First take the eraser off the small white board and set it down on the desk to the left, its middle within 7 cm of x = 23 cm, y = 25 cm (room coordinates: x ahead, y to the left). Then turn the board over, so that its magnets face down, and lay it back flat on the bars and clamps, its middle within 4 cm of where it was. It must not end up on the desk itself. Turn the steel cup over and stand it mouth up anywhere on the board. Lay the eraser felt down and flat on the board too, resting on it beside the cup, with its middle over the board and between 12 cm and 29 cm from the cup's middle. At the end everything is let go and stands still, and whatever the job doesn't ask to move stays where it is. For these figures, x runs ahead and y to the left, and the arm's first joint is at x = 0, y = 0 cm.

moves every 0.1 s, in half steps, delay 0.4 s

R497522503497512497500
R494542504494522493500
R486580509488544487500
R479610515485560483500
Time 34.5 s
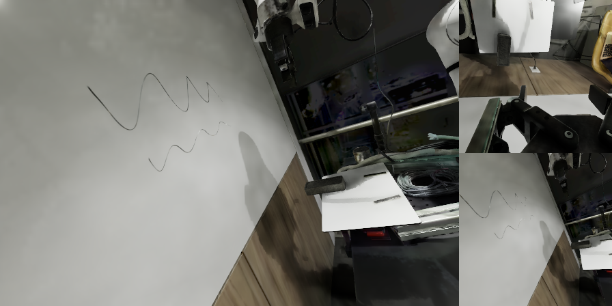C511 R548503387480596483459476412088e664439335

R473632520482572480500
R472644521481578477500
R472646523479580477495
R472644523479582477495
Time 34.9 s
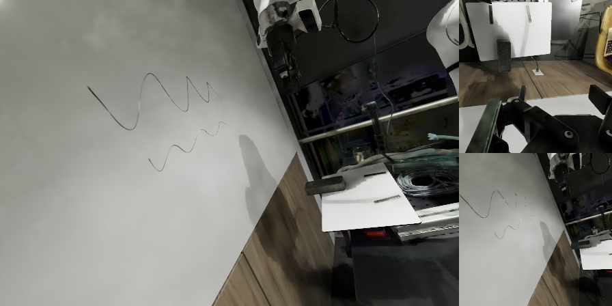C511 R548508387482597482452475416088e663439335

R470644523479582477494
R470644523477582476500
R470644523477582476500
R469646524478584474500
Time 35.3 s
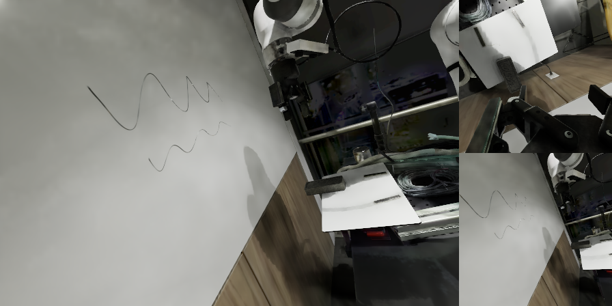C511 R546527389485597479423475441088e652434337

R469646524478584474500
R467648524478582474500
R467640524479578477500
R464632527481574477500
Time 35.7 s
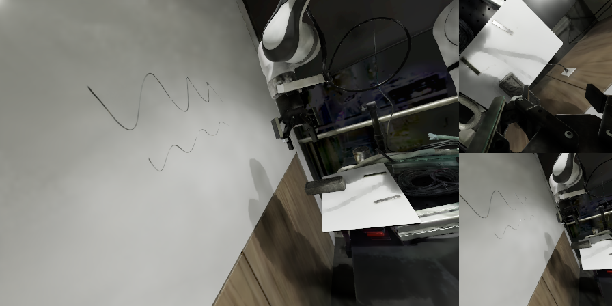C511 R542548391487596474404481478082e637430345

R466606526484560481500
R468582522488548487500
R472546517492532493500
R477520515497520497500
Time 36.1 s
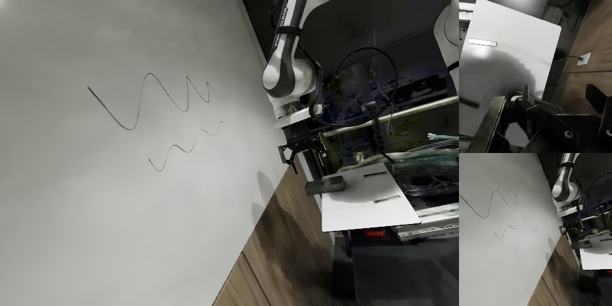C511 R540572393488594468403496524082e618432358

R480502512498512499500
R484494509499508502500
R486494508499506502500
R489496506499506502500
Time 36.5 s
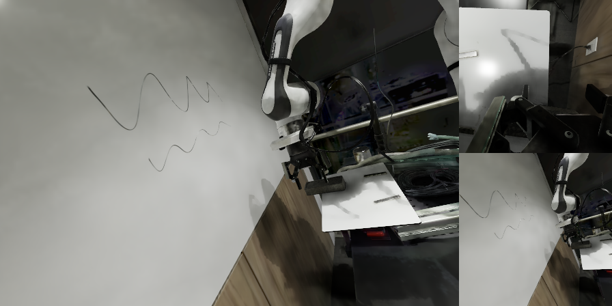C511 R538585394488593465410505544082e606436366

R491496505
R494498504
hold
hold
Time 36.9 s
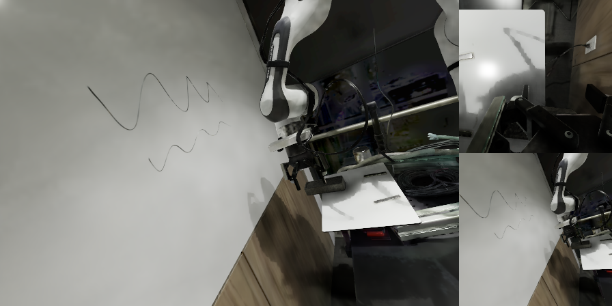C511 R537585395488593465411506546082e605436367

hold
hold
R480502501500500500495
R458504503500500500495
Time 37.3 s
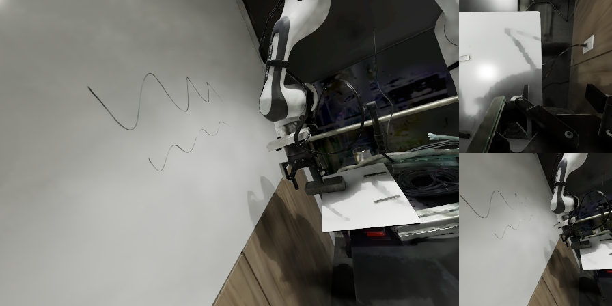C511 R535584396486593465412505548082e605436367

R437514501500500500495
R427524499
R442544490
R459562484
R477560482
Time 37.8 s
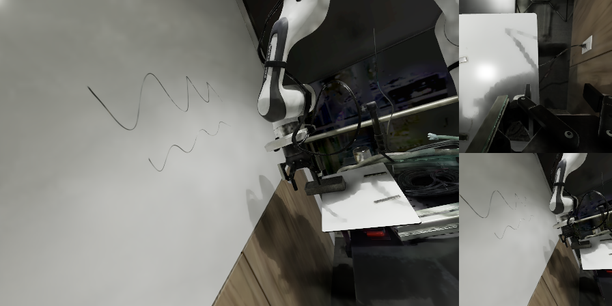C511 R533584396486593465412505548077e603437368

R489552485
R492532493
R494514498
R496504500503494503500
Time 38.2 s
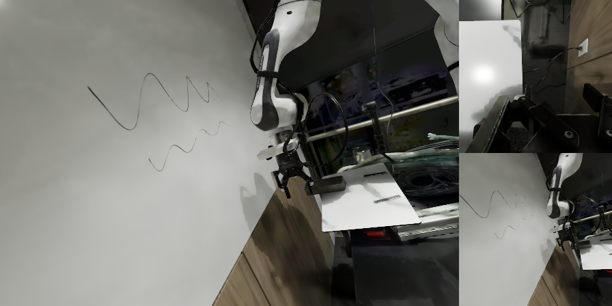C511 R525589394486592465413505548076e597440371

R496498500503494503500
R497498501503494503500
R498498499501494503500
hold
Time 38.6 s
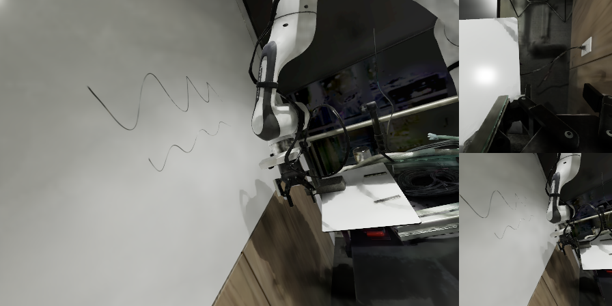C511 R524595393487592464413507549076e593443373

hold
hold
R503500503
hold
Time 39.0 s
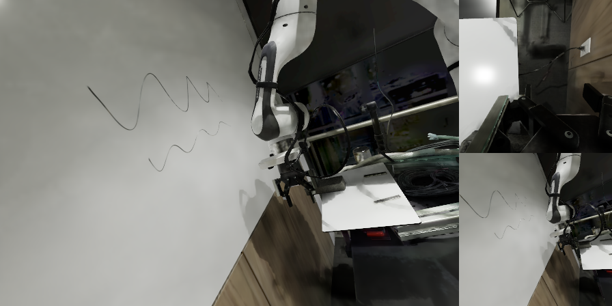C511 R524594393486592465413506548076e593443373

hold
hold
hold
hold
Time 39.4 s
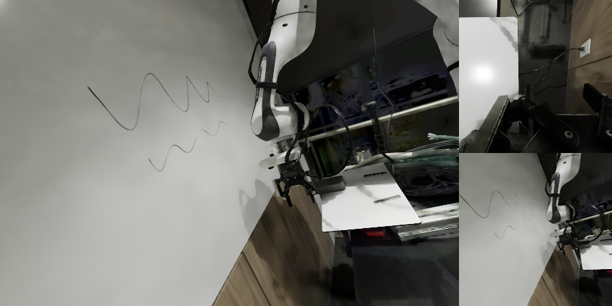C511 R524595393486593465412505547076e593443373

R503474508
R506450517
R483442515
R461442506499496497500
R459480488
R469520475500498496500
R488544471498498493500
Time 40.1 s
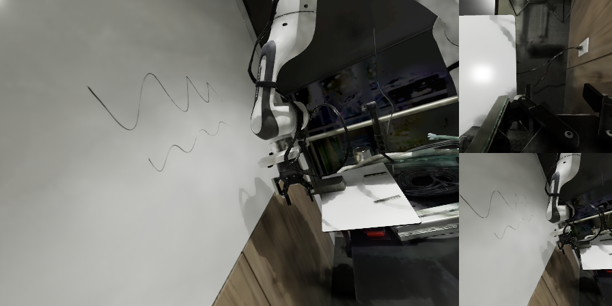C511 R523593395485593465412504548076e593443373

R494554476498500493500
R494542489
R491526496
R489512500
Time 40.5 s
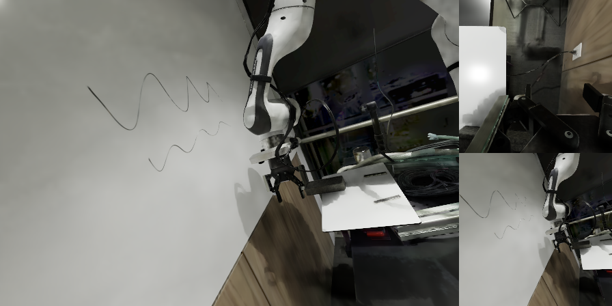C511 R517589394485592465411503545076e593442371

R489506500
R492504499
R496504499
hold
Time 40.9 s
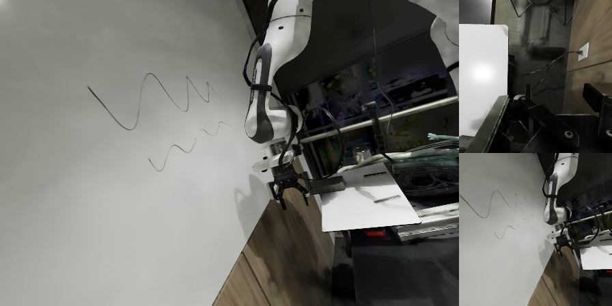C511 R518594392488593464410505544076e590444373

R504502501
R503500503
R503498503
hold
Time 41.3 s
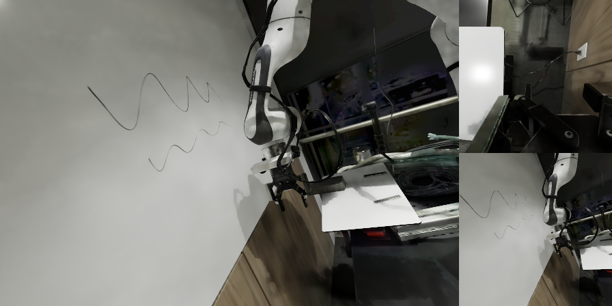C511 R516595392487593465411505545076e589445373

hold
hold
hold
hold
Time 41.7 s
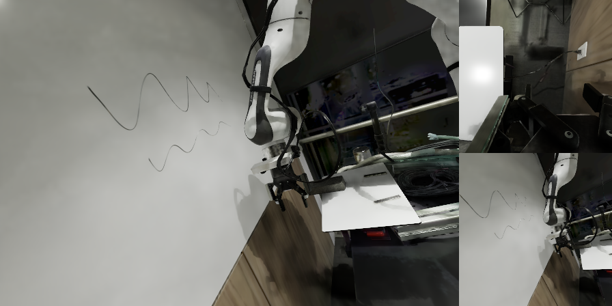C511 R516595392487593465411505546076e589445373

hold
R505474509
R508452518
R486444514500502500500
R466442504
R466478487
R474518473
R489540468
R494550472
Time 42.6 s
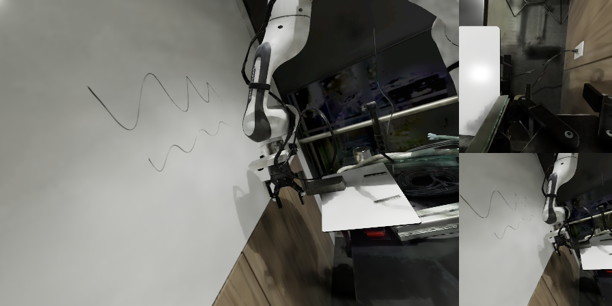C511 R514591394486593466412504547076e590444373

R493538484
R490524494
R490512498
R490504498
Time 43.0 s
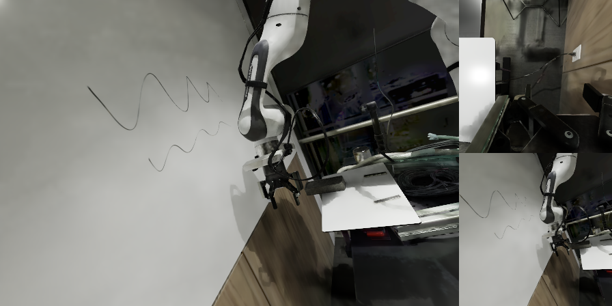C511 R511591392486593465411504546076e589445372

R492502499
R493504497
R494504498
R496504499
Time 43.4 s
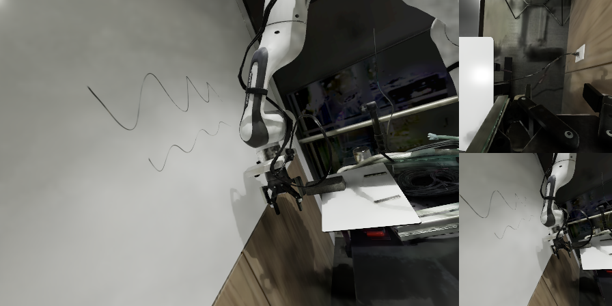C511 R511595390487593465411506546076e587447373

hold
R501502503
R503502503
R503500503
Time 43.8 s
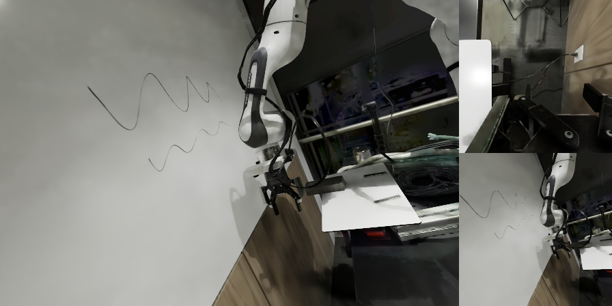C511 R510594390487593465412505547076e587447373

hold
hold
hold
hold
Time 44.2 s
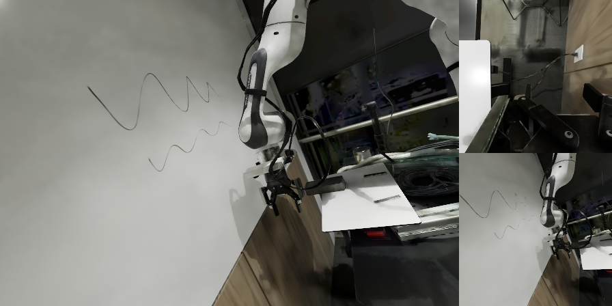C511 R510595390487593465412505547076e586447373

R509472506500490500500
R516446513500480500500
R538414523498458499500
R561386530496440499500
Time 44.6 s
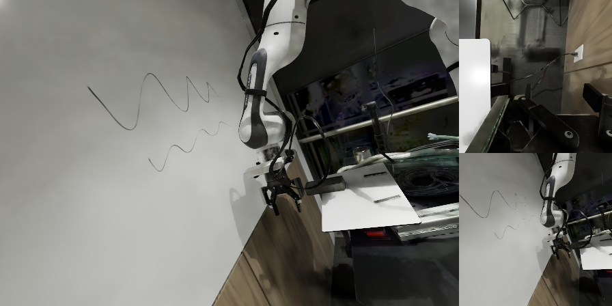C511 R510595390487593465412505547076e586447373

R577396534494426500500
R586416538494420500500
R593450536496416499500
R594476535497414497500
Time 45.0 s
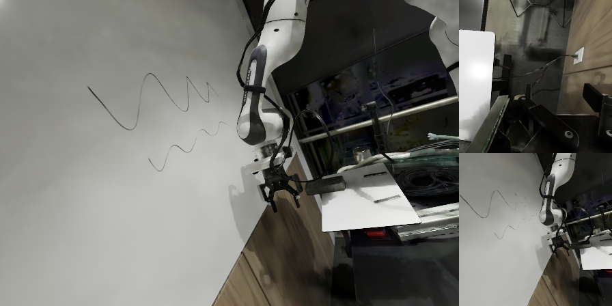C511 R510592392488593464408504540076e587446373

R593488532497414497500
R590492533495414496500
R589492537495414496500
R589492541495414496500
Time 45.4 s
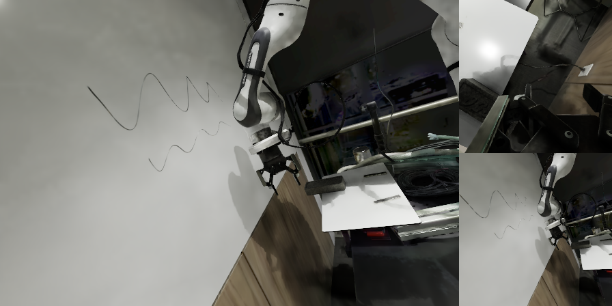C511 R520580398503592461400502497076e594442372

R586494542497416497500
R587494541497416497500
R582512528498432495500
R580528514498448495500
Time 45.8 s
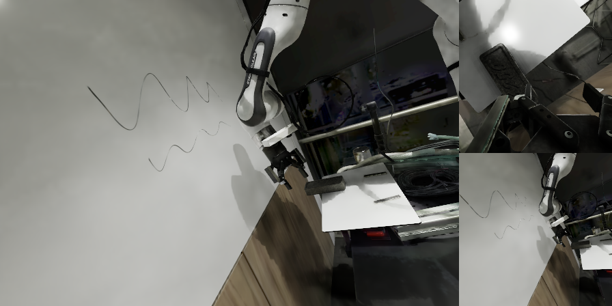C511 R532580402519592465411501455076e595442373

R562524505500470496500
R545516507501482496500
R528508511503492497500
R519502512505494498500
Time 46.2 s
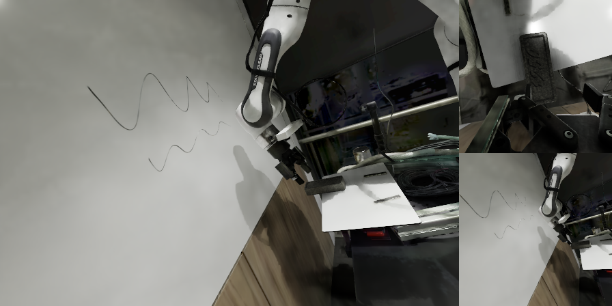C511 R541581407530591473434499425076e595442374

R516500513504496500500
R516500513504496500500
R515500510
R511498504
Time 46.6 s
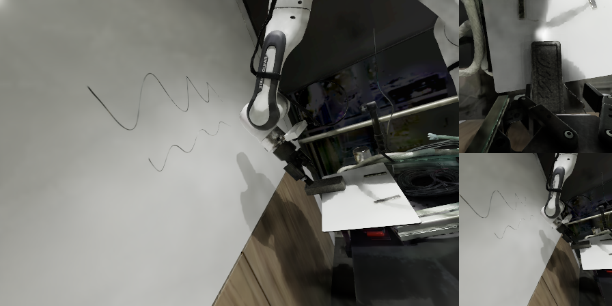C511 R545584406534590474441499419076e595442374

R504496500
R501494496
R500494496
R499494497
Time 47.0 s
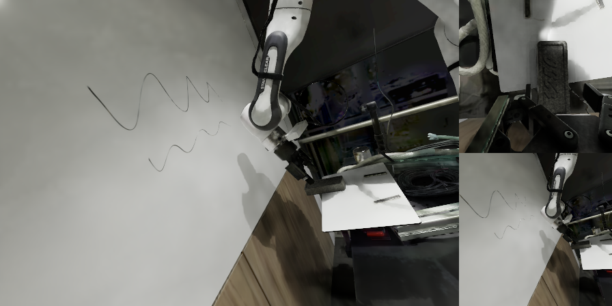C511 R547584408535591475442500418076e596442374

R501494498
hold
hold
hold
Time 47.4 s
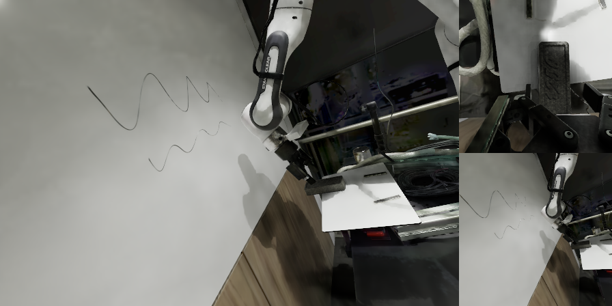C511 R547585408535591476443500418076e596442374

hold
hold
hold
R503518497
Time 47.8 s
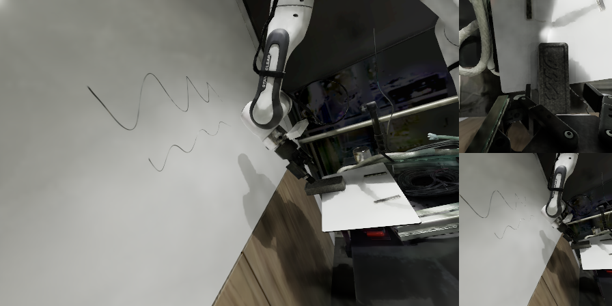C511 R547584408534591476443500418076e597441374

R507534492
R513548488500498500500
R514560486
R511556489
R507550492
R503534497
R499522502
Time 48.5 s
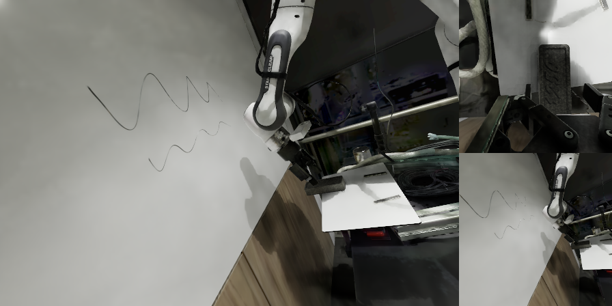C511 R549586407534591476443500418076e597441374

R497514503
R494512504
R496512505
R496512505
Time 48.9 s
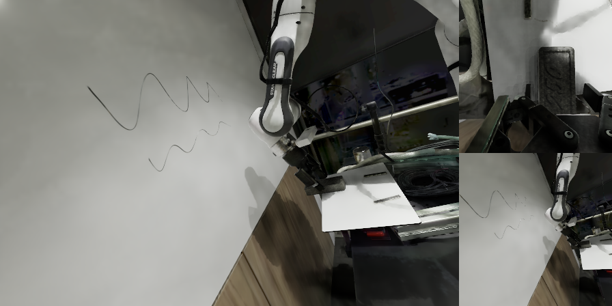C511 R551592405534591476443500418076e595443375

R497512503
R495510502
R494506504
R494502504
R494500504
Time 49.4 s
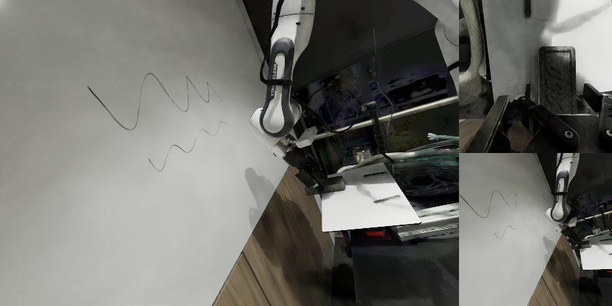C511 R551592405534591477443500418076e595443375

hold
hold
R503496499
R503496497
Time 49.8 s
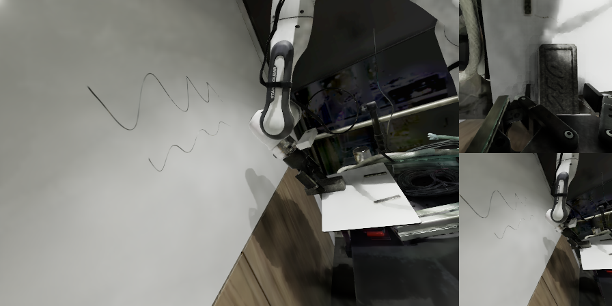C511 R550594405534591477443500418076e593444376

R503496497
R503496497
R503496497
R504496500
R504496500
R504496500
R504496500
R503496499
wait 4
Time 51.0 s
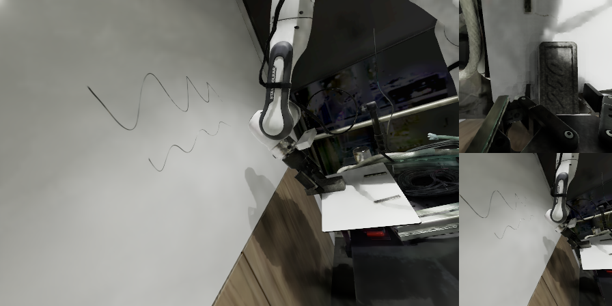C511 R550594405534591477444500417076e593444376

R500498500500500500460
R500498500500500500460
R500498500500500500460
R500498500500500500460
R500498500500500500460
R500500500500500500460
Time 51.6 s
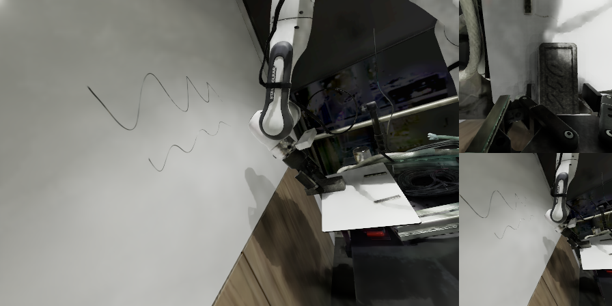C511 R550594405535591476444500417074e593444376

R500500500500500500460
R500500500500500500460
hold
hold
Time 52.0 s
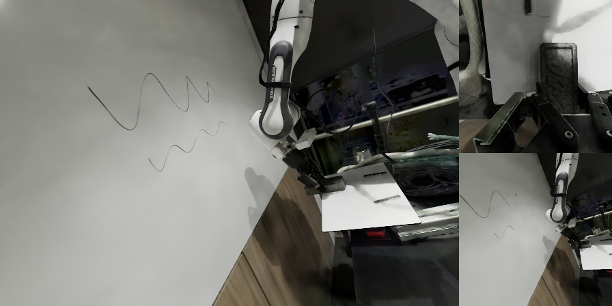C511 R550594405535591476444500417050e593444376

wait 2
R500470496
R499440491
R492424443502498501490
R484418397503496503490
R479440346502494505490
R482464310502496505490
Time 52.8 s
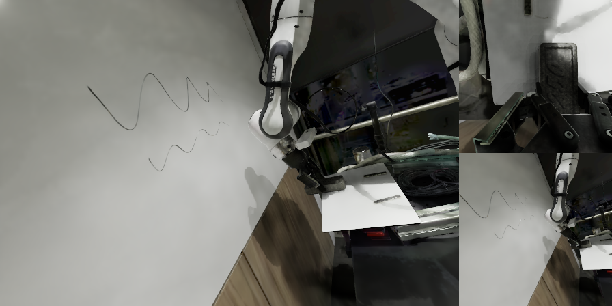C511 R550593405535591476444500417050e593444376

R486482299500496504490
R487494302500498504490
R484498309502498507490
R480502316503498510490
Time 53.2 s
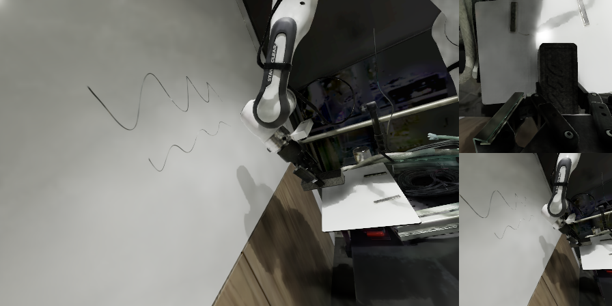C511 R547582393536591479447501415050e599438367

R477504317503498510490
R477504317503500510490
R478532332503500510490
R478558348501502509490
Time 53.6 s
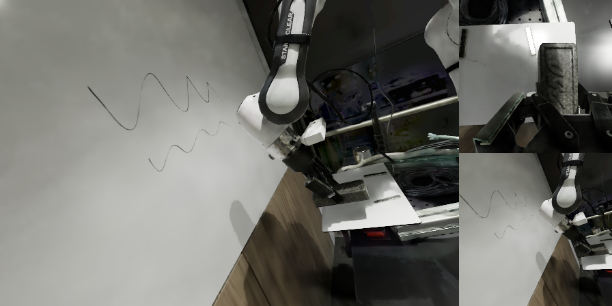C511 R545580366538590480451501413050e603435358

R485600391500504506490
R486636426497506503490
R490644460496508500490
R490642477496506500490
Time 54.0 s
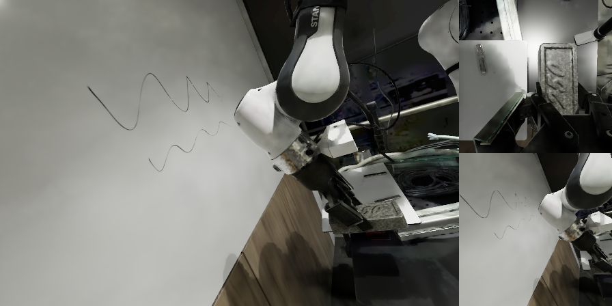C511 R542580339536592483455502411050e603434351

R487612489497506501490
R482582491
R480550492
R480530492
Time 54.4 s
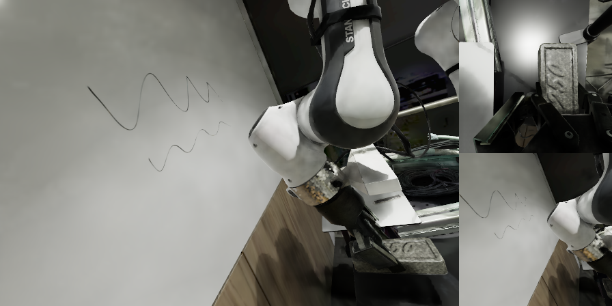C511 R542594325534593484456501410050e592439350

R481518495
R483516495
R486516497
R489516496
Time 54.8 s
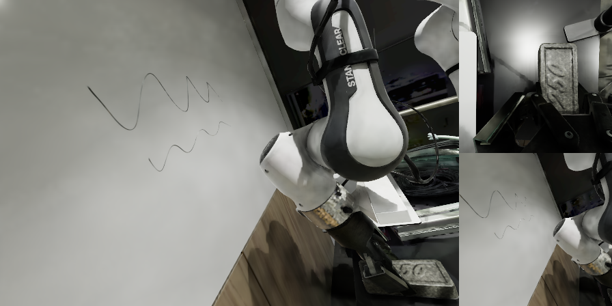C511 R542604324535592483455501411050e582445352

R491516496
R494512498
R496508499
R498504499
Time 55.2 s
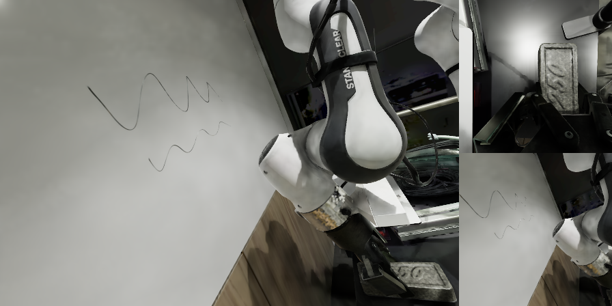C511 R541605324534592483455500411050e582446352

hold
hold
hold
R500498500500500500523
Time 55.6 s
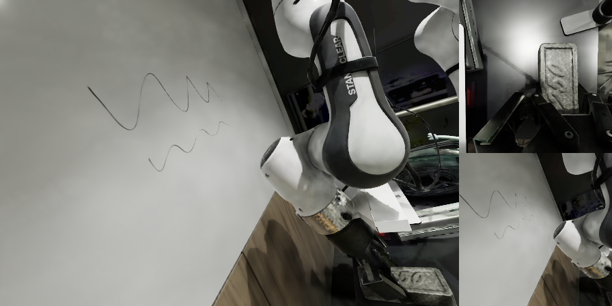C511 R540607324533593483453500411050e580447352

R500498500500500500523
R500498500500500500523
R500498500500500500517
R502498501500500500507
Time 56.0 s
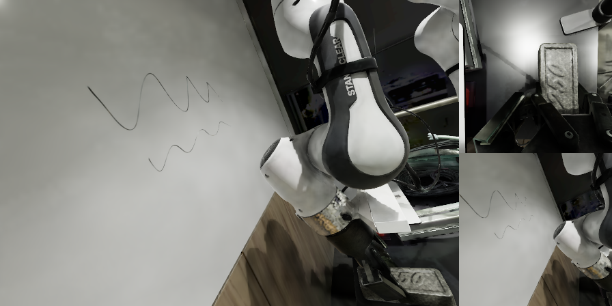C511 R540607324533593483453500412050e580447352

hold
hold
hold
hold
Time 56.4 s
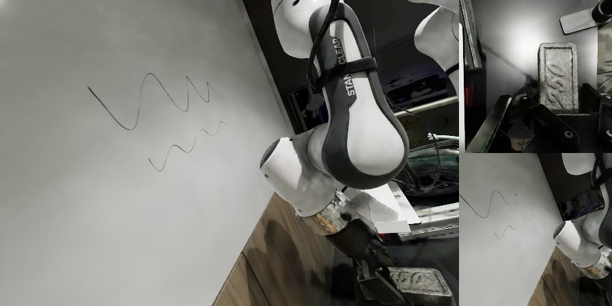C511 R540607324533593483453500412073e580447352

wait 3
R491470505
R481442510
R464396531506500496500
R455356549510502491500
R455354594530506479493
R462368629548510471493
R473406651562512462489
R479440653568514458495
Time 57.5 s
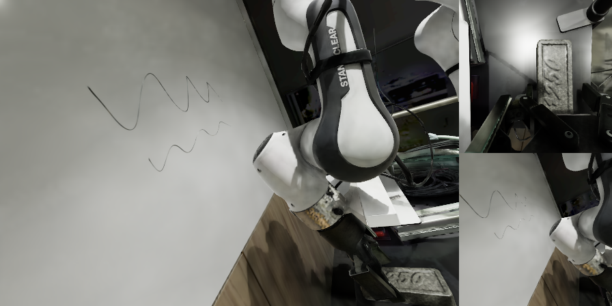C511 R537603324533593483453500411073e582446352

R481470641571516455489
R481494632573516451494
R480514623573516451487
R478526618574516449492
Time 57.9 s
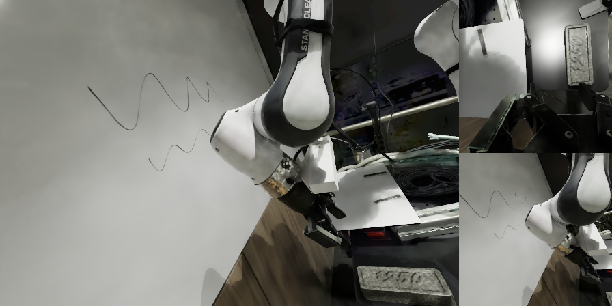C511 R531582344544590504452528417062e589441352

R478536612574518449486
R478540605575518450493
R478542588567516455489
R480540574558514461495
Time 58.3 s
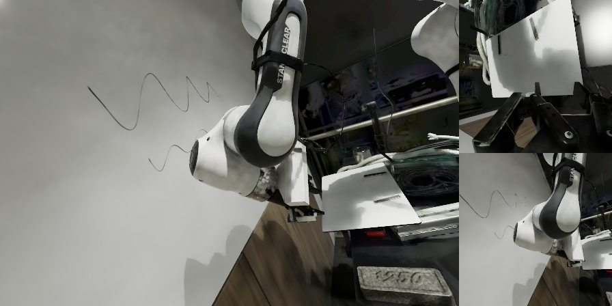C511 R530577366563572530456565438049e578449351

R481530542537510471500
R482518519520506482500
R485504500508504490500
R490494494502502494500
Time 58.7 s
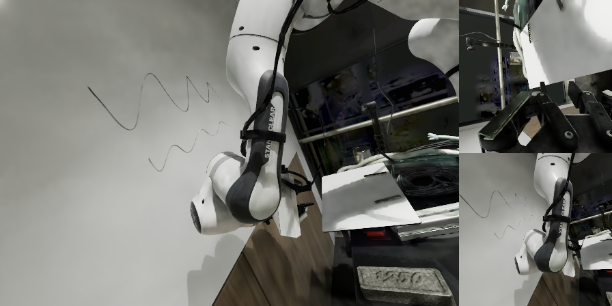C511 R530581383578542546469590470035e561468349

R494490493
R498492493500502496500
R502496494498502495500
R503502497
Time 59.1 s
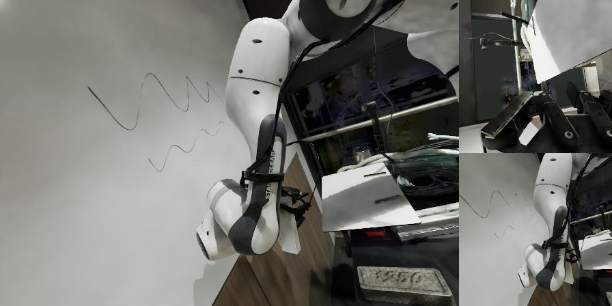C511 R528585387582530549475595482033e554480347

R503506497
R503506497
R501504496
hold
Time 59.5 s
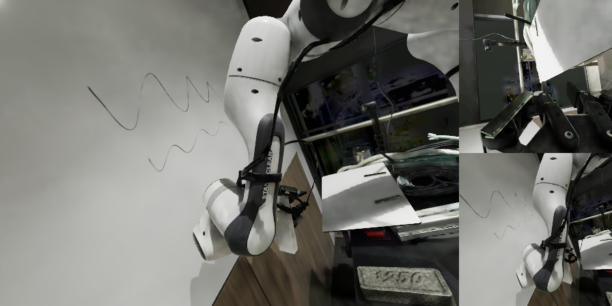C511 R527584387582529549476596484033e554481347

hold
hold
hold
hold
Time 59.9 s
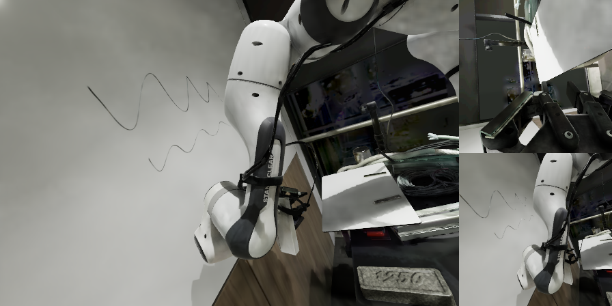C511 R528584387583528549477596483033e554482347

hold
hold
R504514501506500491500
R504528501512498481500
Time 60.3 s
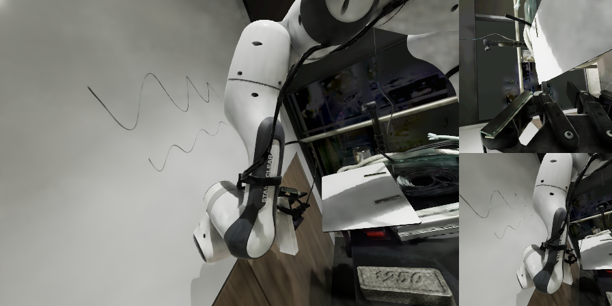C511 R527584386583529548477596482033e554482347

R506552502521498469500
R506576502527494459500
R522580504526492461500
R536574506525492465500
R548548508518492477500
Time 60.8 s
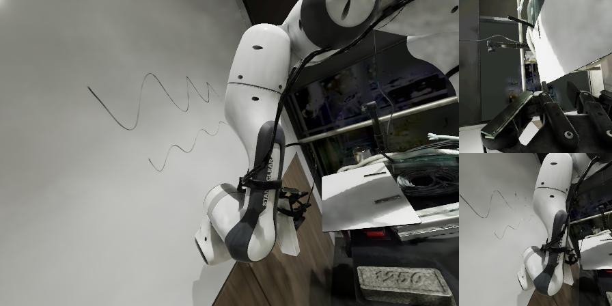C511 R529585386585524547481597484033e553486346

R552520510511494487500
R541498510508496497500
R538486508506496502500
R527486508505496504500
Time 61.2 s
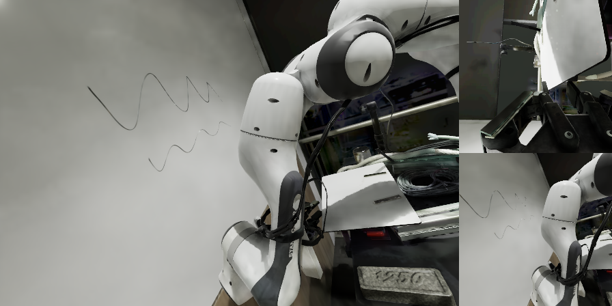C511 R535595385587502550501600494033e549503342

R519488507502496505500
R512492507502496507500
R509496506502494507500
R508500507501494509500
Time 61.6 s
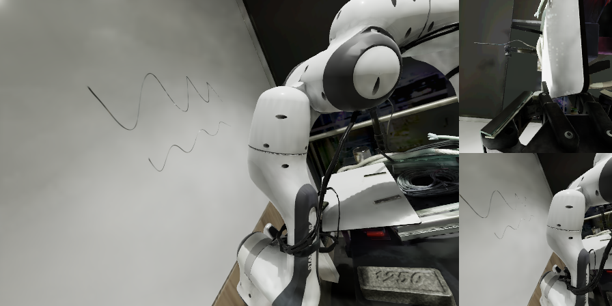C511 R541597385587495550507600497033e549507341

R508502507501494509500
R507500505502496507500
R507496505
R506498502
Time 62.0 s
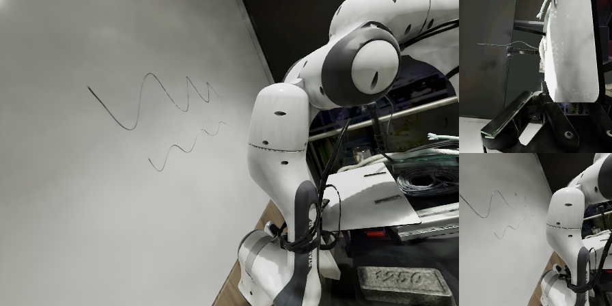C511 R542596385587495550507600497033e549505341

R504502501
R502504501
R499504502
R499504502
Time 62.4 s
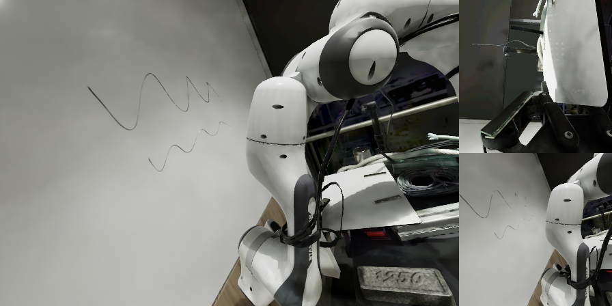C511 R542596386586498551504600498033e549502341

R497504501
R497504501
R497504501
hold
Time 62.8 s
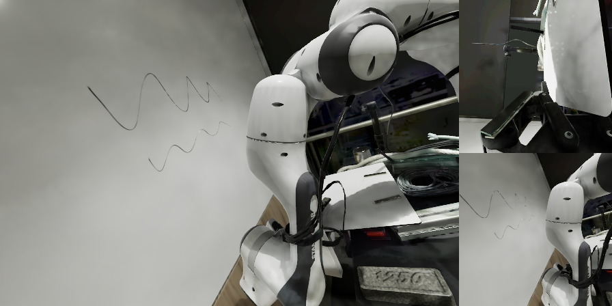C511 R543596386585498552504600498033e549501341

R497502501
R496502499
R496502499
R496502499
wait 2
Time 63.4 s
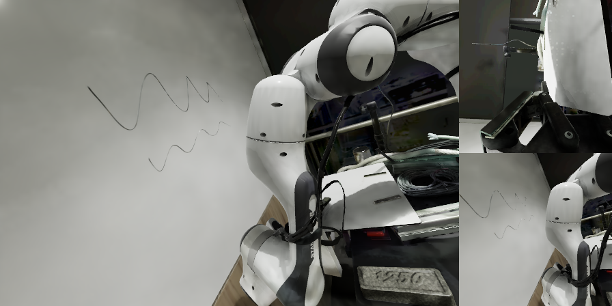C511 R543596386586498551504600498033e549501342

R500502500501500498466
R500502500501500498466
R502502501501500498469
R500500500501500498479
R500498500501500498490
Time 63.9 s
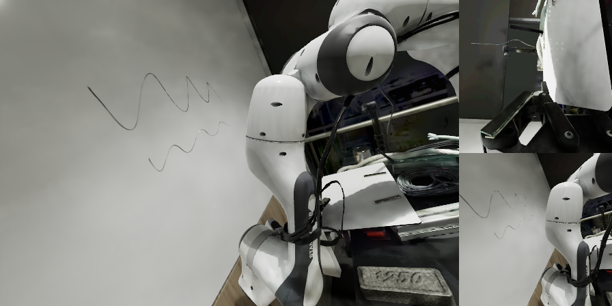C511 R542596386586498551503600498032e549501342

hold
hold
hold
hold
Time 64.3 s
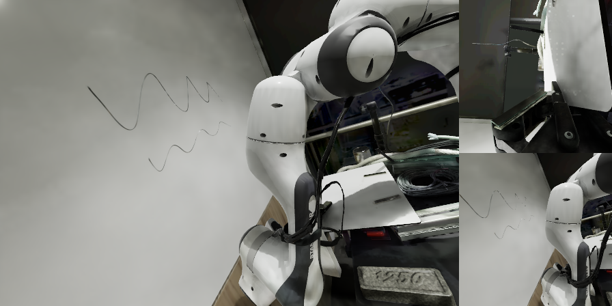C511 R543596386586497551504600499004e549501342

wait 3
R502472501497500503496
R502440501493500508496
R496388509480496529496
R492336516466494549496
R483294532452490563496
R481270544442486572496
R476270555439480575496
R468278560438474577496
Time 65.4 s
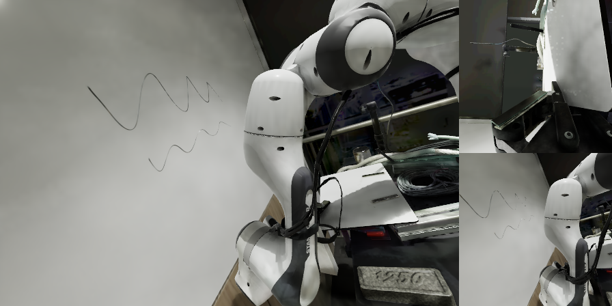C511 R540593386585503552499600496004e551495343

R462296558436470576496
R463322556436466570496
R468360550435464563496
R464390542432466557496
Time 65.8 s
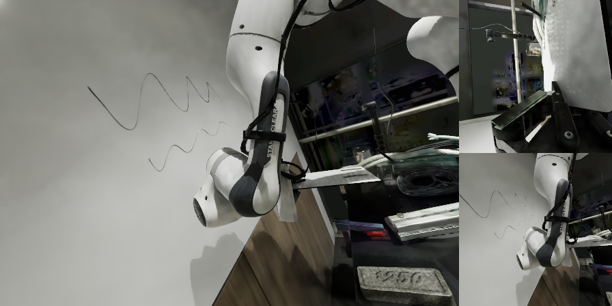C511 R530569393576542551470591471004e566462348

R466416532429466554496
R465428529428468551496
R476440518426468551496
R483448511425468548496
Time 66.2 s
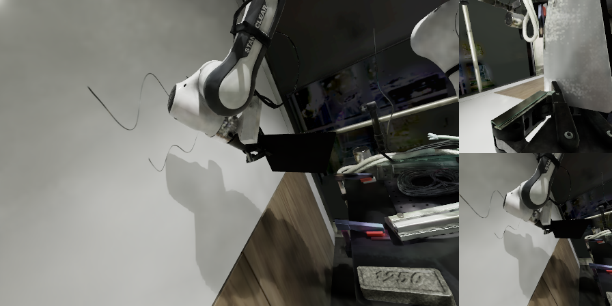C511 R518542404547579540448561440004e593439355

R497460501424468546496
R507470492425468544496
R524490482424470541496
R541504471421470538496
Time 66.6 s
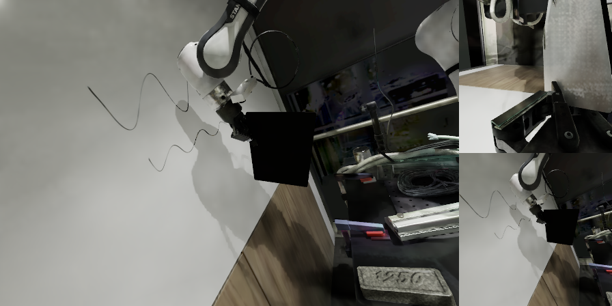C511 R511532410520597512449521417004e605434359

R560528461419470533496
R572548457416468529496
R583574453415470525496
R588590451414472522496
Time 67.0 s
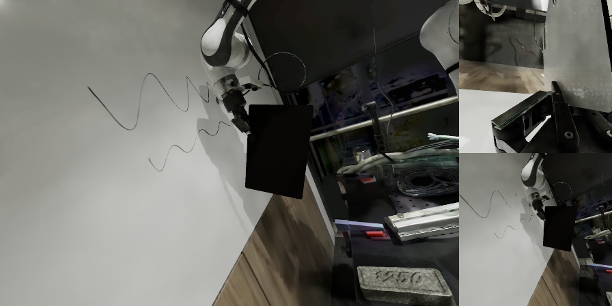C511 R511529411502598480460482410004e608434362

R587612453411476519496
R587624454410478516496
R579634469411484514496
R567636483412488511496
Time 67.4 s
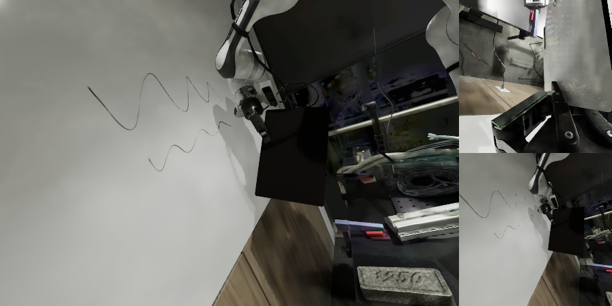C511 R523538406496578438480438424004e603438371

R549632500419492509496
R538626513424496507496
R526616521435498507496
R520606525444500506496
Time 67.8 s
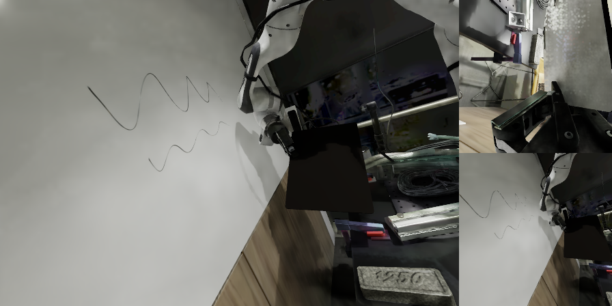C511 R538558400501545411492411455004e590452387

R511580521461500506496
R504558517474500505496
R497530514486500503496
R491510512492500503496
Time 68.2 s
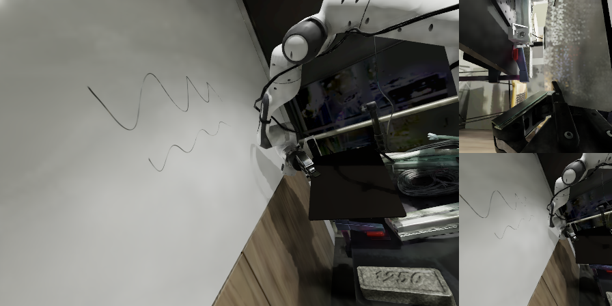C511 R547581400502512401494401488004e581480406

R487500512
R487502510
R490502509
R493502508
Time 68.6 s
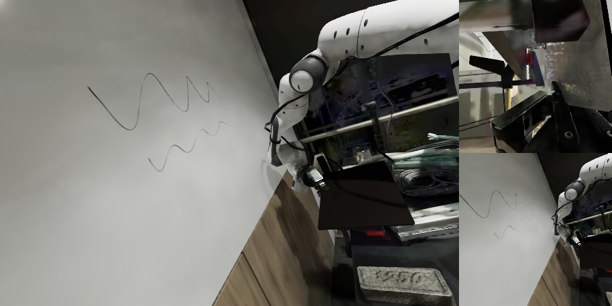C511 R550595401502500400495400500004e581499413

R493502506
R495502507
R495502507
R495502507
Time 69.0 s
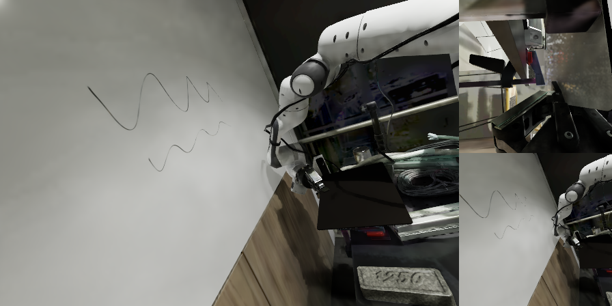C511 R549596401503498400496400502004e581502414

R496502505
R494502504
R495502502
hold
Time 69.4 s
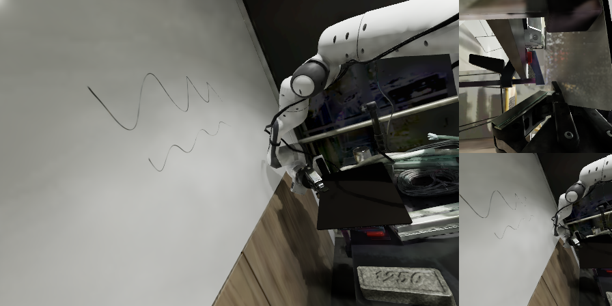C511 R549596401503498400497400502004e581503414

hold
hold
hold
hold
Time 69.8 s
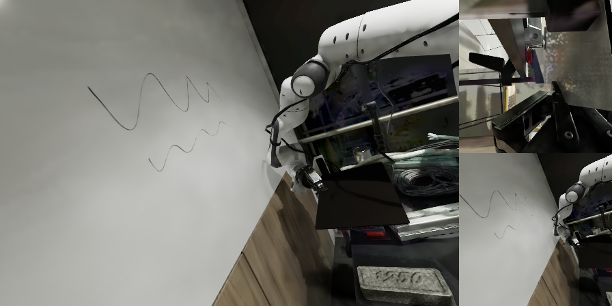C511 R548596402502498400497400502004e581503414

hold
R498502499501500498526
R499502497501500498526
R499500497501500498525
R501492496498498499515
R503488499497498501505
R503488499
R503488499
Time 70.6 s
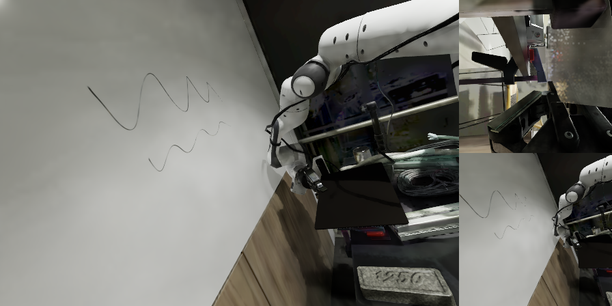C511 R548597402501499400496400501020e581503414

R504488500
R504488500
R504488500
R504490500
R504494500
R489496522500512500500
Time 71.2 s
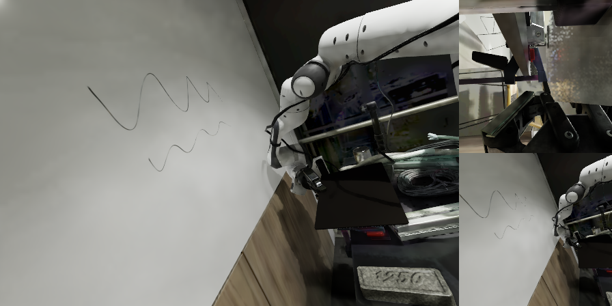C511 R548597402501499400496400501030e581504414

R473498541500524500500
R455494571503538497500
R447490591505548493500
R472450592518536475508
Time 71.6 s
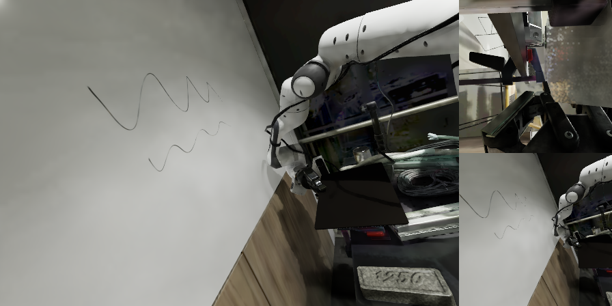C511 R548596402502497400496400503030e582504415

R498412583530520456508
R538406577533506438513
R567410571533500427506
R606448569527498420510
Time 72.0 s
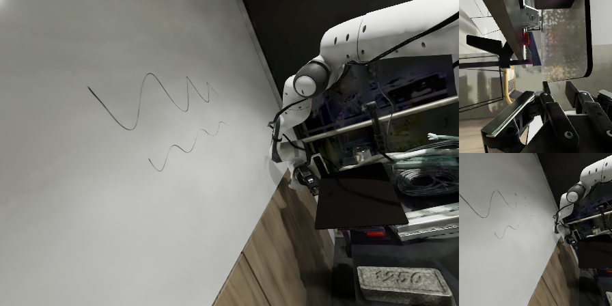C511 R542594410487498401495400503031e585502417

R634484570519502417505
R648510571512504414510
R656522574508506415506
R656520578505504416510
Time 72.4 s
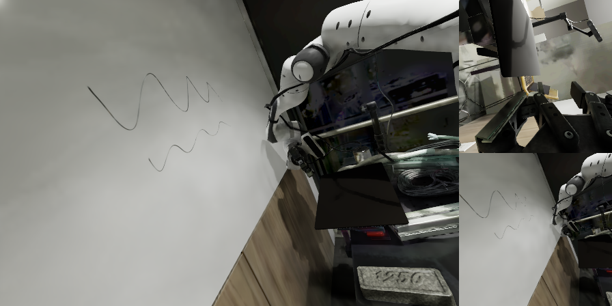C511 R546582423484512402473404493045e588491416

R653518588505502416506
R650520595505502416510
R647522596505500416506
R634530574504500418510
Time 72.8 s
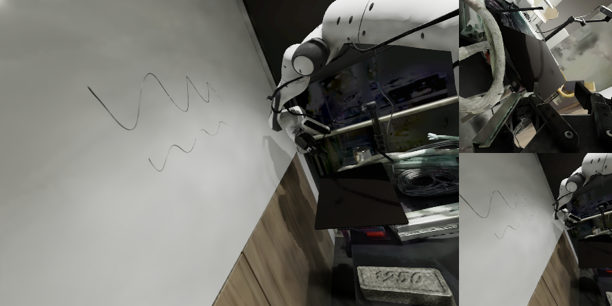C511 R569578436492527404432428485056e592485416

R620538551503500420505
R586548510504500431508
R558552478504500441500
R532540474503498460500
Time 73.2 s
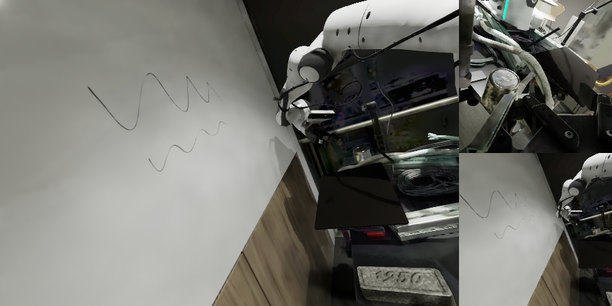C511 R589578447500531405411456486067e596490420

R516530481504496474500
R510520491506496485500
R511516500506496491500
R514514503507498494500
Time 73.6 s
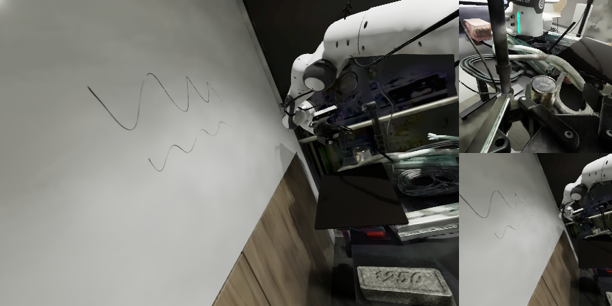C511 R605583450508530405401491489076e597497423

R514516501506498496500
R511512500504498495500
R505508498
hold
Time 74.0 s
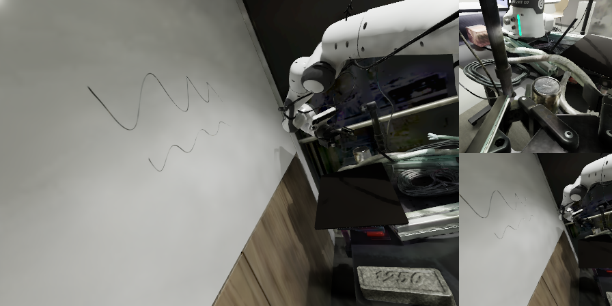C511 R605584449511529405401498488075e595498421

hold
hold
hold
hold
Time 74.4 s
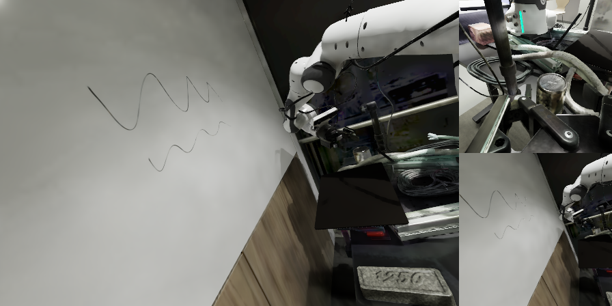C511 R607586449512530405401500488075e594498421

hold
hold
hold
hold
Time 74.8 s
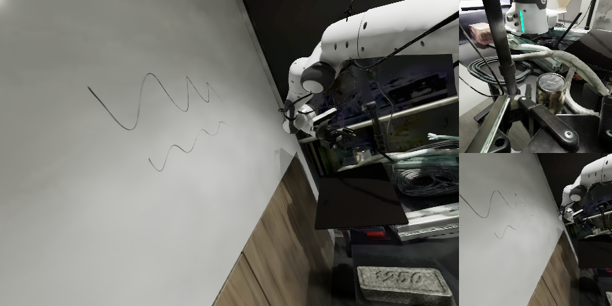C511 R607586449513531406401501487075e594498421

R500510489489502500500
R502520479479502498500
R502532467465502497500
R505542459455500495500
R507550455457498496500
R509552454461498495500
R506538462473498498500
R503520471483498500500
R498502489489498500500
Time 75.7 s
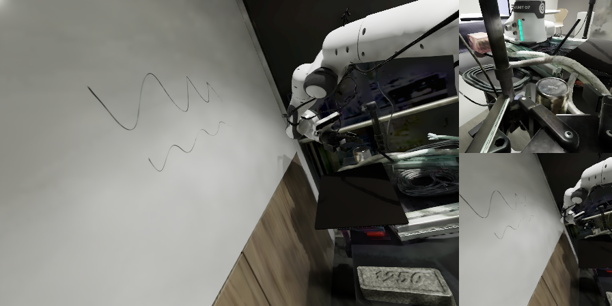C511 R607589443512518402401500488075e595505423

R494490498493500502500
R493486502
R493486502
R493486502
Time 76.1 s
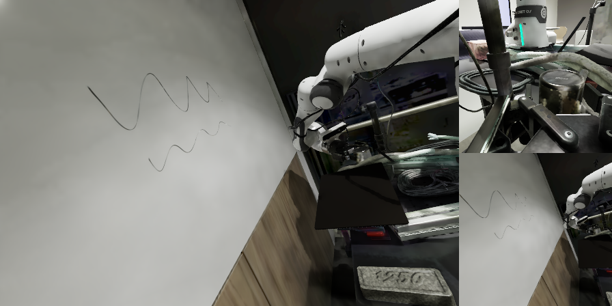C511 R609597436513506401401501487075e597514424

R493486502
R495490502
R497496503
hold
hold
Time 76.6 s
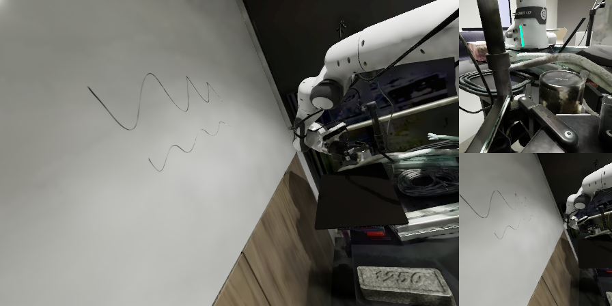C511 R609596436513504401401501487075e596515424

R504504501
R504504500
R503504499
R501504498
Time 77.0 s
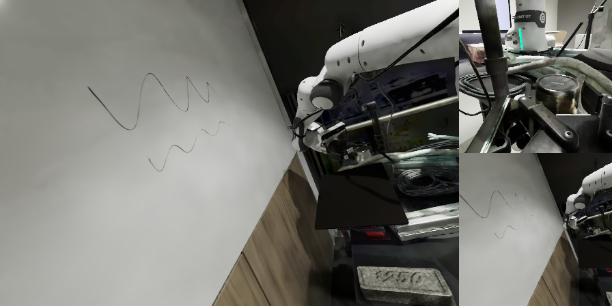C511 R608595436513503401401500487075e597515424

hold
hold
hold
hold
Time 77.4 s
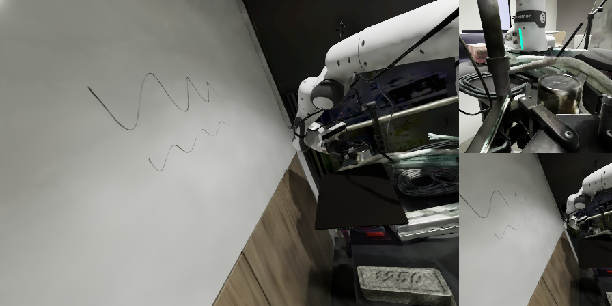C511 R608595436512503401401500488075e597515424

hold
R500498500500498500460
R500498500500498500460
R500498500500500500460
R500500500500500500460
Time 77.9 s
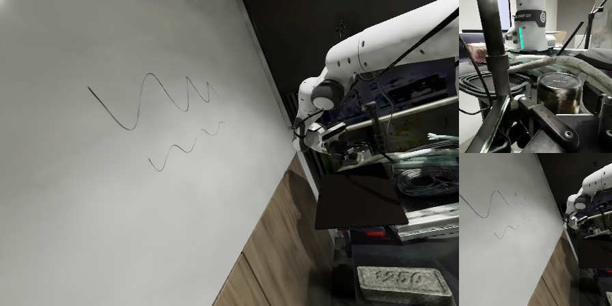C511 R608596436512503401401500488075e597516424

R500500500500500500460
R500500500500500500460
R500500500500500500460
hold
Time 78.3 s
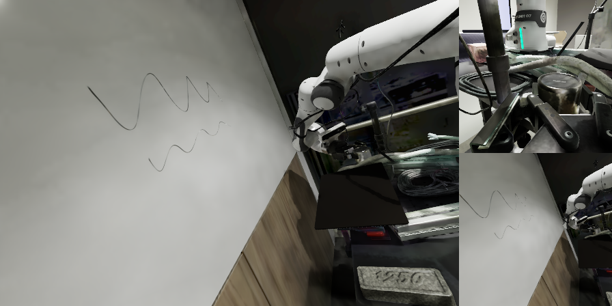C511 R608596436513503401401500487058e597516424

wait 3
R500470500
R500442500
R496402499500500504490
R493372495502500511490
R477380487500502539490
R461402474496502565490
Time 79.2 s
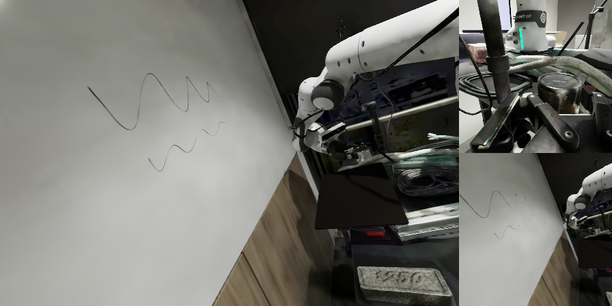C511 R608595436513502401401500487058e597515424

R452432464492502585490
R448454456490500593490
R448470456490500597490
R450478459491502600490
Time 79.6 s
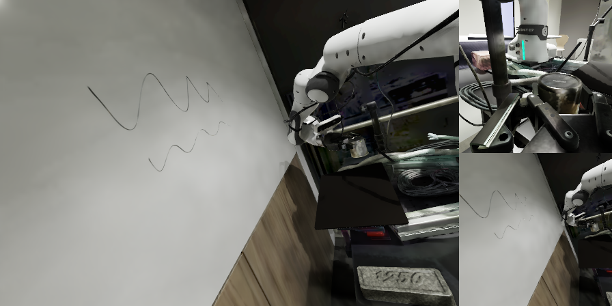C511 R607584438515503401401496485058e595508423

R453480462492502602490
R452478464494504603490
R452480464495504601490
R452480464495504601490
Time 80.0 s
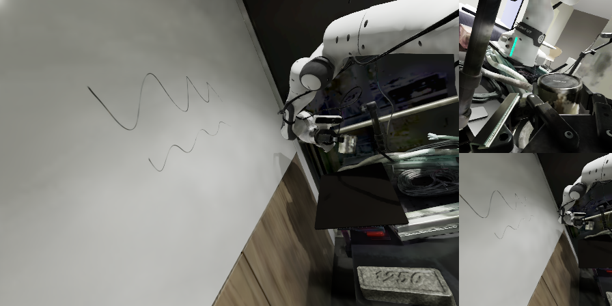C511 R598575434514502401415449487058e595497421

R450484463495504601490
R449490461494504603490
R449494461494504603490
R447498460494506603490
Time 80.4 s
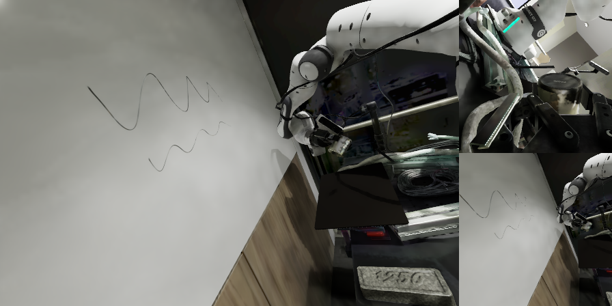C511 R590573430513502401450414492058e598492422

R447502460492506602490
R448504458492506602490
R446508457492508602490
R446510457492508602490
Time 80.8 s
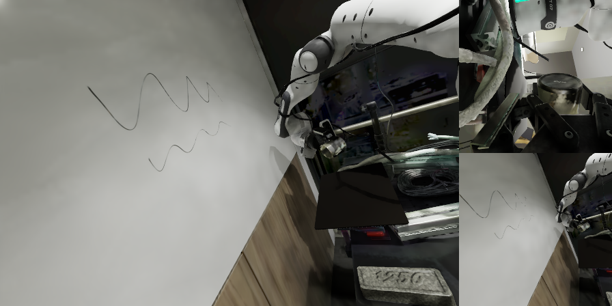C511 R584572427512502401491400497058e600489422

R445514459490508601490
R443518458490508601490
R443522458490508601490
R443526458490508603490
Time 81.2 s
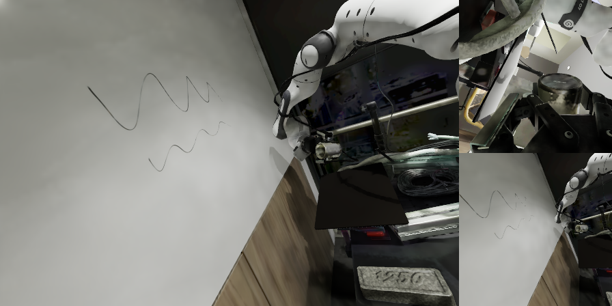C511 R576574422510502401546411503058e603489423

R450540463490506597490
R457552468490506593490
R471564476492504574490
R480572486496504561490
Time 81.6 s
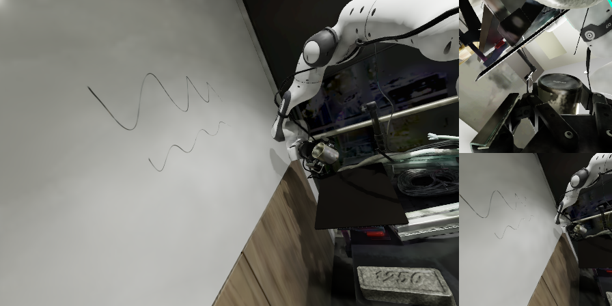C511 R570576418509501400579439507058e606490424

R484562496498504538490
R487550501499506523490e530550516
R488530504501504513490e530534512
R487516506503504510490
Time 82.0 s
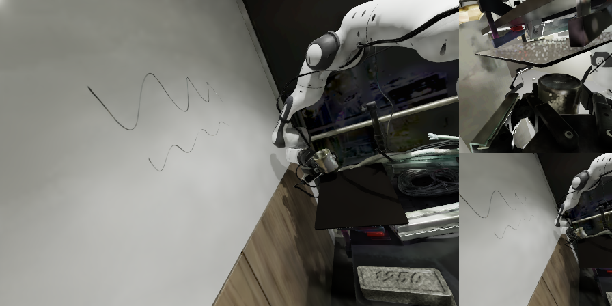C511 R564581413508498400598480508058e607495426

R487508506502506505490
R486504503503504503490
R487502499
R486502497
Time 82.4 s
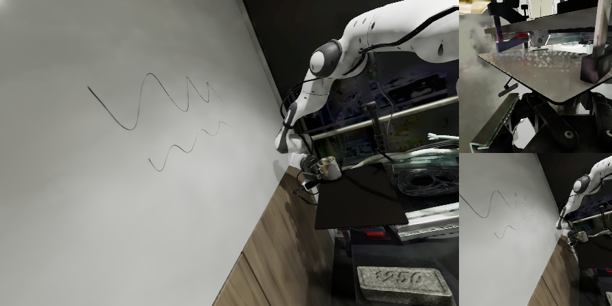C511 R564589412508497400599494508058e609503428

R488504497
R494502498
hold
hold
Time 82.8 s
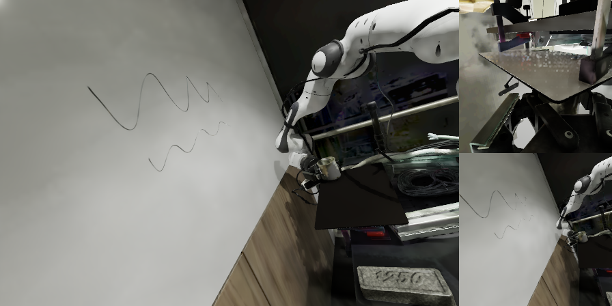C511 R563589413507497400600496507058e611504428

hold
hold
R500500496
R500498496
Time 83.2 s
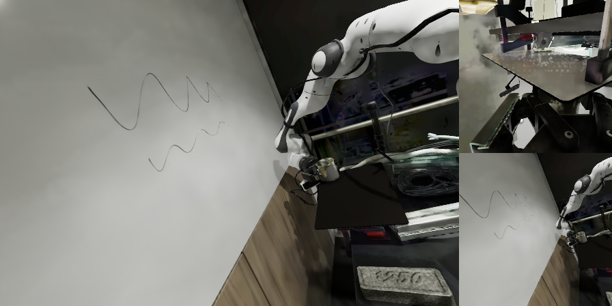C511 R562590412507499400600496507058e611504428

R500498496
hold
hold
hold
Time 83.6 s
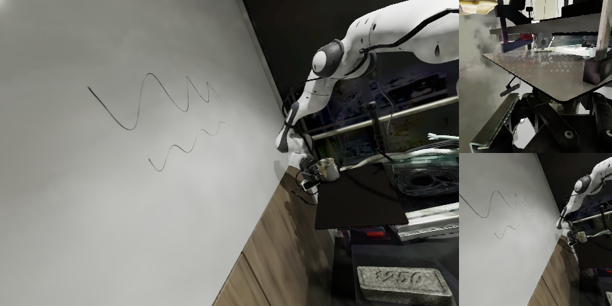C511 R562590413506498400600496506058e612504428

hold
R502498501502500501525
R502498501502500501525
R502498501502500501525
R502498501500500500518
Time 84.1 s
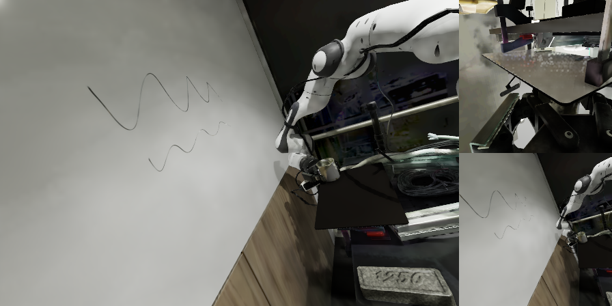C511 R562590412506498400600496506058e612504428

R502498501500500500509
hold
hold
hold
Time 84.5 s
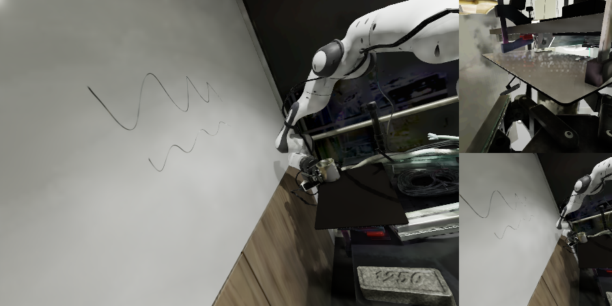C511 R562590412506498400600496506079e612504428

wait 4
R501470503
R500440506
R499388508502500501500
R496342509
R491348479522486509500e528344462
R489372446541474516500e522316438
R486412415558464521500
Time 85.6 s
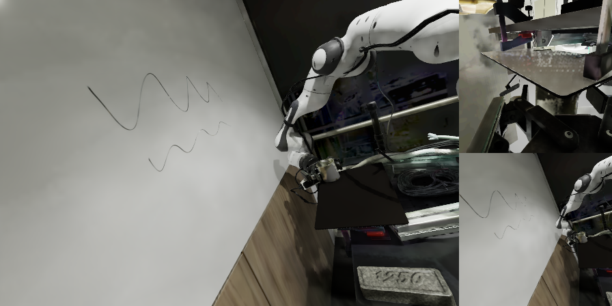C511 R562587413506499400600496506083e612500428

R490444395570458523500
R494466388573454527500
R502474389577452528500e504312341
R501486387576450530500e503326321
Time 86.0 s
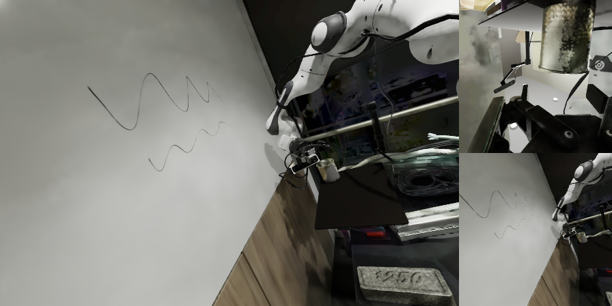C511 R560570413510506401600500510083e615486425

R498492385576450532500
R489510373570448534500
R480524365566444534500
R468538357556446533500
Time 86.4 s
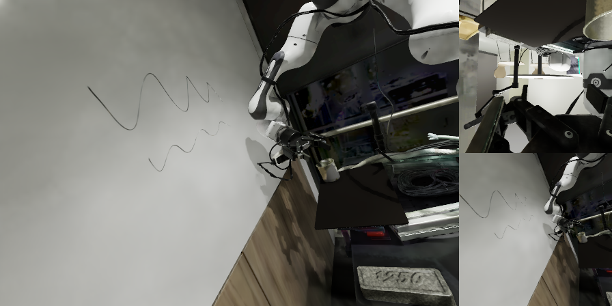C511 R555562395528544415594505534083e614457407

R454548355548448532500
R440558356536452529500
R427562358525456529500
R419566357518460526495
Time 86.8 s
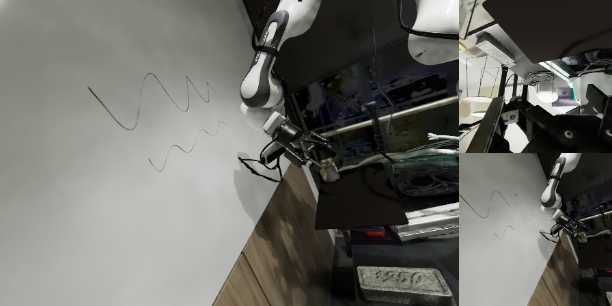C511 R551563377537570438583505555083e613440385

R412570352512462524495e417552579
R418582352503468519495e395570594
R428598354496474516500
R450604382492486510500
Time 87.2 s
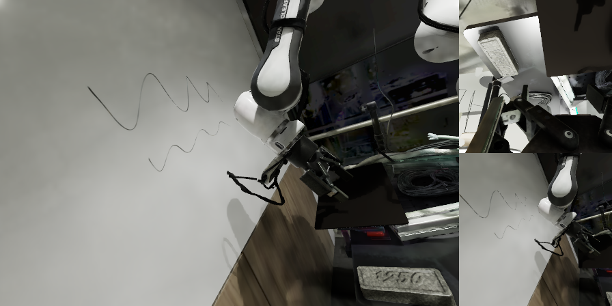C511 R546574353539587470563498578083e607435366

R465604409490494505500
R467572442490500503500
R465542463491504501500
R458516475493504502500
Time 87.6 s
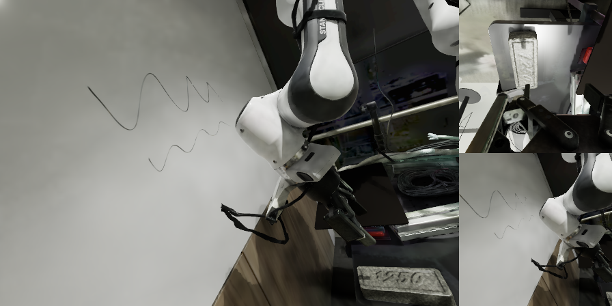C511 R540584337535593486547495588078e599439370

R455504483494504504500
R455500483496504505500
R460500482497502503500
R468500483
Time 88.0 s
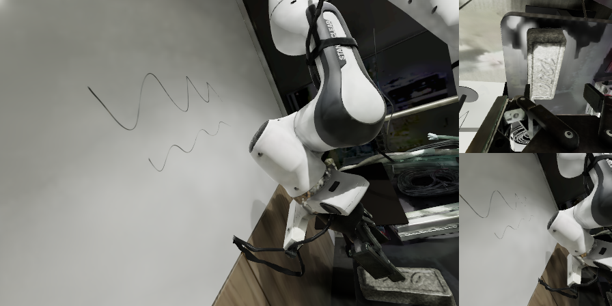C511 R541597328535592486543497590077e587447375

R480502486
R492504493
hold
R503500503
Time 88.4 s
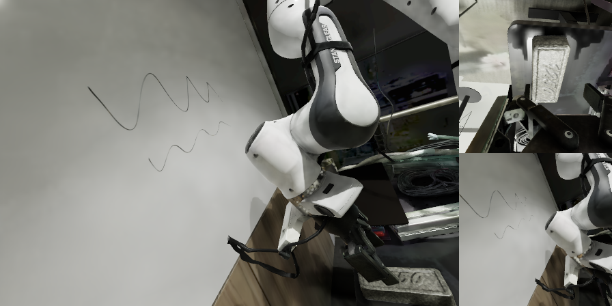C511 R538597327534593485544499590077e586448376

R505498504
R505496504
R505494504
R502494505
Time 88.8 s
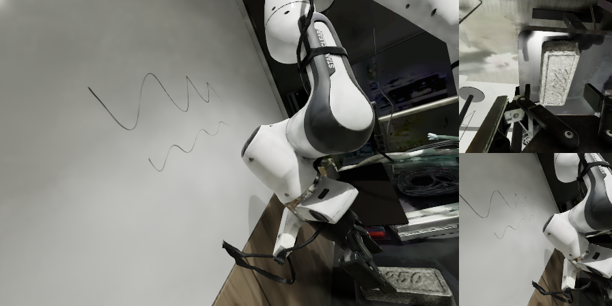C511 R535597325533593483545501589077e584450378

R502494505
R501496503
R501496503
R501496503
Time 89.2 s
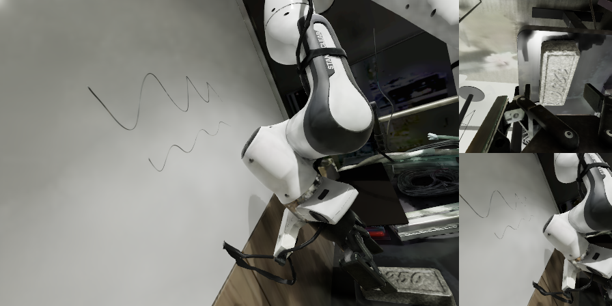C511 R536598325534592483545500589077e584451378

R506512500501500503500
R514528497501502503500
R519544495
R523558490499506502500
R519556484497506503500
R515552482495506502500
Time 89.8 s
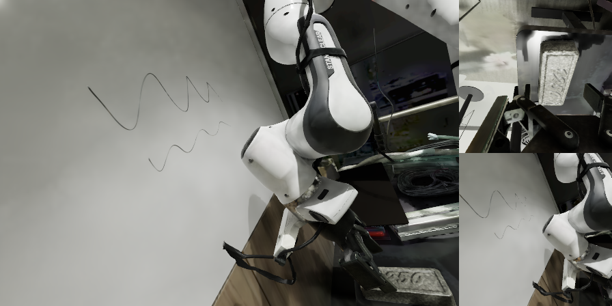C511 R536598325534592483545500590077e584451378

R509538482493504502500
R504528484495504502500
R499520487494504504500
R496518488494504504500
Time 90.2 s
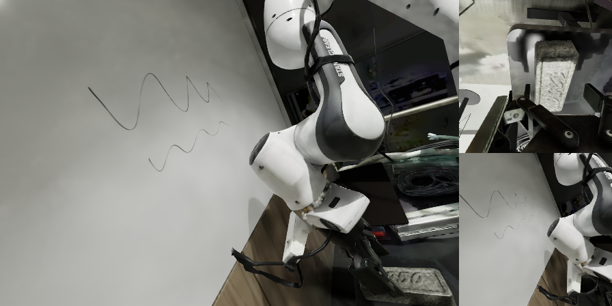C511 R538602326535593486545497589077e582452377

R498516489494504504500
R498516489494504504500
R502514490
R503512493
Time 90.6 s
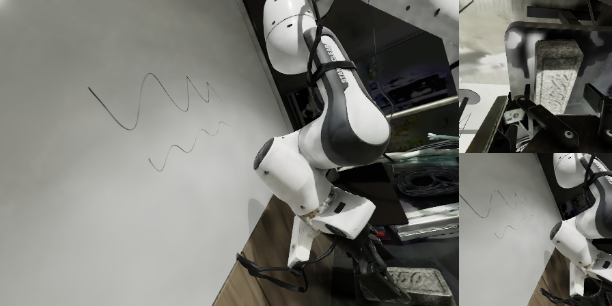C511 R540605325535592485545497589077e580453378

R502506494
hold
hold
hold
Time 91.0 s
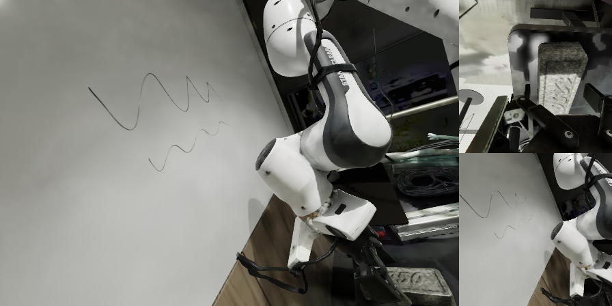C511 R539606324533593483546500589077e579454378

hold
hold
hold
hold
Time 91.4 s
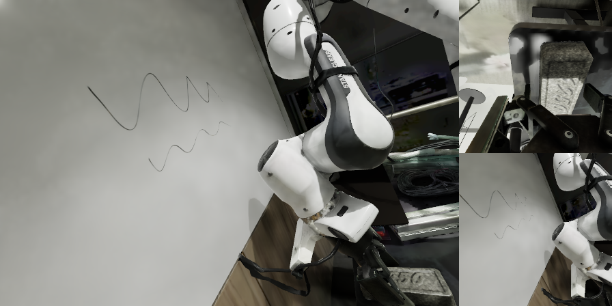C511 R540607324533593482547501588077e579455379

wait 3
R499496502502500501460
R499496502502500501460
R499496502502500501460
R499498502500498500460
R502498501501498498460
R502498501501498498460
R502498501501500498460
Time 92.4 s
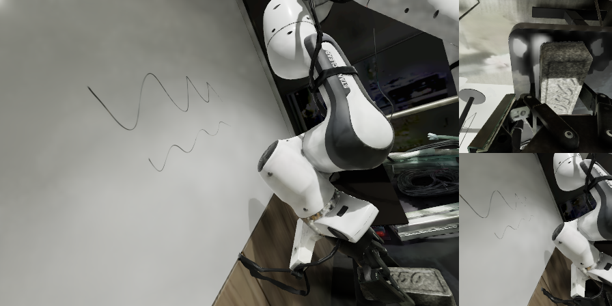C511 R540607324533593482547500588059e579455379

R502498501501500498460
hold
hold
hold
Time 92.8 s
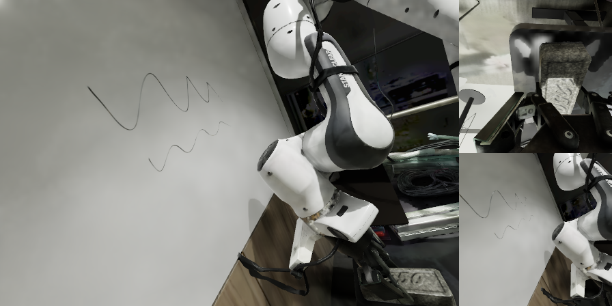C511 R539607324533593482547500588050e579455379

hold
R502472501
R500446500
R498398499
R499362504
R513364550499504502490
R531380596502508501490
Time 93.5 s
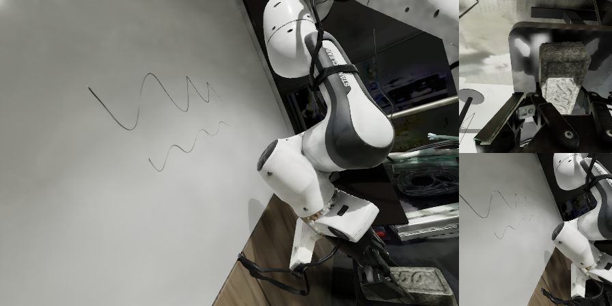C511 R540606323534593483546500589050e580454378

R550432646502514501490
R559472673501518498490
R563500684501520498490
R559508678496520499490
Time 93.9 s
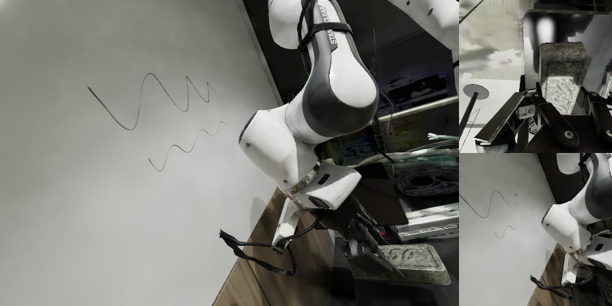C511 R538590321534592481548500588050e589446376

R551520660496520500490e542500536
R544528646494518500490e532514573
R528546599493512502490
R513562554490506503490
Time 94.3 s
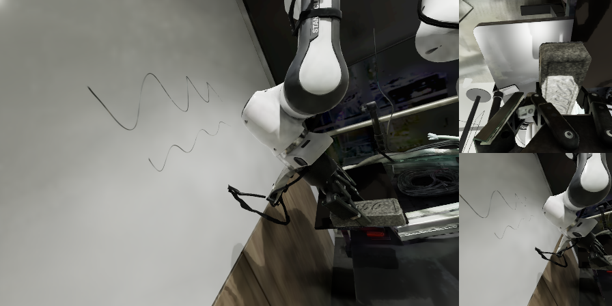C511 R546582347534592480557497582050e607436370

R497560512487502506490
R481556488489502506490e490548603
R475538482491502507490e493540579
R472526485493504508490
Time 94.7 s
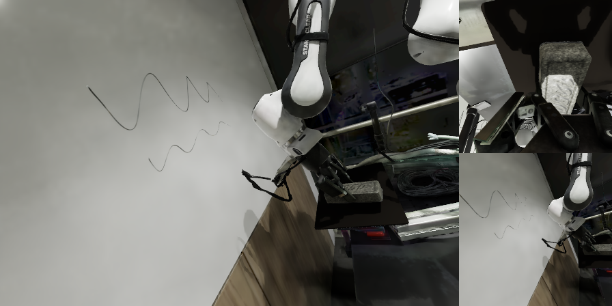C511 R553584368534592479564493576050e611436372

R472516489493504508490
R472514494493504508490
R475512497493502508490
R475512497494502509490
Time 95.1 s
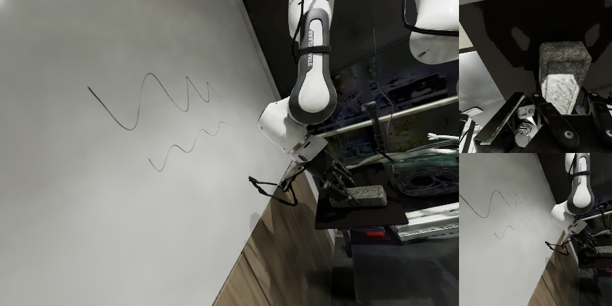C511 R557591371536591478564494577050e610440383

R481510495493502506490
R487508495494502504490
R493506495
R496502499
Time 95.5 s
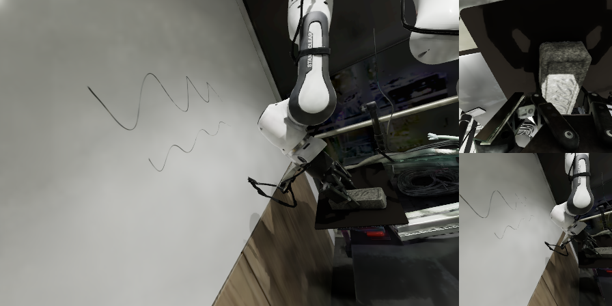C511 R555592370535591476564495576050e610441385

hold
hold
hold
hold
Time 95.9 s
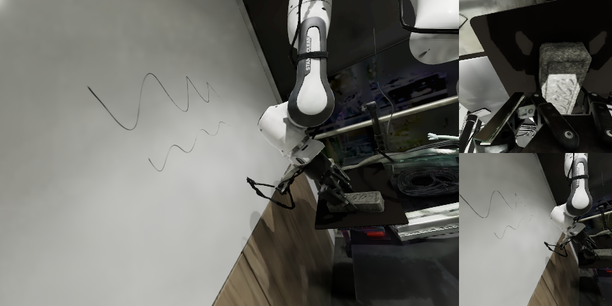C511 R553593370532591473565499576050e610443388

R502498501502498501528
R502498501502498501528
R502498501502498501528
R504498501502500501522
R504498501502500501512
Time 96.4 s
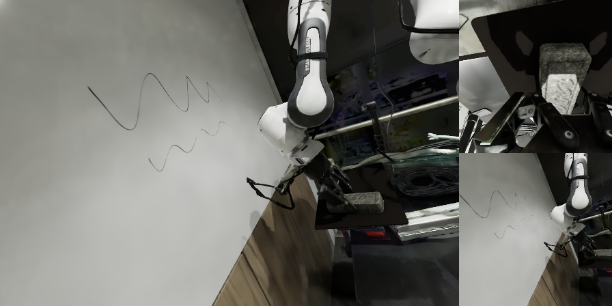C511 R553593370532591473565499576050e610443389

R504498501
R506498502
R506498502
R506498502
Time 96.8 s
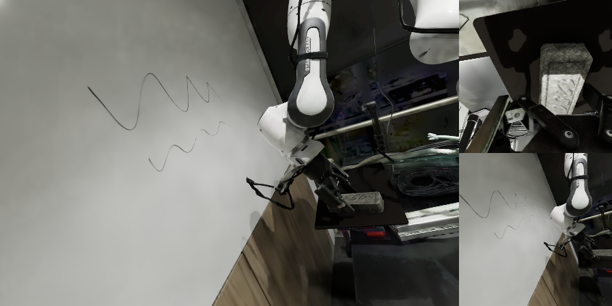C511 R552593370532591473565500576077e610443389

R505498504
R503498503
hold
hold
R492480503
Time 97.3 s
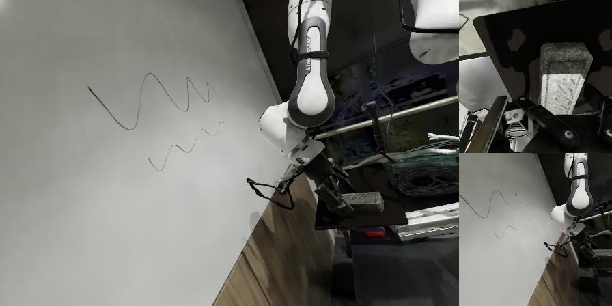C511 R553593370532591474565499576078e610443388

R484458509
R475422525
R471392540
R474378556500496496508e542466443
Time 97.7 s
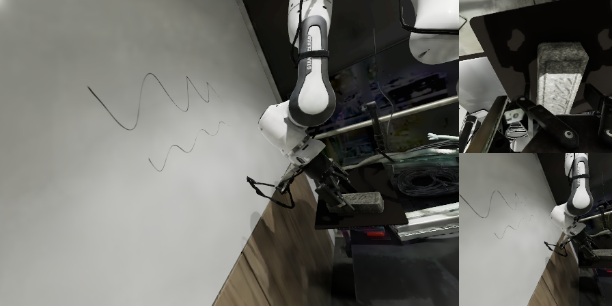C511 R553593370532591475565499576078e610442388

R477374564500496494508e545474455
R485396554500496496509
R486414542494498498500
R491442524494498498500e530506522
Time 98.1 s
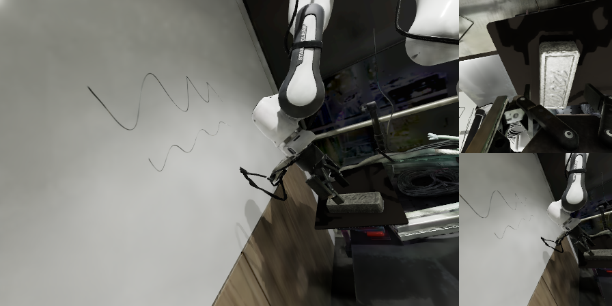C511 R550586371529592473567501575078e613439383

R494460510493498497500e521508528
R493474502494498500500
R492478499494498500500
R491480501494498500500
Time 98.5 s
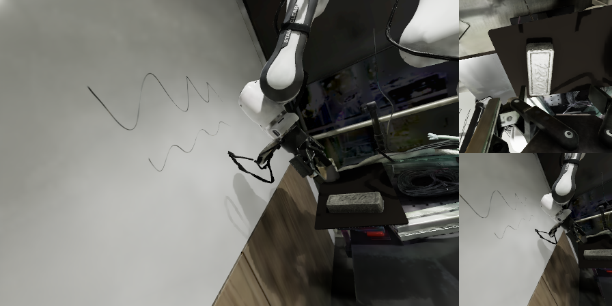C511 R547571381531592476566497575088e619436377

R491480501494498500500
R491482501494500500500
R491486501
R494492500
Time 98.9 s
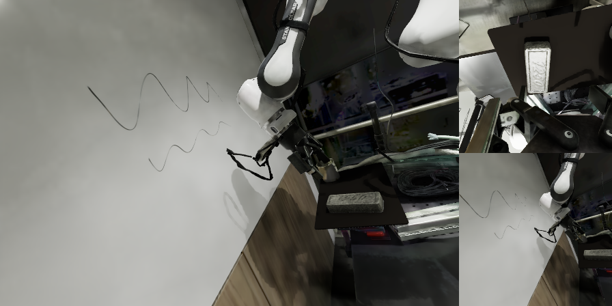C511 R548569381532592476566497575088e620436377

hold
hold
R504504501
R504504501
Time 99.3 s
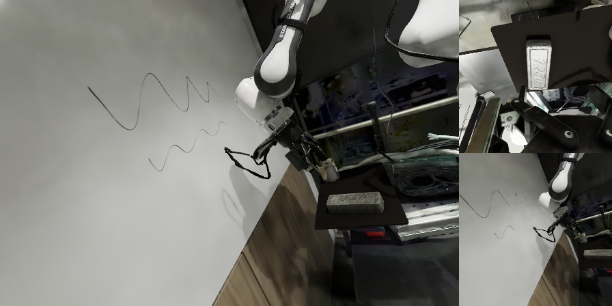C511 R547567381532591474565499576088e621436379

R502504501
R502504501
R502504501
hold
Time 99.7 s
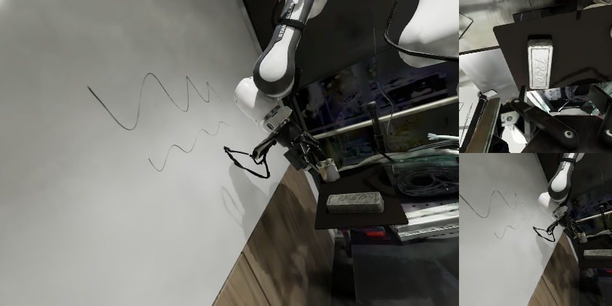C511 R546566381532591473565500576088e622437381

hold
hold
hold
hold
hold
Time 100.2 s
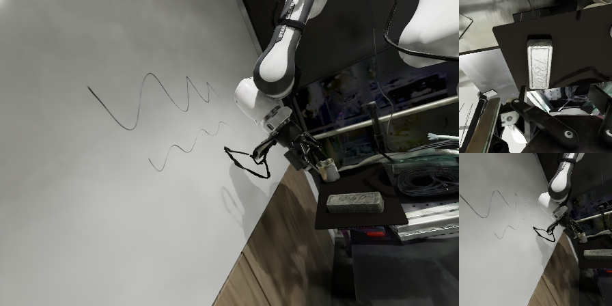C511 R546566381532591473566500575088e622437381

hold
hold
hold
hold
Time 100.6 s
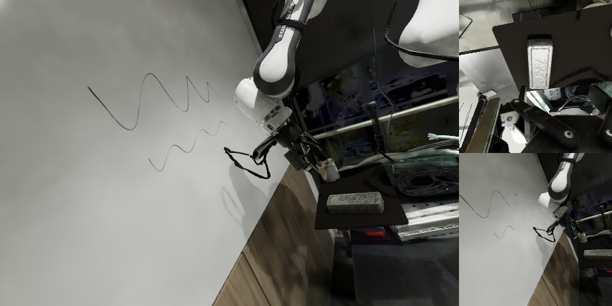C511 R546566381532591473565499576088e622437381

hold
hold
hold
hold
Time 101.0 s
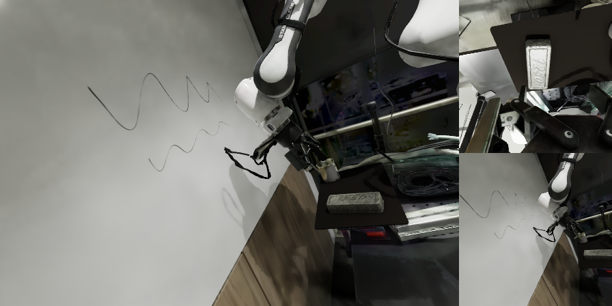C511 R547567382533591474565498576088e621437380

hold
hold
hold
hold
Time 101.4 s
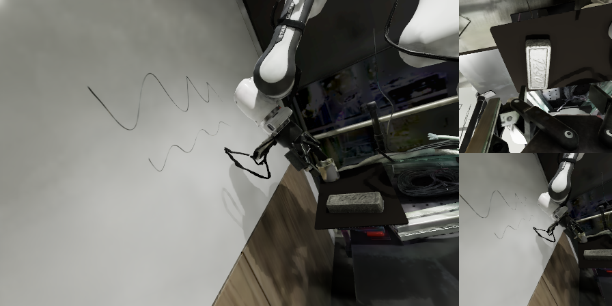C511 R547567382533591474565498576088e621437380

hold
hold
hold
hold
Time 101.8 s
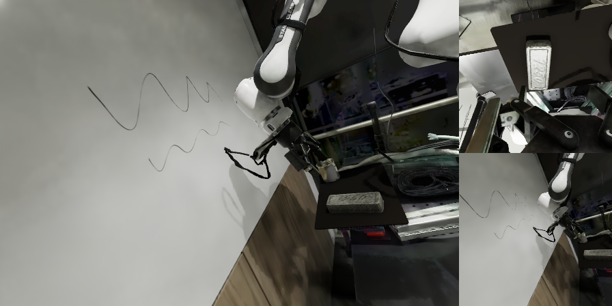C511 R547567382532591474565498576088e621437380

done
